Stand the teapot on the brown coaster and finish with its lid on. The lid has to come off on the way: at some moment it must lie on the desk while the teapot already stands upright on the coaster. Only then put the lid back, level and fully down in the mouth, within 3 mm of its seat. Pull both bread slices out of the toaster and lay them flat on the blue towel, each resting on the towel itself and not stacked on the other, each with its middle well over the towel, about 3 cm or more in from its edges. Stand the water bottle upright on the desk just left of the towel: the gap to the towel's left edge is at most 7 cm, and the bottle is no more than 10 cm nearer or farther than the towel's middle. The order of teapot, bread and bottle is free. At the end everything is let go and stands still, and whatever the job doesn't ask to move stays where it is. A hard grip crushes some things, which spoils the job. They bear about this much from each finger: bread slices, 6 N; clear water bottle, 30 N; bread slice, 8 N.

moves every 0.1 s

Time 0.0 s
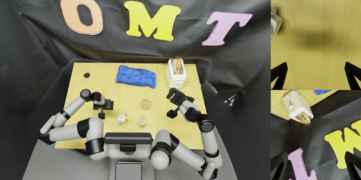C562 R555700354501561579413462530089e589728261 L441776361495600502400495500089e385716300

L503499499499498499475
R498500500 L506499498497496498475
R498500500 L513496496494492495486
L518494494493489494500e500484507
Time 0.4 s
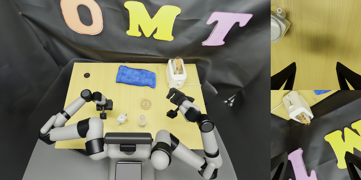C562 R555700354501561579413462530089e589728261 L446776358500600495400500493062e385716301

L521492496492486493500e500480508
L520489497492486493500
L520489498492485493500
L523491495491485492500
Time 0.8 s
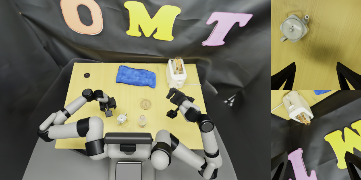C562 R555700354501561579413462530089e589728261 L452772357510598485403506475063e386711303

L524492492490486492500e502488505
L527490492490486491500e502484506
L523487497492486492500
L521489500492485493500
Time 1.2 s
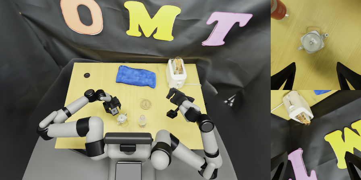C562 R555700354501561579413462530089e589728261 L463768353527593474413512452063e386708304

L523491495491485492500
L525492492491486492500e502490502
L526491491491486492500e502488503
L523489496491486492500
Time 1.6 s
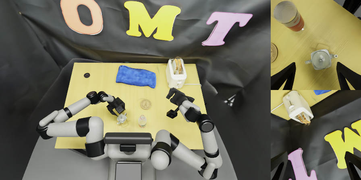C562 R555700354501561579413462530089e589728261 L474765350544584468427512433063e387705305

L522489498492485492500
L524490494491486492500
L525491491490486492500
L524492493490486492500e502490502
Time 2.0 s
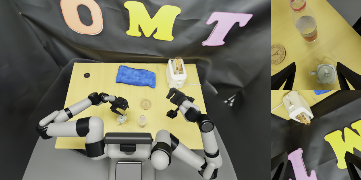C562 R555700354501561579413462530089e589728261 L483761348559574468444509418063e387705305

L524492492491487492500e503488503
L518491499494488494500
L514492502496490496500
L513494497496493496500
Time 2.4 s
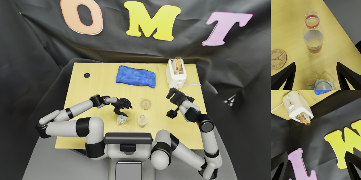C562 R555700354501561579413462530089e589728261 L489759347569567472459505409063e388702305

L513495495496494496500e503492503
L511496496496495496500e504489504
L507495501498496498500
L506495504500496498500
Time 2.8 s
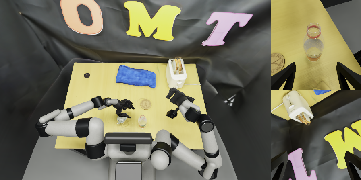C562 R555700354501561579413462530089e589728261 L493757345574562474465502406063e388699306

L506497500499498498500
L505499499498498498500e503492503
L507498498498497498500e504490504
L506496503500497499500
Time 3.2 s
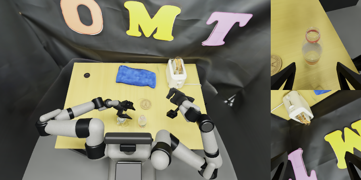C562 R555700354501561579413462530089e589728261 L495757343576559474468499405063e389697306

L505496503
L502499500
Le502496501
hold
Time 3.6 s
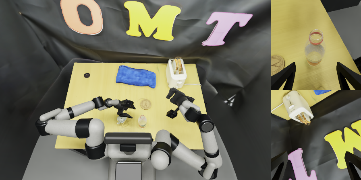C562 R555700354501561579413462530089e589728261 L495756344576560475469500405063e390696307

hold
L502500501
hold
hold
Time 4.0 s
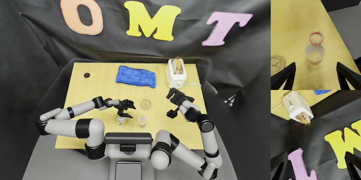C562 R555700354501561579413462530089e589728261 L495756344576560475469500405063e390696307

hold
hold
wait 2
L507503497
L514505495
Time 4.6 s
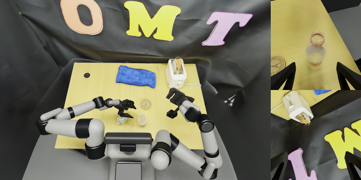C562 R555700354501561579413462530089e589728261 L497756344577559476470500405063e390697308

L523509491
L528511490
L529510489e514511521
L527508490e514506520
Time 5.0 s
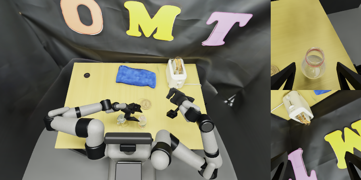C562 R555700354501561579413462530089e589728261 L507761339577559474470498405063e394704315

L520505497
L519501498
L510502498500500500495
L503502499500500500495
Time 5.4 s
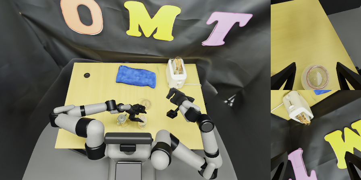C562 R555700354501561579413462530089e589728261 L513761339577559475469501405060e398706319

L498502501500499501491
L498502501500499501491e500495501
L498502500500500501491
L498501501500500500491
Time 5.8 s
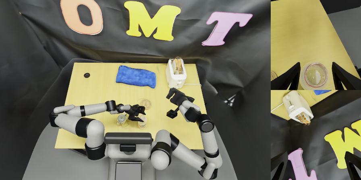C562 R555700354501561579413462530089e589728261 L513763338577559475470499405047e398705319

L500499500500500499491
L500500499500500500491
L500500500500500500491
L500500500500500500491
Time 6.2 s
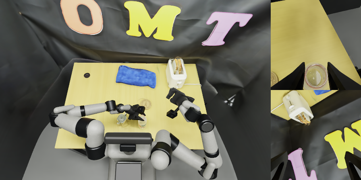C562 R555700354501561579413462530089e589728261 L513763338577559475470499405034e398705319

L500500500500500500491
L500500500500500500491
L500500500500500500492
L500500500500500500493
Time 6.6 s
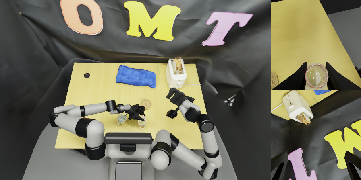C562 R555700354501561579413462530089e589728261 L513763338577559475470499405028e398705319

L500500500500500500495
L500500501500500500495
L500494501500500500505
L499488501
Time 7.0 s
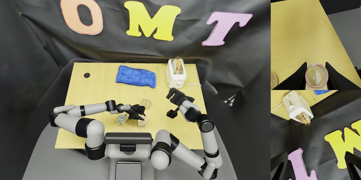C562 R555700354501561579413462530089e589728261 L513762338577559475470499405028e398704319

L495478506500496500500
L492469512500493500500
L487463521501489501500e494461488
L485460523501487501500e495456485
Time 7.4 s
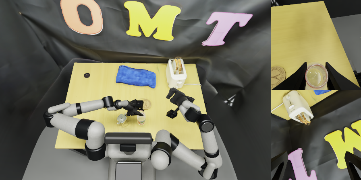C562 R555700354501561579413462530089e589728261 L511751343579558481479498402028e396696317

L485460524502487501500
L487465519501489500500
L490476514501492501500
L493484509501495501500e502478490
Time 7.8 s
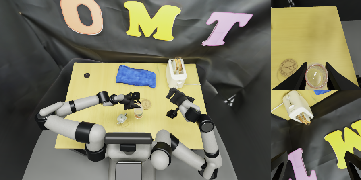C562 R555700354501561579413462530089e589728261 L506737351581559494494499400028e394684311

L498491503e503484494
L499496503
hold
hold
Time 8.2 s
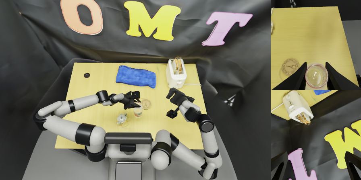C562 R555700354501561579413462530089e589728261 L505735351580560496495500400028e395680309

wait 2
L496501505500496500500
L494501510500494500500
L487501519500488500500
L482501527500484500500e500489491
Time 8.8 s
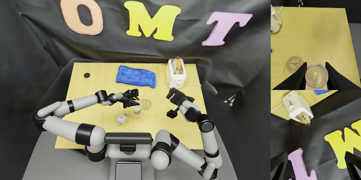C562 R555700354501561579413462530089e589728261 L503735356581559505507499400028e395680308

L477501532500481501500e501488491
L477499533501481501500
L486497521501488500500
L486500522500488500500
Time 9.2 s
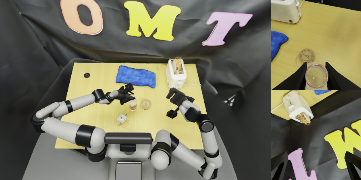C562 R555700354501561579413462530089e589728261 L496736366578559521527499404028e395677306

L482500528500484500500
L485500523501488501500e503495500
L486502521500489501500e503495501
L483501526500486500500
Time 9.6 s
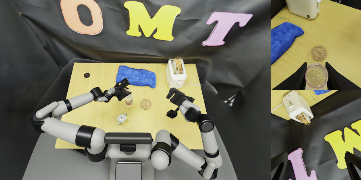C562 R555700354501561579413462530089e589728261 L488737377570560538548499412028e395676306

L487501523500488500500
L487502523500489500500
L485503528501487500500
L484504527501488500500
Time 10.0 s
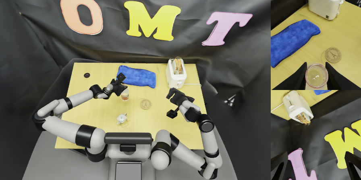C562 R555700354501561579413462530089e589728261 L481738388562560551564500423028e396678309

L485506525500488499500
L485505528500487499500
L485506528500488500500
L485506528500488500500
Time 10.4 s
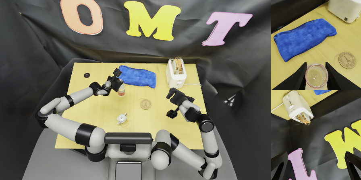C562 R555700354501561579413462530089e589728261 L475740398552560560575500434028e397680312

L484506529500487499500
L484506528500488499500
L485506528500488499500
L485506529500487500500
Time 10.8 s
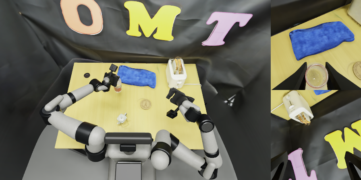C562 R555700354501561579413462530089e589728261 L466743412538560570588500452028e399683318

L486506529500487500500e514499516
L486506528500488499500e524482517
L485503530501488500500
L488493533503489500500
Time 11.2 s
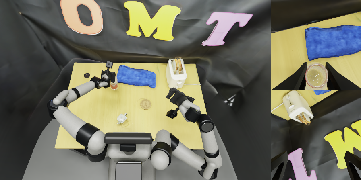C562 R555700354501561579413462530089e589728261 L457748423524561575596499471028e407680324

L493495528502490500500e529484516
L495497521502492501500e526487513
L497500517501495501500
L498498514501496500500
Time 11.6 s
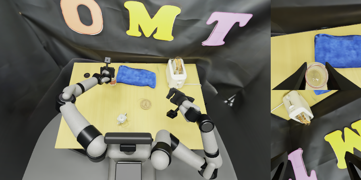C562 R555700354501561579413462530089e589728261 L453748432514560579598500482028e415677329

L496502510500496500500e514497507
L499499508501497500500
L501499507500498500500
L501500506
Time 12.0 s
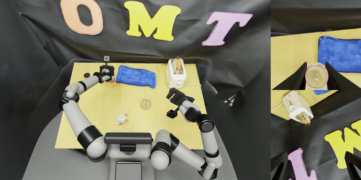C562 R555700354501561579413462530089e589728261 L451749435510560579599500487028e419676331

L499502505500499500500e511496504
L500501504500499500500e512495503
L504499504501500500500
L504498505501499499500
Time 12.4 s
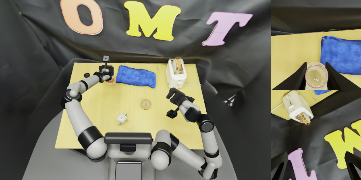C562 R555700354501561579413462530089e589728261 L449750436507560579600501490028e422676332

L502498505
L502499503
L503500501
L504500501
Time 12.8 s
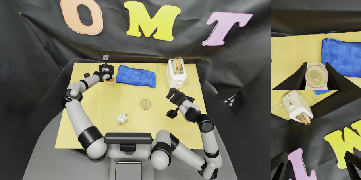C562 R555700354501561579413462530089e589728261 L449749437507560580600500491028e422676332

L504499501
L502499501
hold
hold
hold
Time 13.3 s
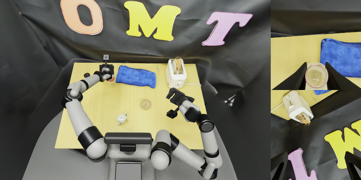C562 R555700354501561579413462530089e589728261 L450749437507560580600500491028e423676333

R500500500500500500460 L496500507
R500500500500500500460 L492501514
R500500500500500500460 L486502522
R500500500500500500472e500506507 L483506526
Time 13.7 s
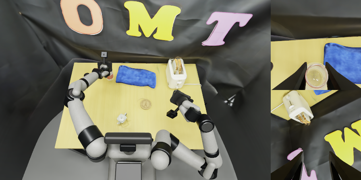C562 R555700354501561579413462530035e589728261 L445748445507559581600500492028e425679335

R500500500500500500488e500507507 L484506526
L487514522
L492520518
L495523514
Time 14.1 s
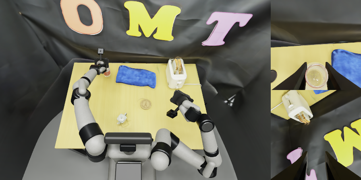C562 R555699354501560580413462530027e590729263 L438752454507558581600500492028e430685339

L500515506
L503513501
L502514500
L503514500
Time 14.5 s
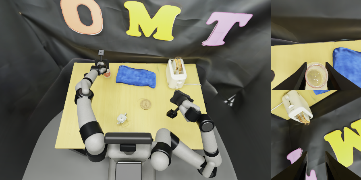C562 R555700354501560580413462530027e590729263 L438757455507559580600500492028e432689341

L501513499
L502511499
L501506500e506502502
L501504501e507501501
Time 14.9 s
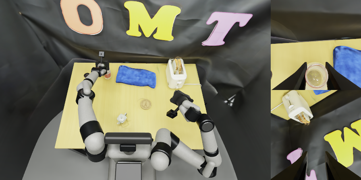C562 R555700354501561580413462530027e590729263 L438761455507560580600500491028e433691342

L502505500
L502504501
L502505500
L501506500
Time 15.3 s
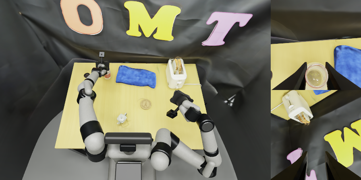C562 R555700354501561580413462530027e590729263 L438762455507559580600500491028e434692342

L501505499
L501503499
L502501500
hold
L501502499
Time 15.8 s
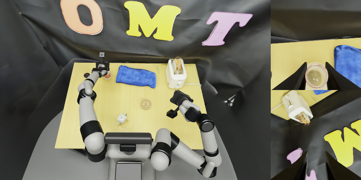C562 R555700354501561580413462530027e590729263 L438762455507559580600500491028e434692342

hold
L501501500500500500529
L500500500500500500529
L500501499499500501520
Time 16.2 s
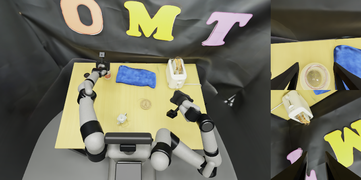C562 R555700354501561580413462530027e590729263 L439762455507559580600500491054e434692342

hold
hold
hold
hold
L499496494
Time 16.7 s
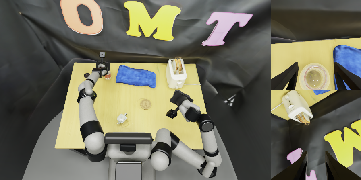C562 R555700354501561580413462530027e590729263 L439763455507559580600500491055e434691342

L499492487
L494482476
L482470471
L467461470
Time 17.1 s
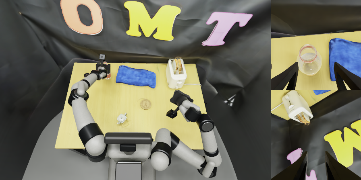C562 R555700354501561580413462530027e590729263 L441759446509561579599499489055e427684338

L460458472
L455457474
L457458474
L461461475
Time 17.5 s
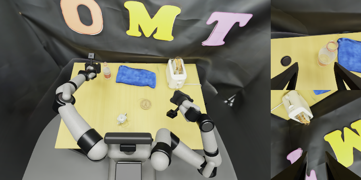C562 R555700354501561580413462530027e590729263 L424741435507560580600501491055e415670324

L464464476e478481465
L474474482e483488473
L480481488
L493492494
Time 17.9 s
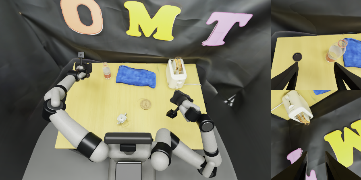C562 R555700354501561580413462530027e590729263 L413732429506559580600500493055e410665315

L501497497
L502500498
L502501499
hold
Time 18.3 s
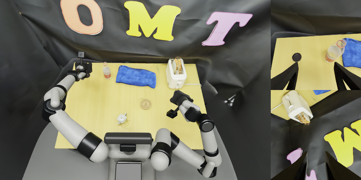C562 R555700354501561580413462530027e590729263 L414732429507559580600500492055e410665314

hold
R501499501500500501500e500501500
R503494503501501506500e500502502
R506487507503501512500e500504503
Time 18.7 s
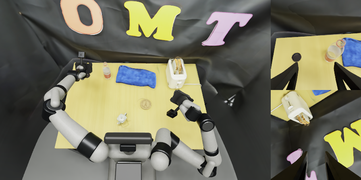C562 R555700355499561579414459530027e590730264 L414732428507560580600500491055e410665314

R510479510505502519500e500506505
R516471514507503525500e499508507
R523465517509504530500e499509510
R531462519510504533500e499511512
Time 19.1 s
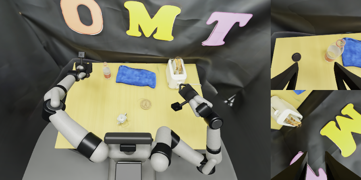C562 R561690361481551584435429529027e589733267 L414732428507560580600500491055e410665314

R540460522511505537500e499512515
R550460524512507540500e498512517
R559463527512508543500e497513520
R568470530512509545500e497513523
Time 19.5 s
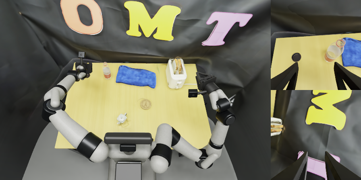C562 R581676372467523591488403520027e589738275 L414732428507560580600500491055e410665314

R574481534510510546500e496513526
R577494538508511546500e495511528
R576508543506511546500e494510531
R570524549502511545500e492508533
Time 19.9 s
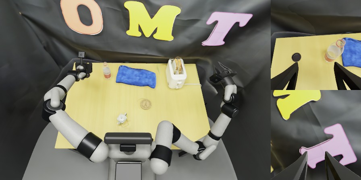C562 R609678390474495596553416510027e587742286 L414732428507560580600500491055e410665314

R561539555498511543500e491506535
R546551561495511540500e490504536
R529561564491510537500e489501537
R511567564488509533500e487499537
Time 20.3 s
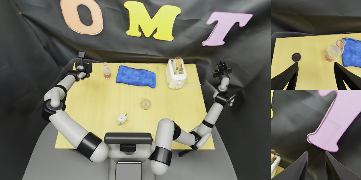C562 R623698412488495599588453508027e583744299 L414732428507560580600500491055e410665314

R494569562485508528500e487496536
R479568558482506523500e486494535
R468565551481505518500e486492533
R461558542481504513500e486491530
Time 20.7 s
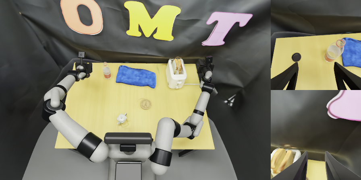C562 R614727436494517598599488508027e578742313 L414732428507560580600500491055e410665314

R456554535481503509500e486490527
R458547526482502506500e487490524
R462539518483501503500e488490521
R468531512486501500500e490491517
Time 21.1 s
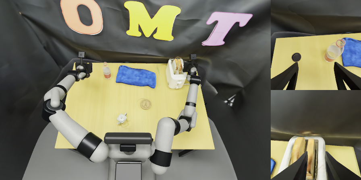C562 R592749449490543590599501510027e572738323 L414732428507560580600500491055e410665314

R475523508489501499500e492492513
R484518504491502498500e494494509
R494512501494502498500e496496506
R502506500497502499500e499499502
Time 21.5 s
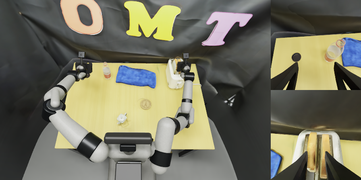C562 R584754451490551586599501511027e570736327 L414732428507560580600500491055e410665314

R506505498
R506505498
R506504498
R506504498
R506504498
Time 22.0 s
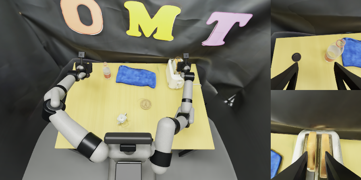C562 R585754451490552585599502510027e570736327 L414732428507560580600500491055e410665314

R505504498
R503502499
R502501499
R502501500
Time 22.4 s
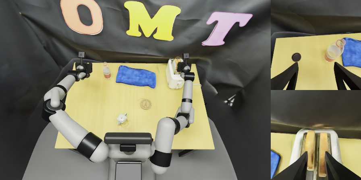C562 R585755451491552585600501509027e570736327 L414732428507560580600500491055e410665314

hold
hold
hold
hold
R496501503499501499500
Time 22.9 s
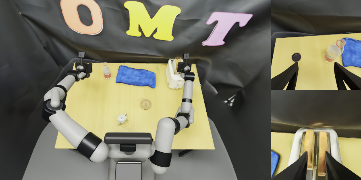C562 R586755451492553585600501508027e569735328 L414732428507560580600500491055e410665314

R493503505497502499500
R488507509496503500500
R486510512495503500500
R489513511496502500500
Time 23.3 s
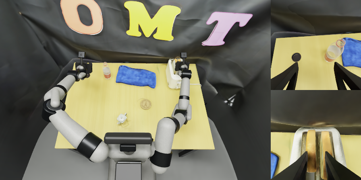C562 R584758454497557582600500504027e566733331 L414732428507560580600500491055e410665314

R492511510
R497511510
R498513510
R495511509
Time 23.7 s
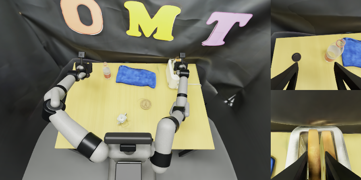C562 R584764457499558581600499502027e563730336 L414732428507560580600500491055e410665314

R494509509
R494507505500498501483
R494504502500498501483
R496502500500498501491
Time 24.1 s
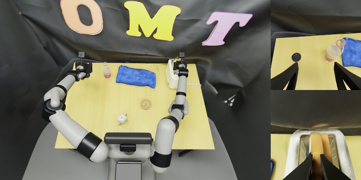C562 R583764459499558582600499502010e561728337 L414732428507560580600500491055e410665314

R497502500
R497502500
R497503500
R498495500
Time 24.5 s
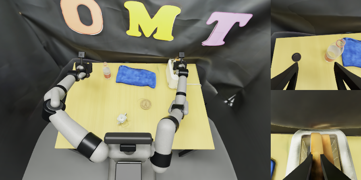C562 R582764460497557582600500503010e561728337 L414732428507560580600500491055e410665314

R499487499
R498470500
R499456501
R498446502
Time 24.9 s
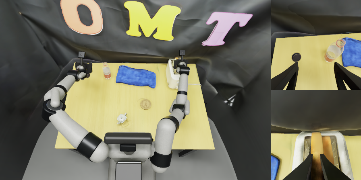C562 R581756459496560580600501504010e562726337 L414732428507560580600500491055e410665314

R495443502
R493458501
R495472499
R498486499
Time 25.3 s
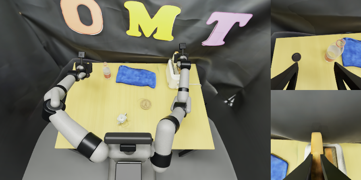C562 R578742459495558581600501505010e563722338 L414732428507560580600500491055e410665314

R501495499
R502497500
R502497500
R502497500
R502496500
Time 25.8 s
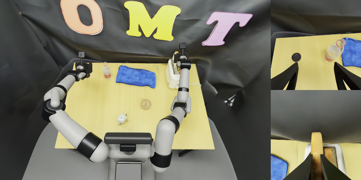C562 R578741459496558581600501505010e563722338 L414732428507560580600500491055e410665314

R501497500
R501498500
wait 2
R496499499501499498500
R492500499501498496500
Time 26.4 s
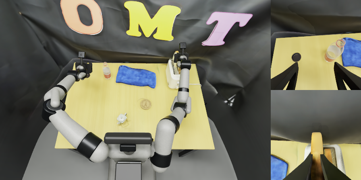C562 R578740459496557582600499505010e564723338 L414732428507560580600500491055e410665314

R483501498503494491500
R476505496503491488500
R473506495504490486500
R474505495505490484500
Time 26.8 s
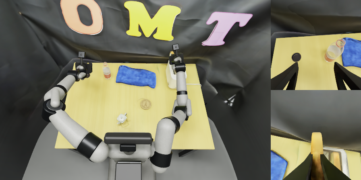C562 R567741457495554584597483517010e566728334 L414732428507560580600500491055e410665314

R473503495506489483500
R472503495505489484500
R473503495505490484500
R471503496506489484500
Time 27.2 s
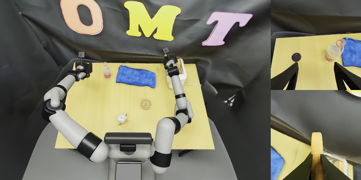C562 R555741456493548587587461529010e569730330 L414732428507560580600500491055e410665314

R468506495506489484500
R468511494505490484500
R479508497503494490500
R479509497503494492500
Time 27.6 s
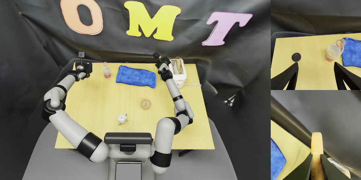C562 R544745454490545589576446536010e570731329 L414732428507560580600500491055e410665314

R475510497505493489500
R470513496504492490500
R470513496504492491500
R470514497504493490500
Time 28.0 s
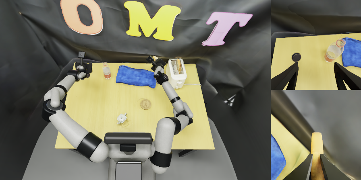C562 R534750452488542590563434540010e569732328 L414732428507560580600500491055e410665314

R466519495503492489500
R465518496504492490500
R470516497505493490500
R469517497504493489500
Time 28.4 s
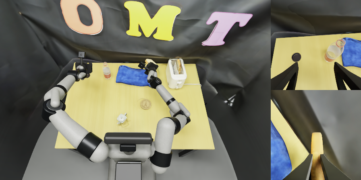C562 R521758450484540590549424542010e566734329 L414732428507560580600500491055e410665314

R466518496504492489500
R466516496504492490500
R467516496504492490500
R467517496504492489500
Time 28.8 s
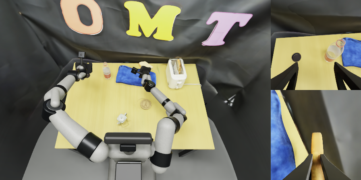C562 R509766448480538590533416543010e561735331 L414732428507560580600500491055e410665314

R466517496505492489500
R465517496505492490500
R465517496504492490500
R465517496504492489500
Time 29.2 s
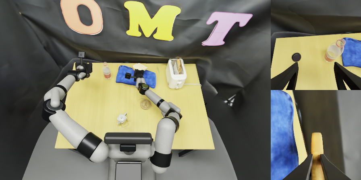C562 R496774446476537590516410541010e554736334 L414732428507560580600500491055e410665314

R464515496504491489500
R464516495504491490500
R464516495504491490500
R465517495504492490500
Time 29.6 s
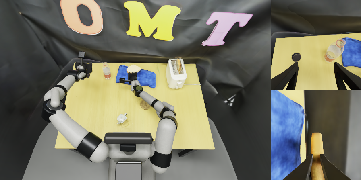C562 R484781445472536589499407537010e546736336 L414732428507560580600500491055e410665314

R469520496504493492500
R476521497503494494500
R482521496502496495500
R489515496500498497500
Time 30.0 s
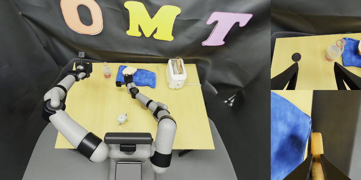C562 R477787444469535589489406533010e538737338 L414732428507560580600500491055e410665314

R493512498
R497512500
R500512500
R498512498e494509496
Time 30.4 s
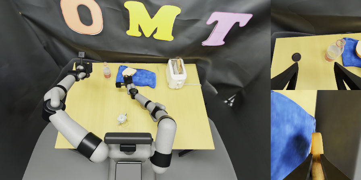C562 R476792444469535589489406533010e534738338 L414732428507560580600500491055e410665314

R497510498e494509496
R497511498
R495510497
R497509499
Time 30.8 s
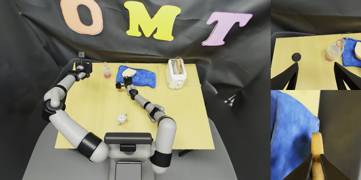C562 R476795444469535588489406534010e532740337 L414732428507560580600500491055e410665314

R498507499
R498505498
R497502498e500505497
R498501499e500505497
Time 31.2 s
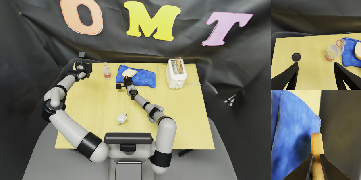C562 R476796444470535589489406533010e531741337 L414732428507560580600500491055e410665314

R497503498
R497502498
R498502499
hold
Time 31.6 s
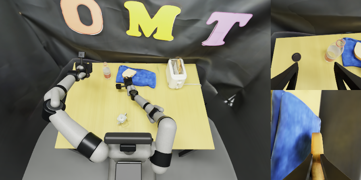C562 R475796444469535589489406533010e531741336 L414732428507560580600500491055e410665314

hold
hold
hold
hold
R501500500500500500530
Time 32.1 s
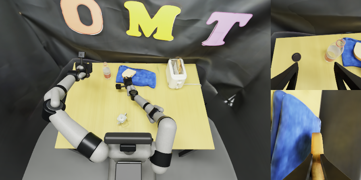C562 R475797443469535588488406533015e531741336 L414732428507560580600500491055e410665314

R501500500500500500530
R501501500500500500518
hold
hold
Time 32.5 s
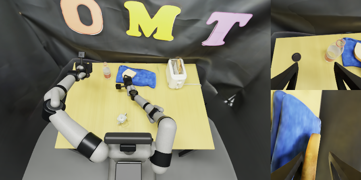C562 R475797443469535588488406533038e531742336 L414732428507560580600500491055e410665314

hold
hold
R499500492498500499500
R497500485496500498500
R495501473492500497500
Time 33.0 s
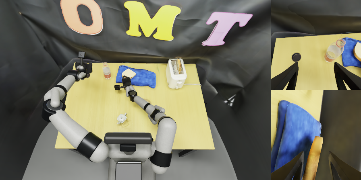C562 R472796439468538587487408536038e535742335 L414732428507560580600500491055e410665314

R498504467489501496500
R500504478493500498500
R504490484496500499489
R505476481496501498489
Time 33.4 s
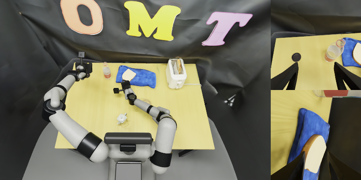C562 R473795429470548583484412545031e544743332 L414732428507560580600500491055e410665314

R512462484497503502493
R522455492498505507500
R534468501498508510500
R542485506497511511500
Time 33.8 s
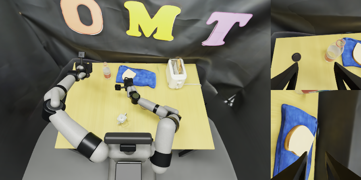C562 R480778427471546584497412548027e556739330 L414732428507560580600500491055e410665314

R529496503498509509500
R527498500497508510500
R528491502497509513500
R525488504499507510500
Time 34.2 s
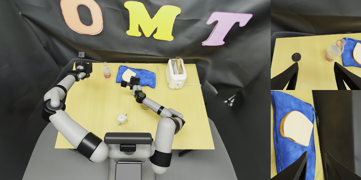C562 R491775429474545585516415550027e561742325 L414732428507560580600500491055e410665314

R528492504499508509500
R529493501497509512500
R525494501498508510500
R527492503498508509500
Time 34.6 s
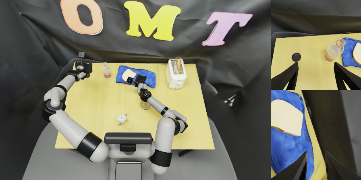C562 R501771431478544587530418549027e565743322 L414732428507560580600500491055e410665314

R529491502497509512500
R525491503499507510500
R526492503499508509500
R527493501497509512500
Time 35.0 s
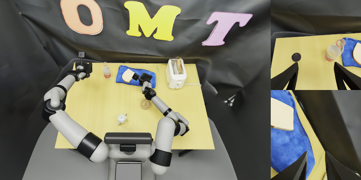C562 R513767432481543588550427547027e567746318 L414732428507560580600500491055e410665314

R524491502498507510500
R525492502498507510500
R527490503498509513500
R524493502498508510500
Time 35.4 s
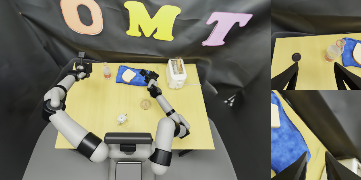C562 R525762434485542590565436541027e568749315 L414732428507560580600500491055e410665314

R523494502498507509500
R524492503497507512500
R526492504498508510500
R523494503498507510500
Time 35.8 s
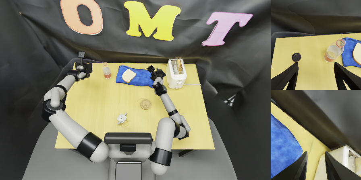C562 R537758436490542590577445533027e568751314 L414732428507560580600500491055e410665314

R523497503497506513500
R528497505497507511500
R527498505497506510500
R526500506496506512500
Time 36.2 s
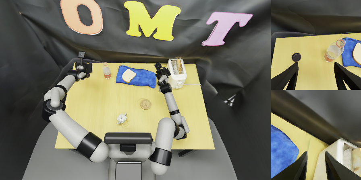C562 R548755438492542590587458527027e566752314 L414732428507560580600500491055e410665314

R533501507496507512500
R531501507496506511500
R530501507496506511500
R533500509496507511500
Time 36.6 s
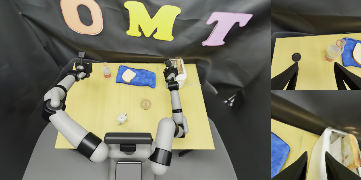C562 R563756441496546589594473519027e565752315 L414732428507560580600500491055e410665314

R518499506498503507500
R517501506498503507500e503493507
R523503508497504510500
R537501509497506510500
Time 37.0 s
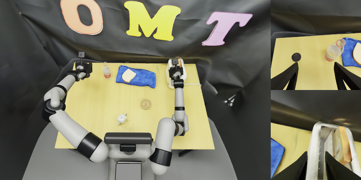C562 R574758443497549587598484513027e565750319 L414732428507560580600500491055e410665314

R522497507499504506500
R514498507499502505500
R513500507498502507500
R518500506498503507500
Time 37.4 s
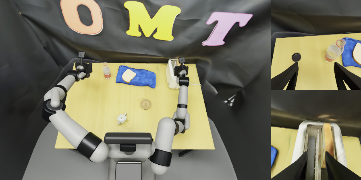C562 R583758445498551586599491508027e566746322 L414732428507560580600500491055e410665314

R514497505500502505500
R508499505500501504500
R506500504499501504500
R504499503499501504500
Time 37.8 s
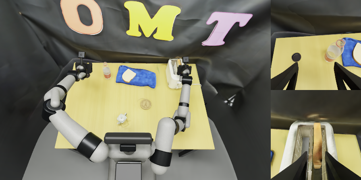C562 R588758447498552586600495505027e566744324 L414732428507560580600500491055e410665314

R503497503500500503500
R504498503500500503500
R505501502499501503500
R506499503500501503500
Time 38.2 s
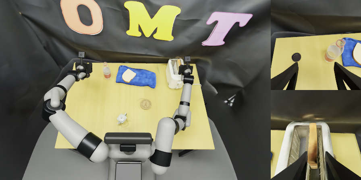C562 R590758447498553585600498503027e566742325 L414732428507560580600500491055e410665314

R502497503
R499498502
R497499502
R497499501
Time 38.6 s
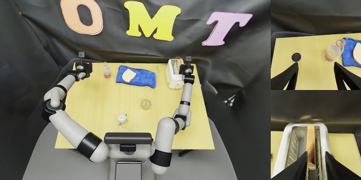C562 R591758448499552585600498503027e566742326 L414732428507560580600500491055e410665314

R496499501
R496499501
R498499501
R498499501
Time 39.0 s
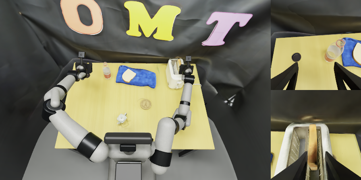C562 R591758448498552585600499503027e566741326 L414732428507560580600500491055e410665314

hold
hold
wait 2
R499505504
R498508509
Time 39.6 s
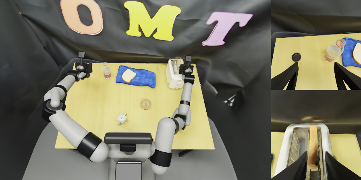C562 R591759449497552585600501503027e566741327 L414732428507560580600500491055e410665314

R496511514499500500500
R495511516
R497510514
R499510511
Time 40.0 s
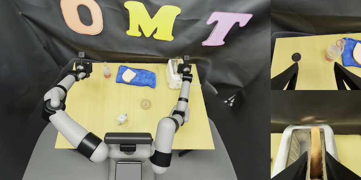C562 R590764454497553585600501503027e563737331 L414732428507560580600500491055e410665314

R500512509
R499512509
R498510509
R498508509
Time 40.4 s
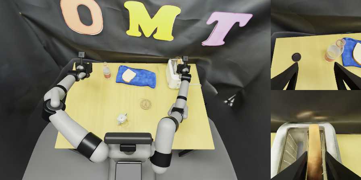C562 R590769457497553585600501503027e561734335 L414732428507560580600500491055e410665314

R498504506500499499483
R499499503500499499483
R500497501500500498491
hold
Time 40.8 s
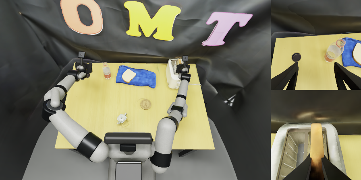C562 R589770458496553585600502503010e560731336 L414732428507560580600500491055e410665314

hold
hold
R501492500
R500485500
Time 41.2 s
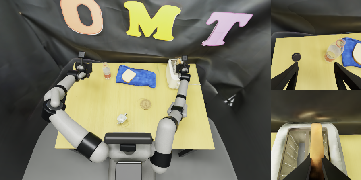C562 R588769458496554584600501504010e560731336 L414732428507560580600500491055e410665314

R500469501
R502458500
R500450500
R496449500
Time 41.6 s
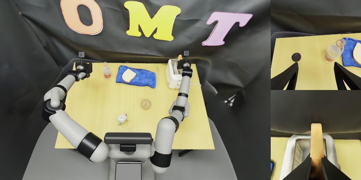C562 R587755458496554584600501504010e562730336 L414732428507560580600500491055e410665314

R493462500
R494475499
R497489499
R500498499
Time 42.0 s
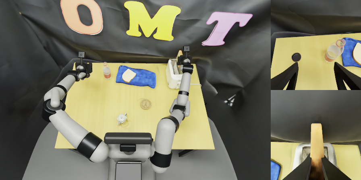C562 R585745458496553585600501504010e562728336 L414732428507560580600500491055e410665314

hold
hold
hold
R497500499500499498500
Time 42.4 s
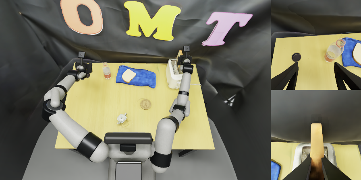C562 R585745458496553585600500504010e563729336 L414732428507560580600500491055e410665314

R492500498501497496500
R482500497502495491500
R476502495502493487500
R472503495502492484500
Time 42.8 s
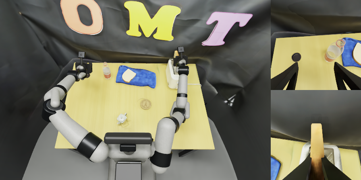C562 R578745457495551586599490511010e564732334 L414732428507560580600500491055e410665314

R473503494502491483500
R474501494503491483500
R473500495504491483500
R472501495504491483500
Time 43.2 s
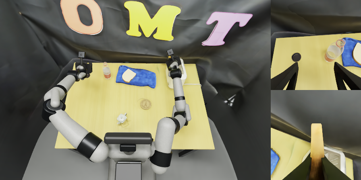C562 R565746455496550586591467524010e567736329 L414732428507560580600500491055e410665314

R472503495503491483500
R473507495503491483500
R473509496504491483500
R474515495504491483500
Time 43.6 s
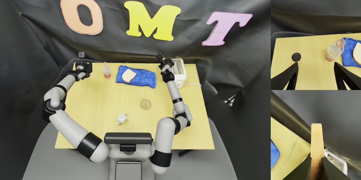C562 R551751453495548588575444535010e569737327 L414732428507560580600500491055e410665314

R475519495504491483500
R486511498502495490500
R487512498502495490500
R483515499503493486500
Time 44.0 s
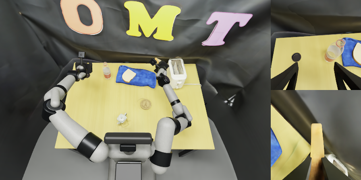C562 R542757451494546589560430540010e569737326 L414732428507560580600500491055e410665314

R483514498502494490500
R486517498502495490500
R481517499504493486500
R482515498502494490500
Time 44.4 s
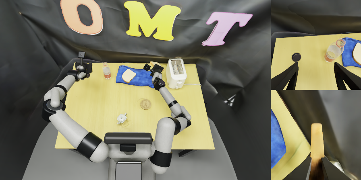C562 R535766449493545589544421543010e568737326 L414732428507560580600500491055e410665314

R482513499502494490500
R481515500504493486500
R483514499502494490500
R481514499502494491500
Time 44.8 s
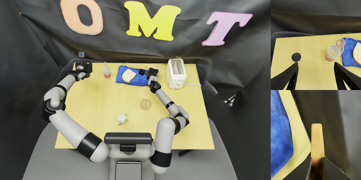C562 R528773448492544589528415545010e566737327 L414732428507560580600500491055e410665314

R480517499504492486500
R482514499503494490500
R479514498502494490500
R478516500503492486500
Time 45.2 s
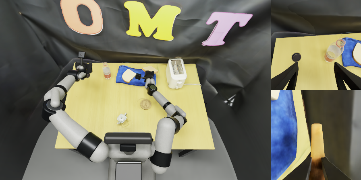C562 R521780447491543590509410544010e562738329 L414732428507560580600500491055e410665314

R481513499502493490500
R485514500502496494500
R491516502503497494500
R491521500501497495500
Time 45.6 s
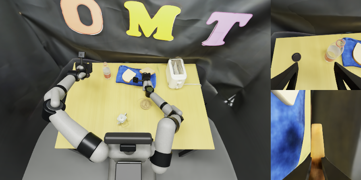C562 R517786447491542590498409542010e558739331 L414732428507560580600500491055e410665314

R491512499500497498500
R495510500
R498510501
R499511501
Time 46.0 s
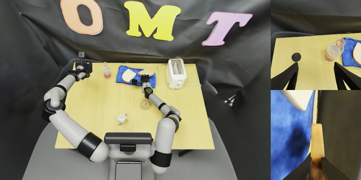C562 R514792446489543590495410542010e555740331 L414732428507560580600500491055e410665314

R499508501
R500507501
R501506502
R500506502
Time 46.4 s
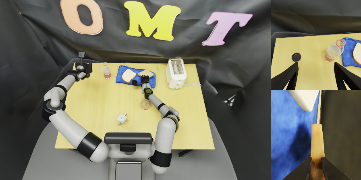C562 R514795446489543590495410542010e553741331 L414732428507560580600500491055e410665314

R500506501
R499504501
R500501501
hold
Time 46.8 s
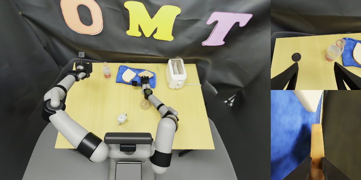C562 R514797446489543590495410542010e552742331 L414732428507560580600500491055e410665314

R500499502
R500499502
hold
hold
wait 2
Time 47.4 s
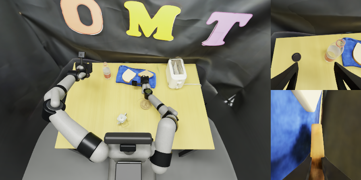C562 R514797447489542590495409542010e552742331 L414732428507560580600500491055e410665314

R500500500501500500530
R500500500501500500530
R501501500500500500518
hold
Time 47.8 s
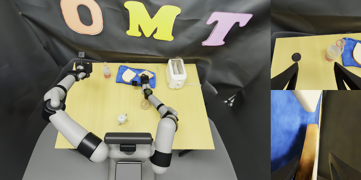C562 R514797447489541590495409541039e552742331 L414732428507560580600500491055e410665314

hold
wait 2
R497500492497500499500
R493500484495500499500
R487501473491500499500
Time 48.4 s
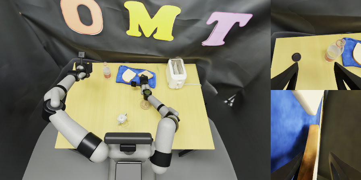C562 R512796443489545589494411544039e554742330 L414732428507560580600500491055e410665314

R487503467488501499500
R491503476491500499500
R497486482495500500489
R499468481496500500489
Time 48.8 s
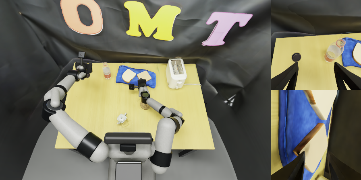C562 R508794433490554584494416554031e561739327 L414732428507560580600500491055e410665314

R494461472494496497493
R492465467492492494500
R488479464489489493500
R491490467488490491500
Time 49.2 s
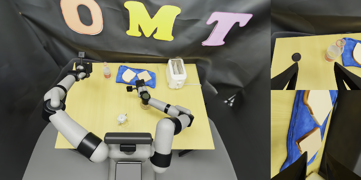C562 R503782420485564575480423561027e570728327 L414732428507560580600500491055e410665314

R493496476492493494500
R490495475492492495500
R488496469489490493500
R489497474491491494500
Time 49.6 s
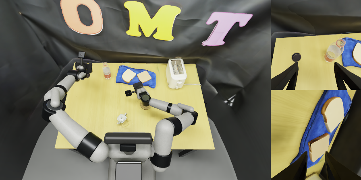C562 R500781411483573566468433567027e573720327 L414732428507560580600500491055e410665314

R488494475492491495500
R488497468489490493500
R488499470490492494500
R488497473492492494500
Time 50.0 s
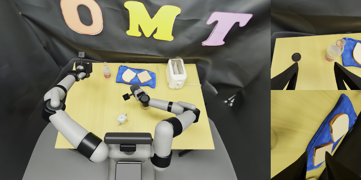C562 R495779401482582554454444569027e574713328 L414732428507560580600500491055e410665314

R486499467489491493500
R485499468490491495500
R487498471491492495500
R485501465489491493500
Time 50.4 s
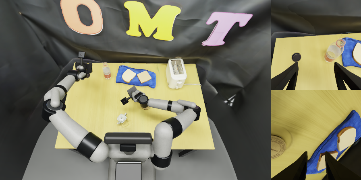C562 R491779390484590541442458570027e573708329 L414732428507560580600500491055e410665314

R483501465490491494500
R482500467491491495500
R485503464489491494500
R484503464489492494500
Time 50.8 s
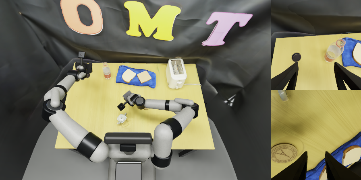C562 R485779378488595528431472567027e570706332 L414732428507560580600500491055e410665314

R483502465490492494500
R483503462489491494500
R484505461489491494500
R486504465490493495500
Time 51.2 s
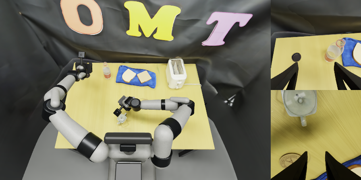C562 R479780367493598516424484563027e566706335 L414732428507560580600500491055e410665314

R488503471492494495500
R491503476493495496500
R493503480494496496500
R496503482495497497500
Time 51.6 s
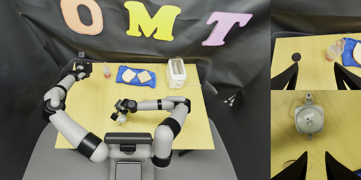C562 R474781357496600506418493557027e561706337 L414732428507560580600500491055e410665314

R497503485496497497500
R499503488496498497500
R499503489496498498500
R499503489496498498500
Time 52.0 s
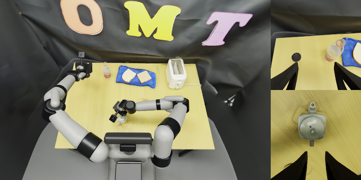C562 R473781354498600503417496555027e560707338 L414732428507560580600500491055e410665314

R500503489496499497500e494496503
R499503488496498497500e493495503
R500502492
R501501496
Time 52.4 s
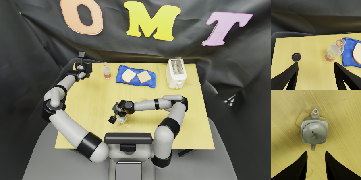C562 R472781352499600500416499554027e558706339 L414732428507560580600500491055e410665314

R502502496
R502502496
R502502498
R501501499
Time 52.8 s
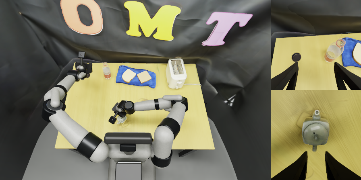C562 R472782351500600499416500554027e558706339 L414732428507560580600500491055e410665314

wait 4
R499508498
R498516498
R498523499
R497526500
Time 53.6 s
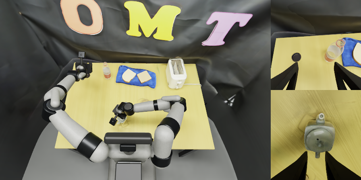C562 R473789350503600498416503554027e556708339 L414732428507560580600500491055e410665314

R496517501
R496510501
R495509502
R497507503502500502495
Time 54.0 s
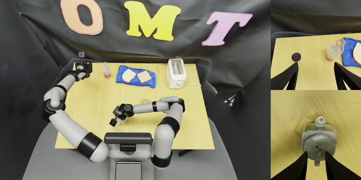C562 R473794350502600498416503554026e555711339 L414732428507560580600500491055e410665314

R498503501501500502495
R497499502502500502492
R497499502502500501492
R497499502501500501492
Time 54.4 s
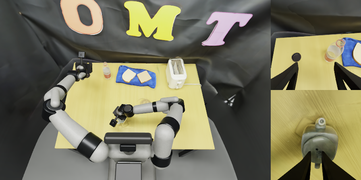C562 R473794349502600498416503554015e555712339 L414732428507560580600500491055e410665314

R498499502501500501493
R498499501501500501494
R499500501501500501495
R499500501500500501495
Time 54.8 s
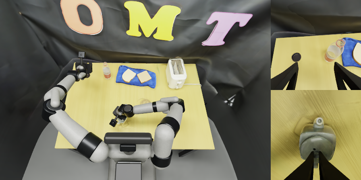C562 R472794350502600499416502554007e555712339 L414732428507560580600500491055e410665314

R499500501500500500495
R499500500500500500495
R500500499500500500506
hold
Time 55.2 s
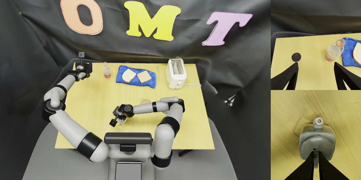C562 R472794350501600499416502554007e555712339 L414732428507560580600500491055e410665314

R500492500
R500484501
R499478500
R501477502
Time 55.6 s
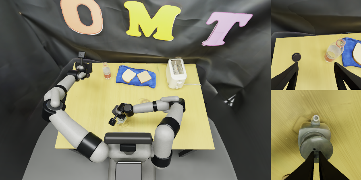C562 R471790350500600500416500554007e556710339 L414732428507560580600500491055e410665314

R503487499
R503495499
R503499499
R502499498
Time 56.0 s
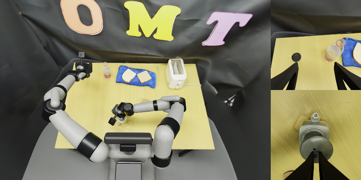C562 R471787350500600500416500554007e556708339 L414732428507560580600500491055e410665314

R502499498
R502499499
hold
hold
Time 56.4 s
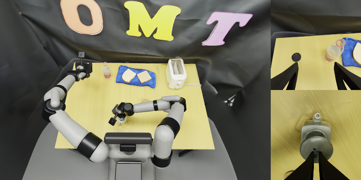C562 R471786350501600500416501554007e557708339 L414732428507560580600500491055e410665314

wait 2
R506500504
R512500509
R522500517500501500500
R527500522500502500500
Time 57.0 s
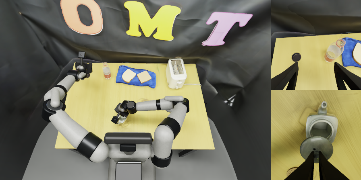C562 R478786354502600498416502555007e561706337 L414732428507560580600500491055e410665314

R526501520
R526501521501502501500
R528501521
R532502526501503500500
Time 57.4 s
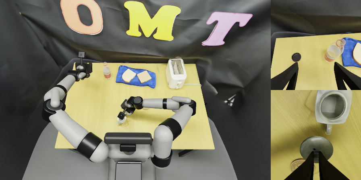C562 R488786360501600498417502556007e568703334 L414732428507560580600500491055e410665314

R521502518
R516511514
R517521514501501501500
R517521515
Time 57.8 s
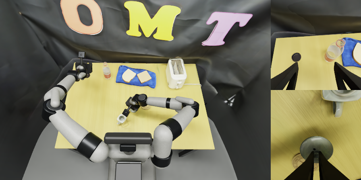C562 R496790366502600498418502558007e570703332 L414732428507560580600500491055e410665314

R511525509
R501525504
R498526501
R498520499
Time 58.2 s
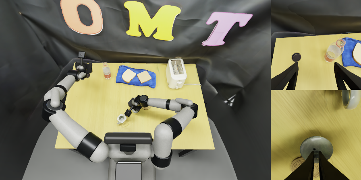C562 R498799368502600499419502559007e570708332 L414732428507560580600500491055e410665314

R499517500
R499515501
R499514500
R499512499
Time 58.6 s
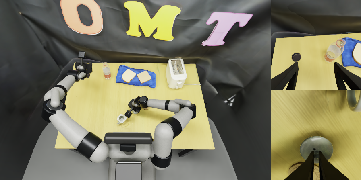C562 R498803368502600499419502559007e569710332 L414732428507560580600500491055e410665314

R499510500
R499510500
R499510500
R499511500
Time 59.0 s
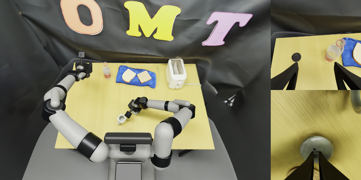C562 R498806368502600499419502559007e569712332 L414732428507560580600500491055e410665314

R499508500
R499505500
R499503500
R499503500
R499503501
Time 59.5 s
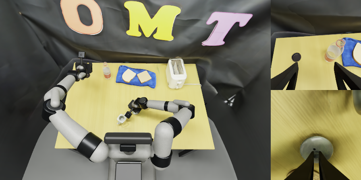C562 R498807368502600499419502559007e568713332 L414732428507560580600500491055e410665314

R499503501
R500503500
hold
hold
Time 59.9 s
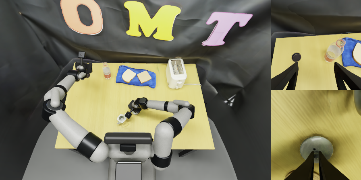C562 R498808368502600499419502559007e568713332 L414732428507560580600500491055e410665314

hold
hold
R500500500500500500517
R500500500500500500517
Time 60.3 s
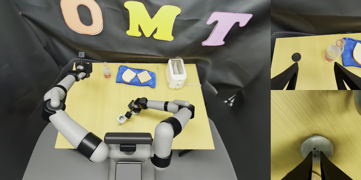C562 R498808368501600499419502559017e568713332 L414732428507560580600500491055e410665314

R500500500500500500512
hold
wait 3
R500493500
R500486500
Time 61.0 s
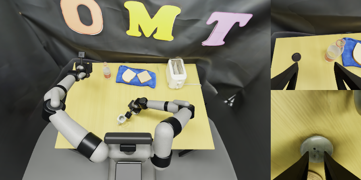C562 R498807368501600500419501558023e568712332 L414732428507560580600500491055e410665314

R497471497499500500540
R493459495499500500540
R486453491500501500540
R481453488501501500531
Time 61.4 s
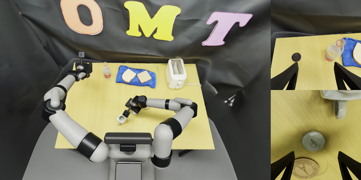C562 R493793365500600500418500558074e569706333 L414732428507560580600500491055e410665314

R474469481500500500520
R472485479499500499508
R471493476
R482496482
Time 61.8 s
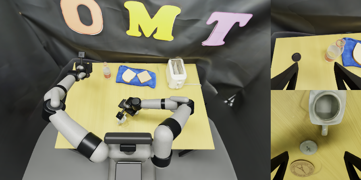C562 R483786359501600500419500558087e565705335 L414732428507560580600500491055e410665314

R485496487
R488498488
R485498486
R485497487
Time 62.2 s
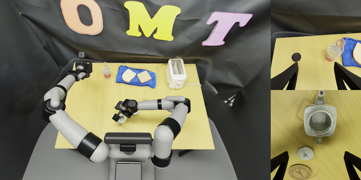C562 R478786356501600500419500558087e561706337 L414732428507560580600500491055e410665314

R490499489
R493499491
R494499492
R494498493
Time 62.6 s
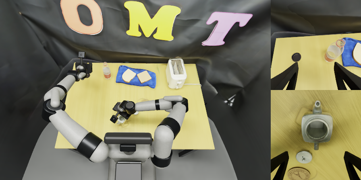C562 R474786353501600500419500558087e558707339 L414732428507560580600500491055e410665314

R495499493
R494499493
R496499493
R498499495
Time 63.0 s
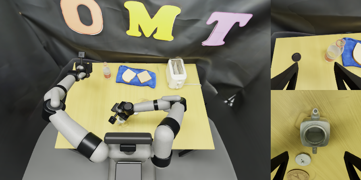C562 R472786352500600500419500558087e557708339 L414732428507560580600500491055e410665314

R501499497
R501500497
R502500497
R501499497
R501499498
hold
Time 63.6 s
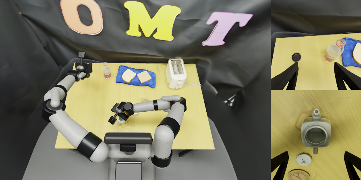C562 R472786351501600500419501558087e556708339 L414732428507560580600500491055e410665314

hold
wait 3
R499505499500501501500
R499511498
R498524496500501500500
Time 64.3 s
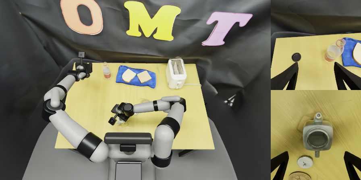C562 R472788349501600498419502558087e556710339 L414732428507560580600500491055e410665314

R496533496501502500500
R498536499
R498532500
R499524502
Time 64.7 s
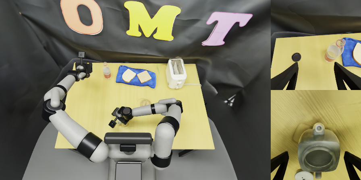C562 R472800349502600499420502561087e553717339 L414732428507560580600500491055e410665314

R499518501
R499509501500499501494
R499504502500499501494
R500502503501500501488
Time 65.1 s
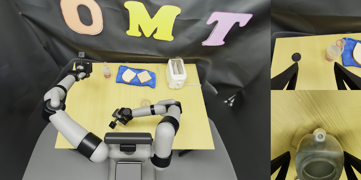C562 R471803348501600498420502560079e553719339 L414732428507560580600500491055e410665314

R500502503501500500488
R500502503501500500488
R501502503501500500488
R500501502500500500488
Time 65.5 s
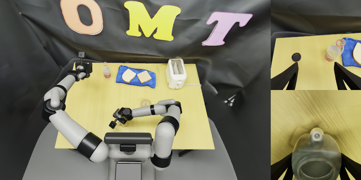C562 R471804349501600499420502560062e553719339 L414732428507560580600500491055e410665314

R501501501500500500489
R501501501500500500494
R500500501500500500494
R500494501500500500494
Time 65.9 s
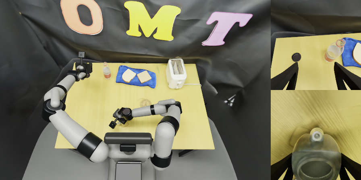C562 R471804349501600499420502560062e553718339 L414732428507560580600500491055e410665314

R500489501500500500504
R499478499
R498468499
R498470499
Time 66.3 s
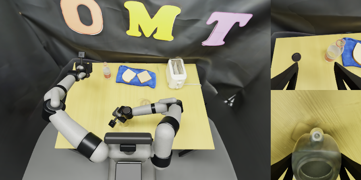C562 R471796349500600500419500559062e554715339 L414732428507560580600500491055e410665314

R500478499
R502490497
R500494498
R500496498
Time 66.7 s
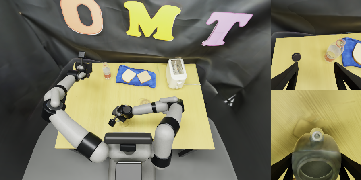C562 R471793350501600500419500559062e554713339 L414732428507560580600500491055e410665314

R500496498
R500496498
R499496497
R499497499
hold
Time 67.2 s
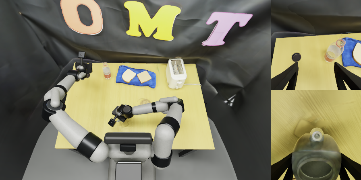C562 R471792349501600499420501559062e555712339 L414732428507560580600500491055e410665314

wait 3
R507500505
R513500510
R523501518
R528501521
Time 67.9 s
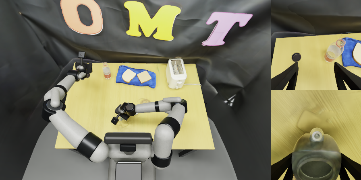C562 R478792353502600498420502559062e559710338 L414732428507560580600500491055e410665314

R529501522
R529501523
R530502524
R531502526
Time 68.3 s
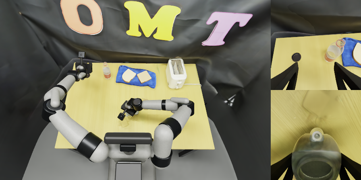C562 R488792361501600498419502558062e567706334 L414732428507560580600500491055e410665314

R524503520
R523502518
R525501520
R530501526
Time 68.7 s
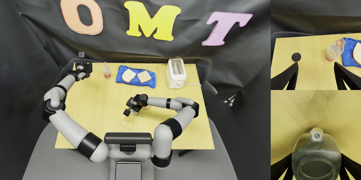C562 R498792368501600498419502558062e571704331 L414732428507560580600500491055e410665314

R526502520
R523502516
R525502519
R530501526
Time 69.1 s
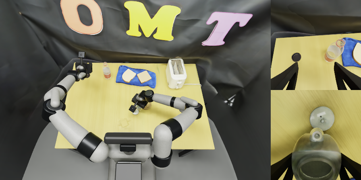C562 R507792375501600498419502558062e574702329 L414732428507560580600500491055e410665314

R525502519
R522506516
R521508516
R522507518
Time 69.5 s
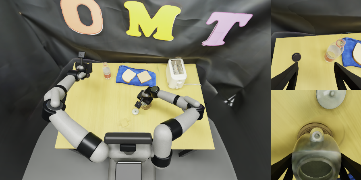C562 R517793383502600499419502559062e576701328 L414732428507560580600500491055e410665314

R515506511
R507511505
R502515502
R502517502
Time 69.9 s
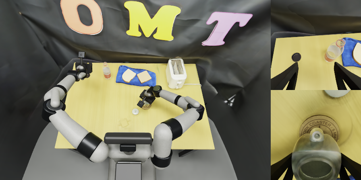C562 R521797384502600498420503560062e576703328 L414732428507560580600500491055e410665314

R499514501
R499511501
R500508501
R501508502
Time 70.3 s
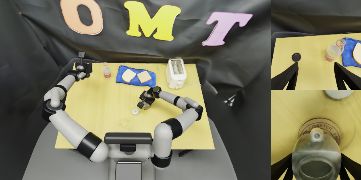C562 R520800384501600498420502560062e575705329 L414732428507560580600500491055e410665314

R500509501
R500510501
R500509500
R501506501
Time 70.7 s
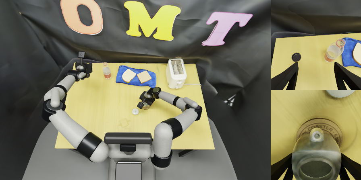C562 R520802384501600498420502560062e575706329 L414732428507560580600500491055e410665314

R500504501
R500503501
R500503501
R500503501
R501503501
R501502500
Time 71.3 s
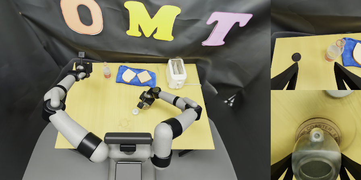C562 R520802385501600499420502560062e574706329 L414732428507560580600500491055e410665314

R501502500
R501502500
hold
R501502499
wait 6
R500501499500500500520
R501501499500500500520
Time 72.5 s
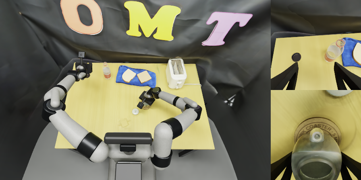C562 R520803385501600499420501559073e574707329 L414732428507560580600500491055e410665314

R501500499499500500514
hold
R500498501
hold
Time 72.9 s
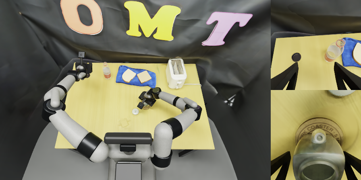C562 R521803385501600499420502560080e574707329 L414732428507560580600500491055e410665314

hold
R499493499
R499486499
R499472501
R500461500
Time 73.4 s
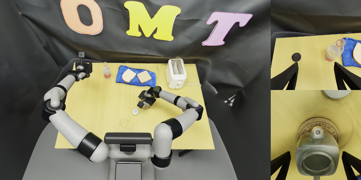C562 R520797384500600498420501560080e575703328 L414732428507560580600500491055e410665314

R490467494501501500494
R479477487501501500494
R480488483500500499488
R477499478499499499488
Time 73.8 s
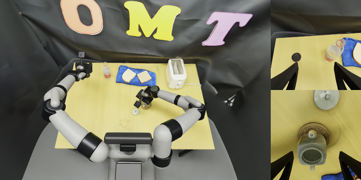C562 R514789380501600500420500561068e576699327 L414732428507560580600500491055e410665314

R475503480499500500488
R472503479499499500488
R483501487500499500488
R488506490500499499488
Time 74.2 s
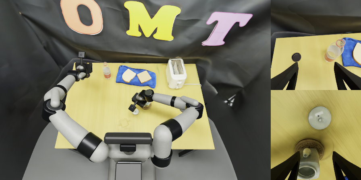C562 R505789374500600500420500560048e574700329 L414732428507560580600500491055e410665314

R489509492500500499488
R488511489500500500488
R488509490500499500488
R491507493500499500492
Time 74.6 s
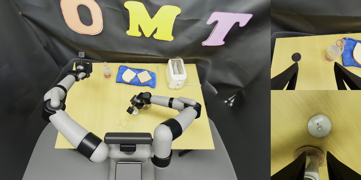C562 R502793371501600499420501560032e573702330 L414732428507560580600500491055e410665314

R492505495
R495505496
R496506496
R495506496
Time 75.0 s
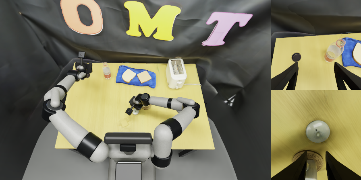C562 R499795369501600499420502560028e571704331 L414732428507560580600500491055e410665314

R495506496
R496505497
R498503499
hold
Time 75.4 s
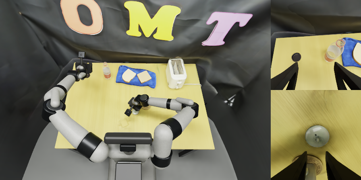C562 R498796368501600498420502559028e571705331 L414732428507560580600500491055e410665314

hold
hold
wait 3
R499508500
R499516500
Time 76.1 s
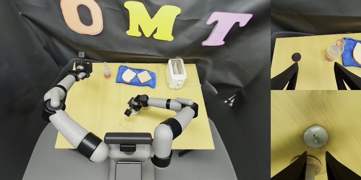C562 R497797368501600499419501559028e570707332 L414732428507560580600500491055e410665314

R501525499
R501529499
R500523500
R499516499
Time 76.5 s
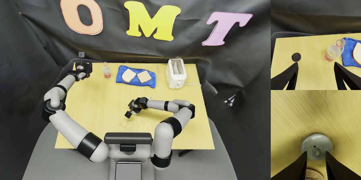C562 R498807368501600499420501560028e568712332 L414732428507560580600500491055e410665314

R499506500500500500495
R500502500500500500495
R500500500500500500492
R500500500500500500492
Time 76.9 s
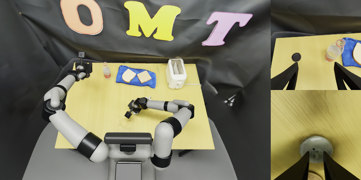C562 R498808368501600499420501560019e568713332 L414732428507560580600500491055e410665314

R500500499500500500492
R500500500500500500493
R501500500500500500494
R500500500500500500495
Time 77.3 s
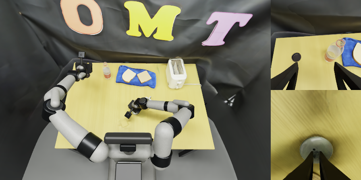C562 R498808368501600499420501560009e568713332 L414732428507560580600500491055e410665314

R500500500500500500495
R500500500500500500495
R500500500500500500495
R500500500500500500495
R500500500500500500506
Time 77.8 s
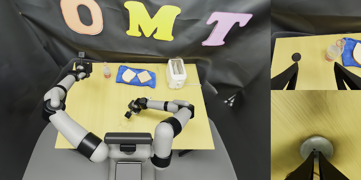C562 R498808368501600499420501560007e568713332 L414732428507560580600500491055e410665314

R500495500
R500490500
R501479501
R501469501
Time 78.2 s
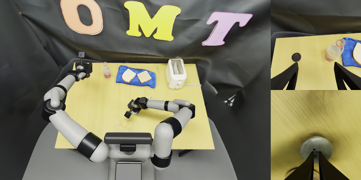C562 R497804368500600500419500559007e569710332 L414732428507560580600500491055e410665314

R502465502
R502465503
R502473501
R502481500
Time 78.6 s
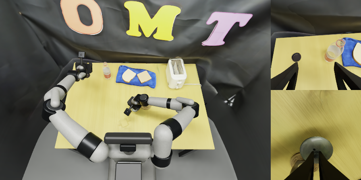C562 R497792369500600500419500559007e571704331 L414732428507560580600500491055e410665314

R502491500
R502496500
R502497500
R501497500
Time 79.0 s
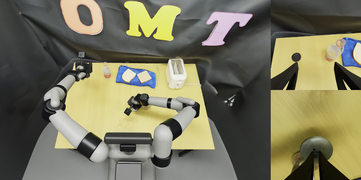C562 R497791369500600500420500560007e571703331 L414732428507560580600500491055e410665314

R501497500
R500497500
R500498500
hold
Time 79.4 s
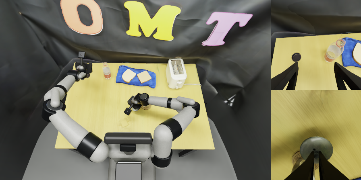C562 R497791369500600499420501560007e572702331 L414732428507560580600500491055e410665314

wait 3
R504494503
R508488506
R519478515
R527472520
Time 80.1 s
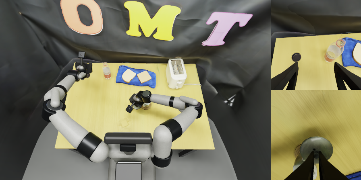C562 R502785372500600499420501560007e574699329 L414732428507560580600500491055e410665314

R532477524
R532487522
R530495519
R523499512
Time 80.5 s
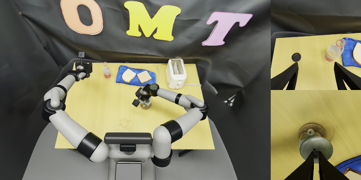C562 R512778380500600500420500560007e577694326 L414732428507560580600500491055e410665314

R517501511
R514504509
R514504510
R512505507
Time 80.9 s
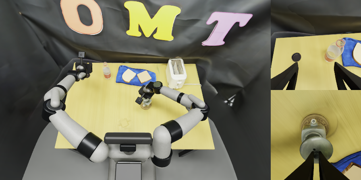C562 R517778384501600500420501560007e578693325 L414732428507560580600500491055e410665314

R509504506
R506506504
R503509502
R502511501
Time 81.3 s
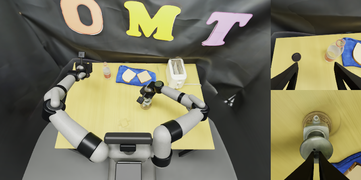C562 R520780385501600499420501560007e578694325 L414732428507560580600500491055e410665314

R502511501
R501510501
R500507501
R500505501
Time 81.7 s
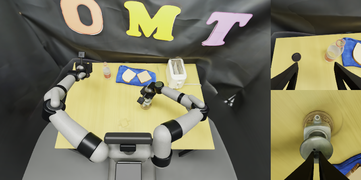C562 R520782385501600499421502561007e578695325 L414732428507560580600500491055e410665314

R500504501
R500504501
R501504501
R501504501
R500503500
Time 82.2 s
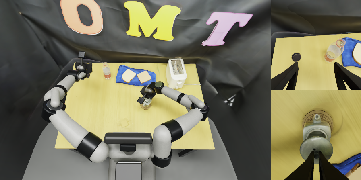C562 R520782385501600499420501560007e578695325 L414732428507560580600500491055e410665314

hold
hold
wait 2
R501506500
R502512501
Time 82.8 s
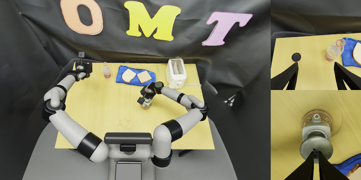C562 R521784386501600500420501560007e578696326 L414732428507560580600500491055e410665314

R501516500
R500515500
R499509500
R499507500
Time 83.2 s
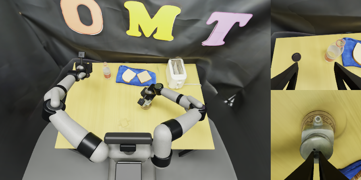C562 R521789386501600499420501560007e577699327 L414732428507560580600500491055e410665314

R499506500
R499508500
R500505500
R500505500
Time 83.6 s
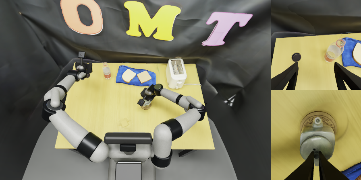C562 R521791386501600499420501560007e577700327 L414732428507560580600500491055e410665314

R499506500
R499507500
R499504499
hold
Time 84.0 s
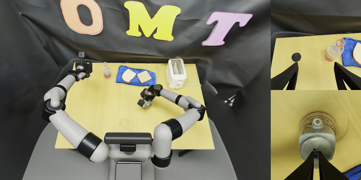C562 R521793386501600499420501560007e577701327 L414732428507560580600500491055e410665314

hold
hold
R500501500500500500519
R500501500500500500519
R500501500500500500513
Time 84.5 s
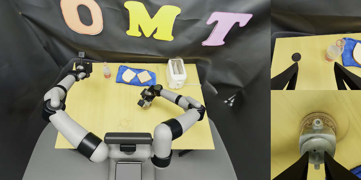C562 R521793385501600499420501560024e577701327 L414732428507560580600500491055e410665314

hold
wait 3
R500494500
R500488500
R500476498
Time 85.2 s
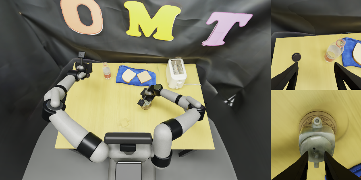C562 R521792386501600500420501560025e577701327 L414732428507560580600500491055e410665314

R500465496
R501461494
R502461493
R502469495
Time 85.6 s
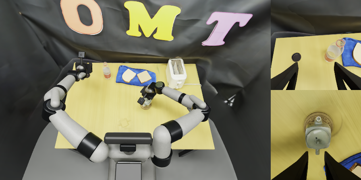C562 R520778383500600500419500559025e579693324 L414732428507560580600500491055e410665314

R502477497
R502489498
R500495498
R500498498
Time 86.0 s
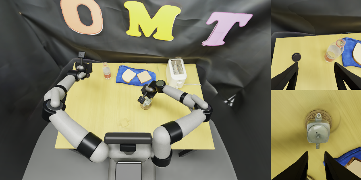C562 R521774383500600501420500559025e580690322 L414732428507560580600500491055e410665314

R500498498
R500498498
R500498498
R500498499
hold
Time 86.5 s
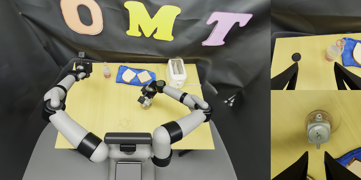C562 R521774383500600500420500560025e580690322 L414732428507560580600500491055e410665314

hold
hold
hold
hold
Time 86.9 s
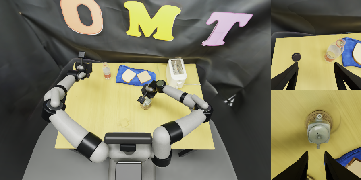C562 R521774383500600500420501560025e580690322 L414732428507560580600500491055e410665314

hold
hold
hold
hold
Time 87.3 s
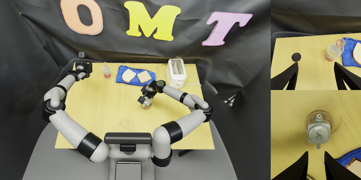C562 R521774383500600500420501560025e580690322 L414732428507560580600500491055e410665314

hold
hold
hold
hold
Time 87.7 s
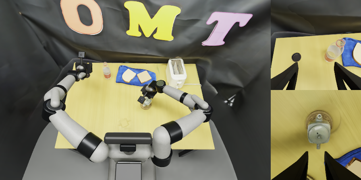C562 R521774383500600500420501560025e580690322 L414732428507560580600500491055e410665314

done
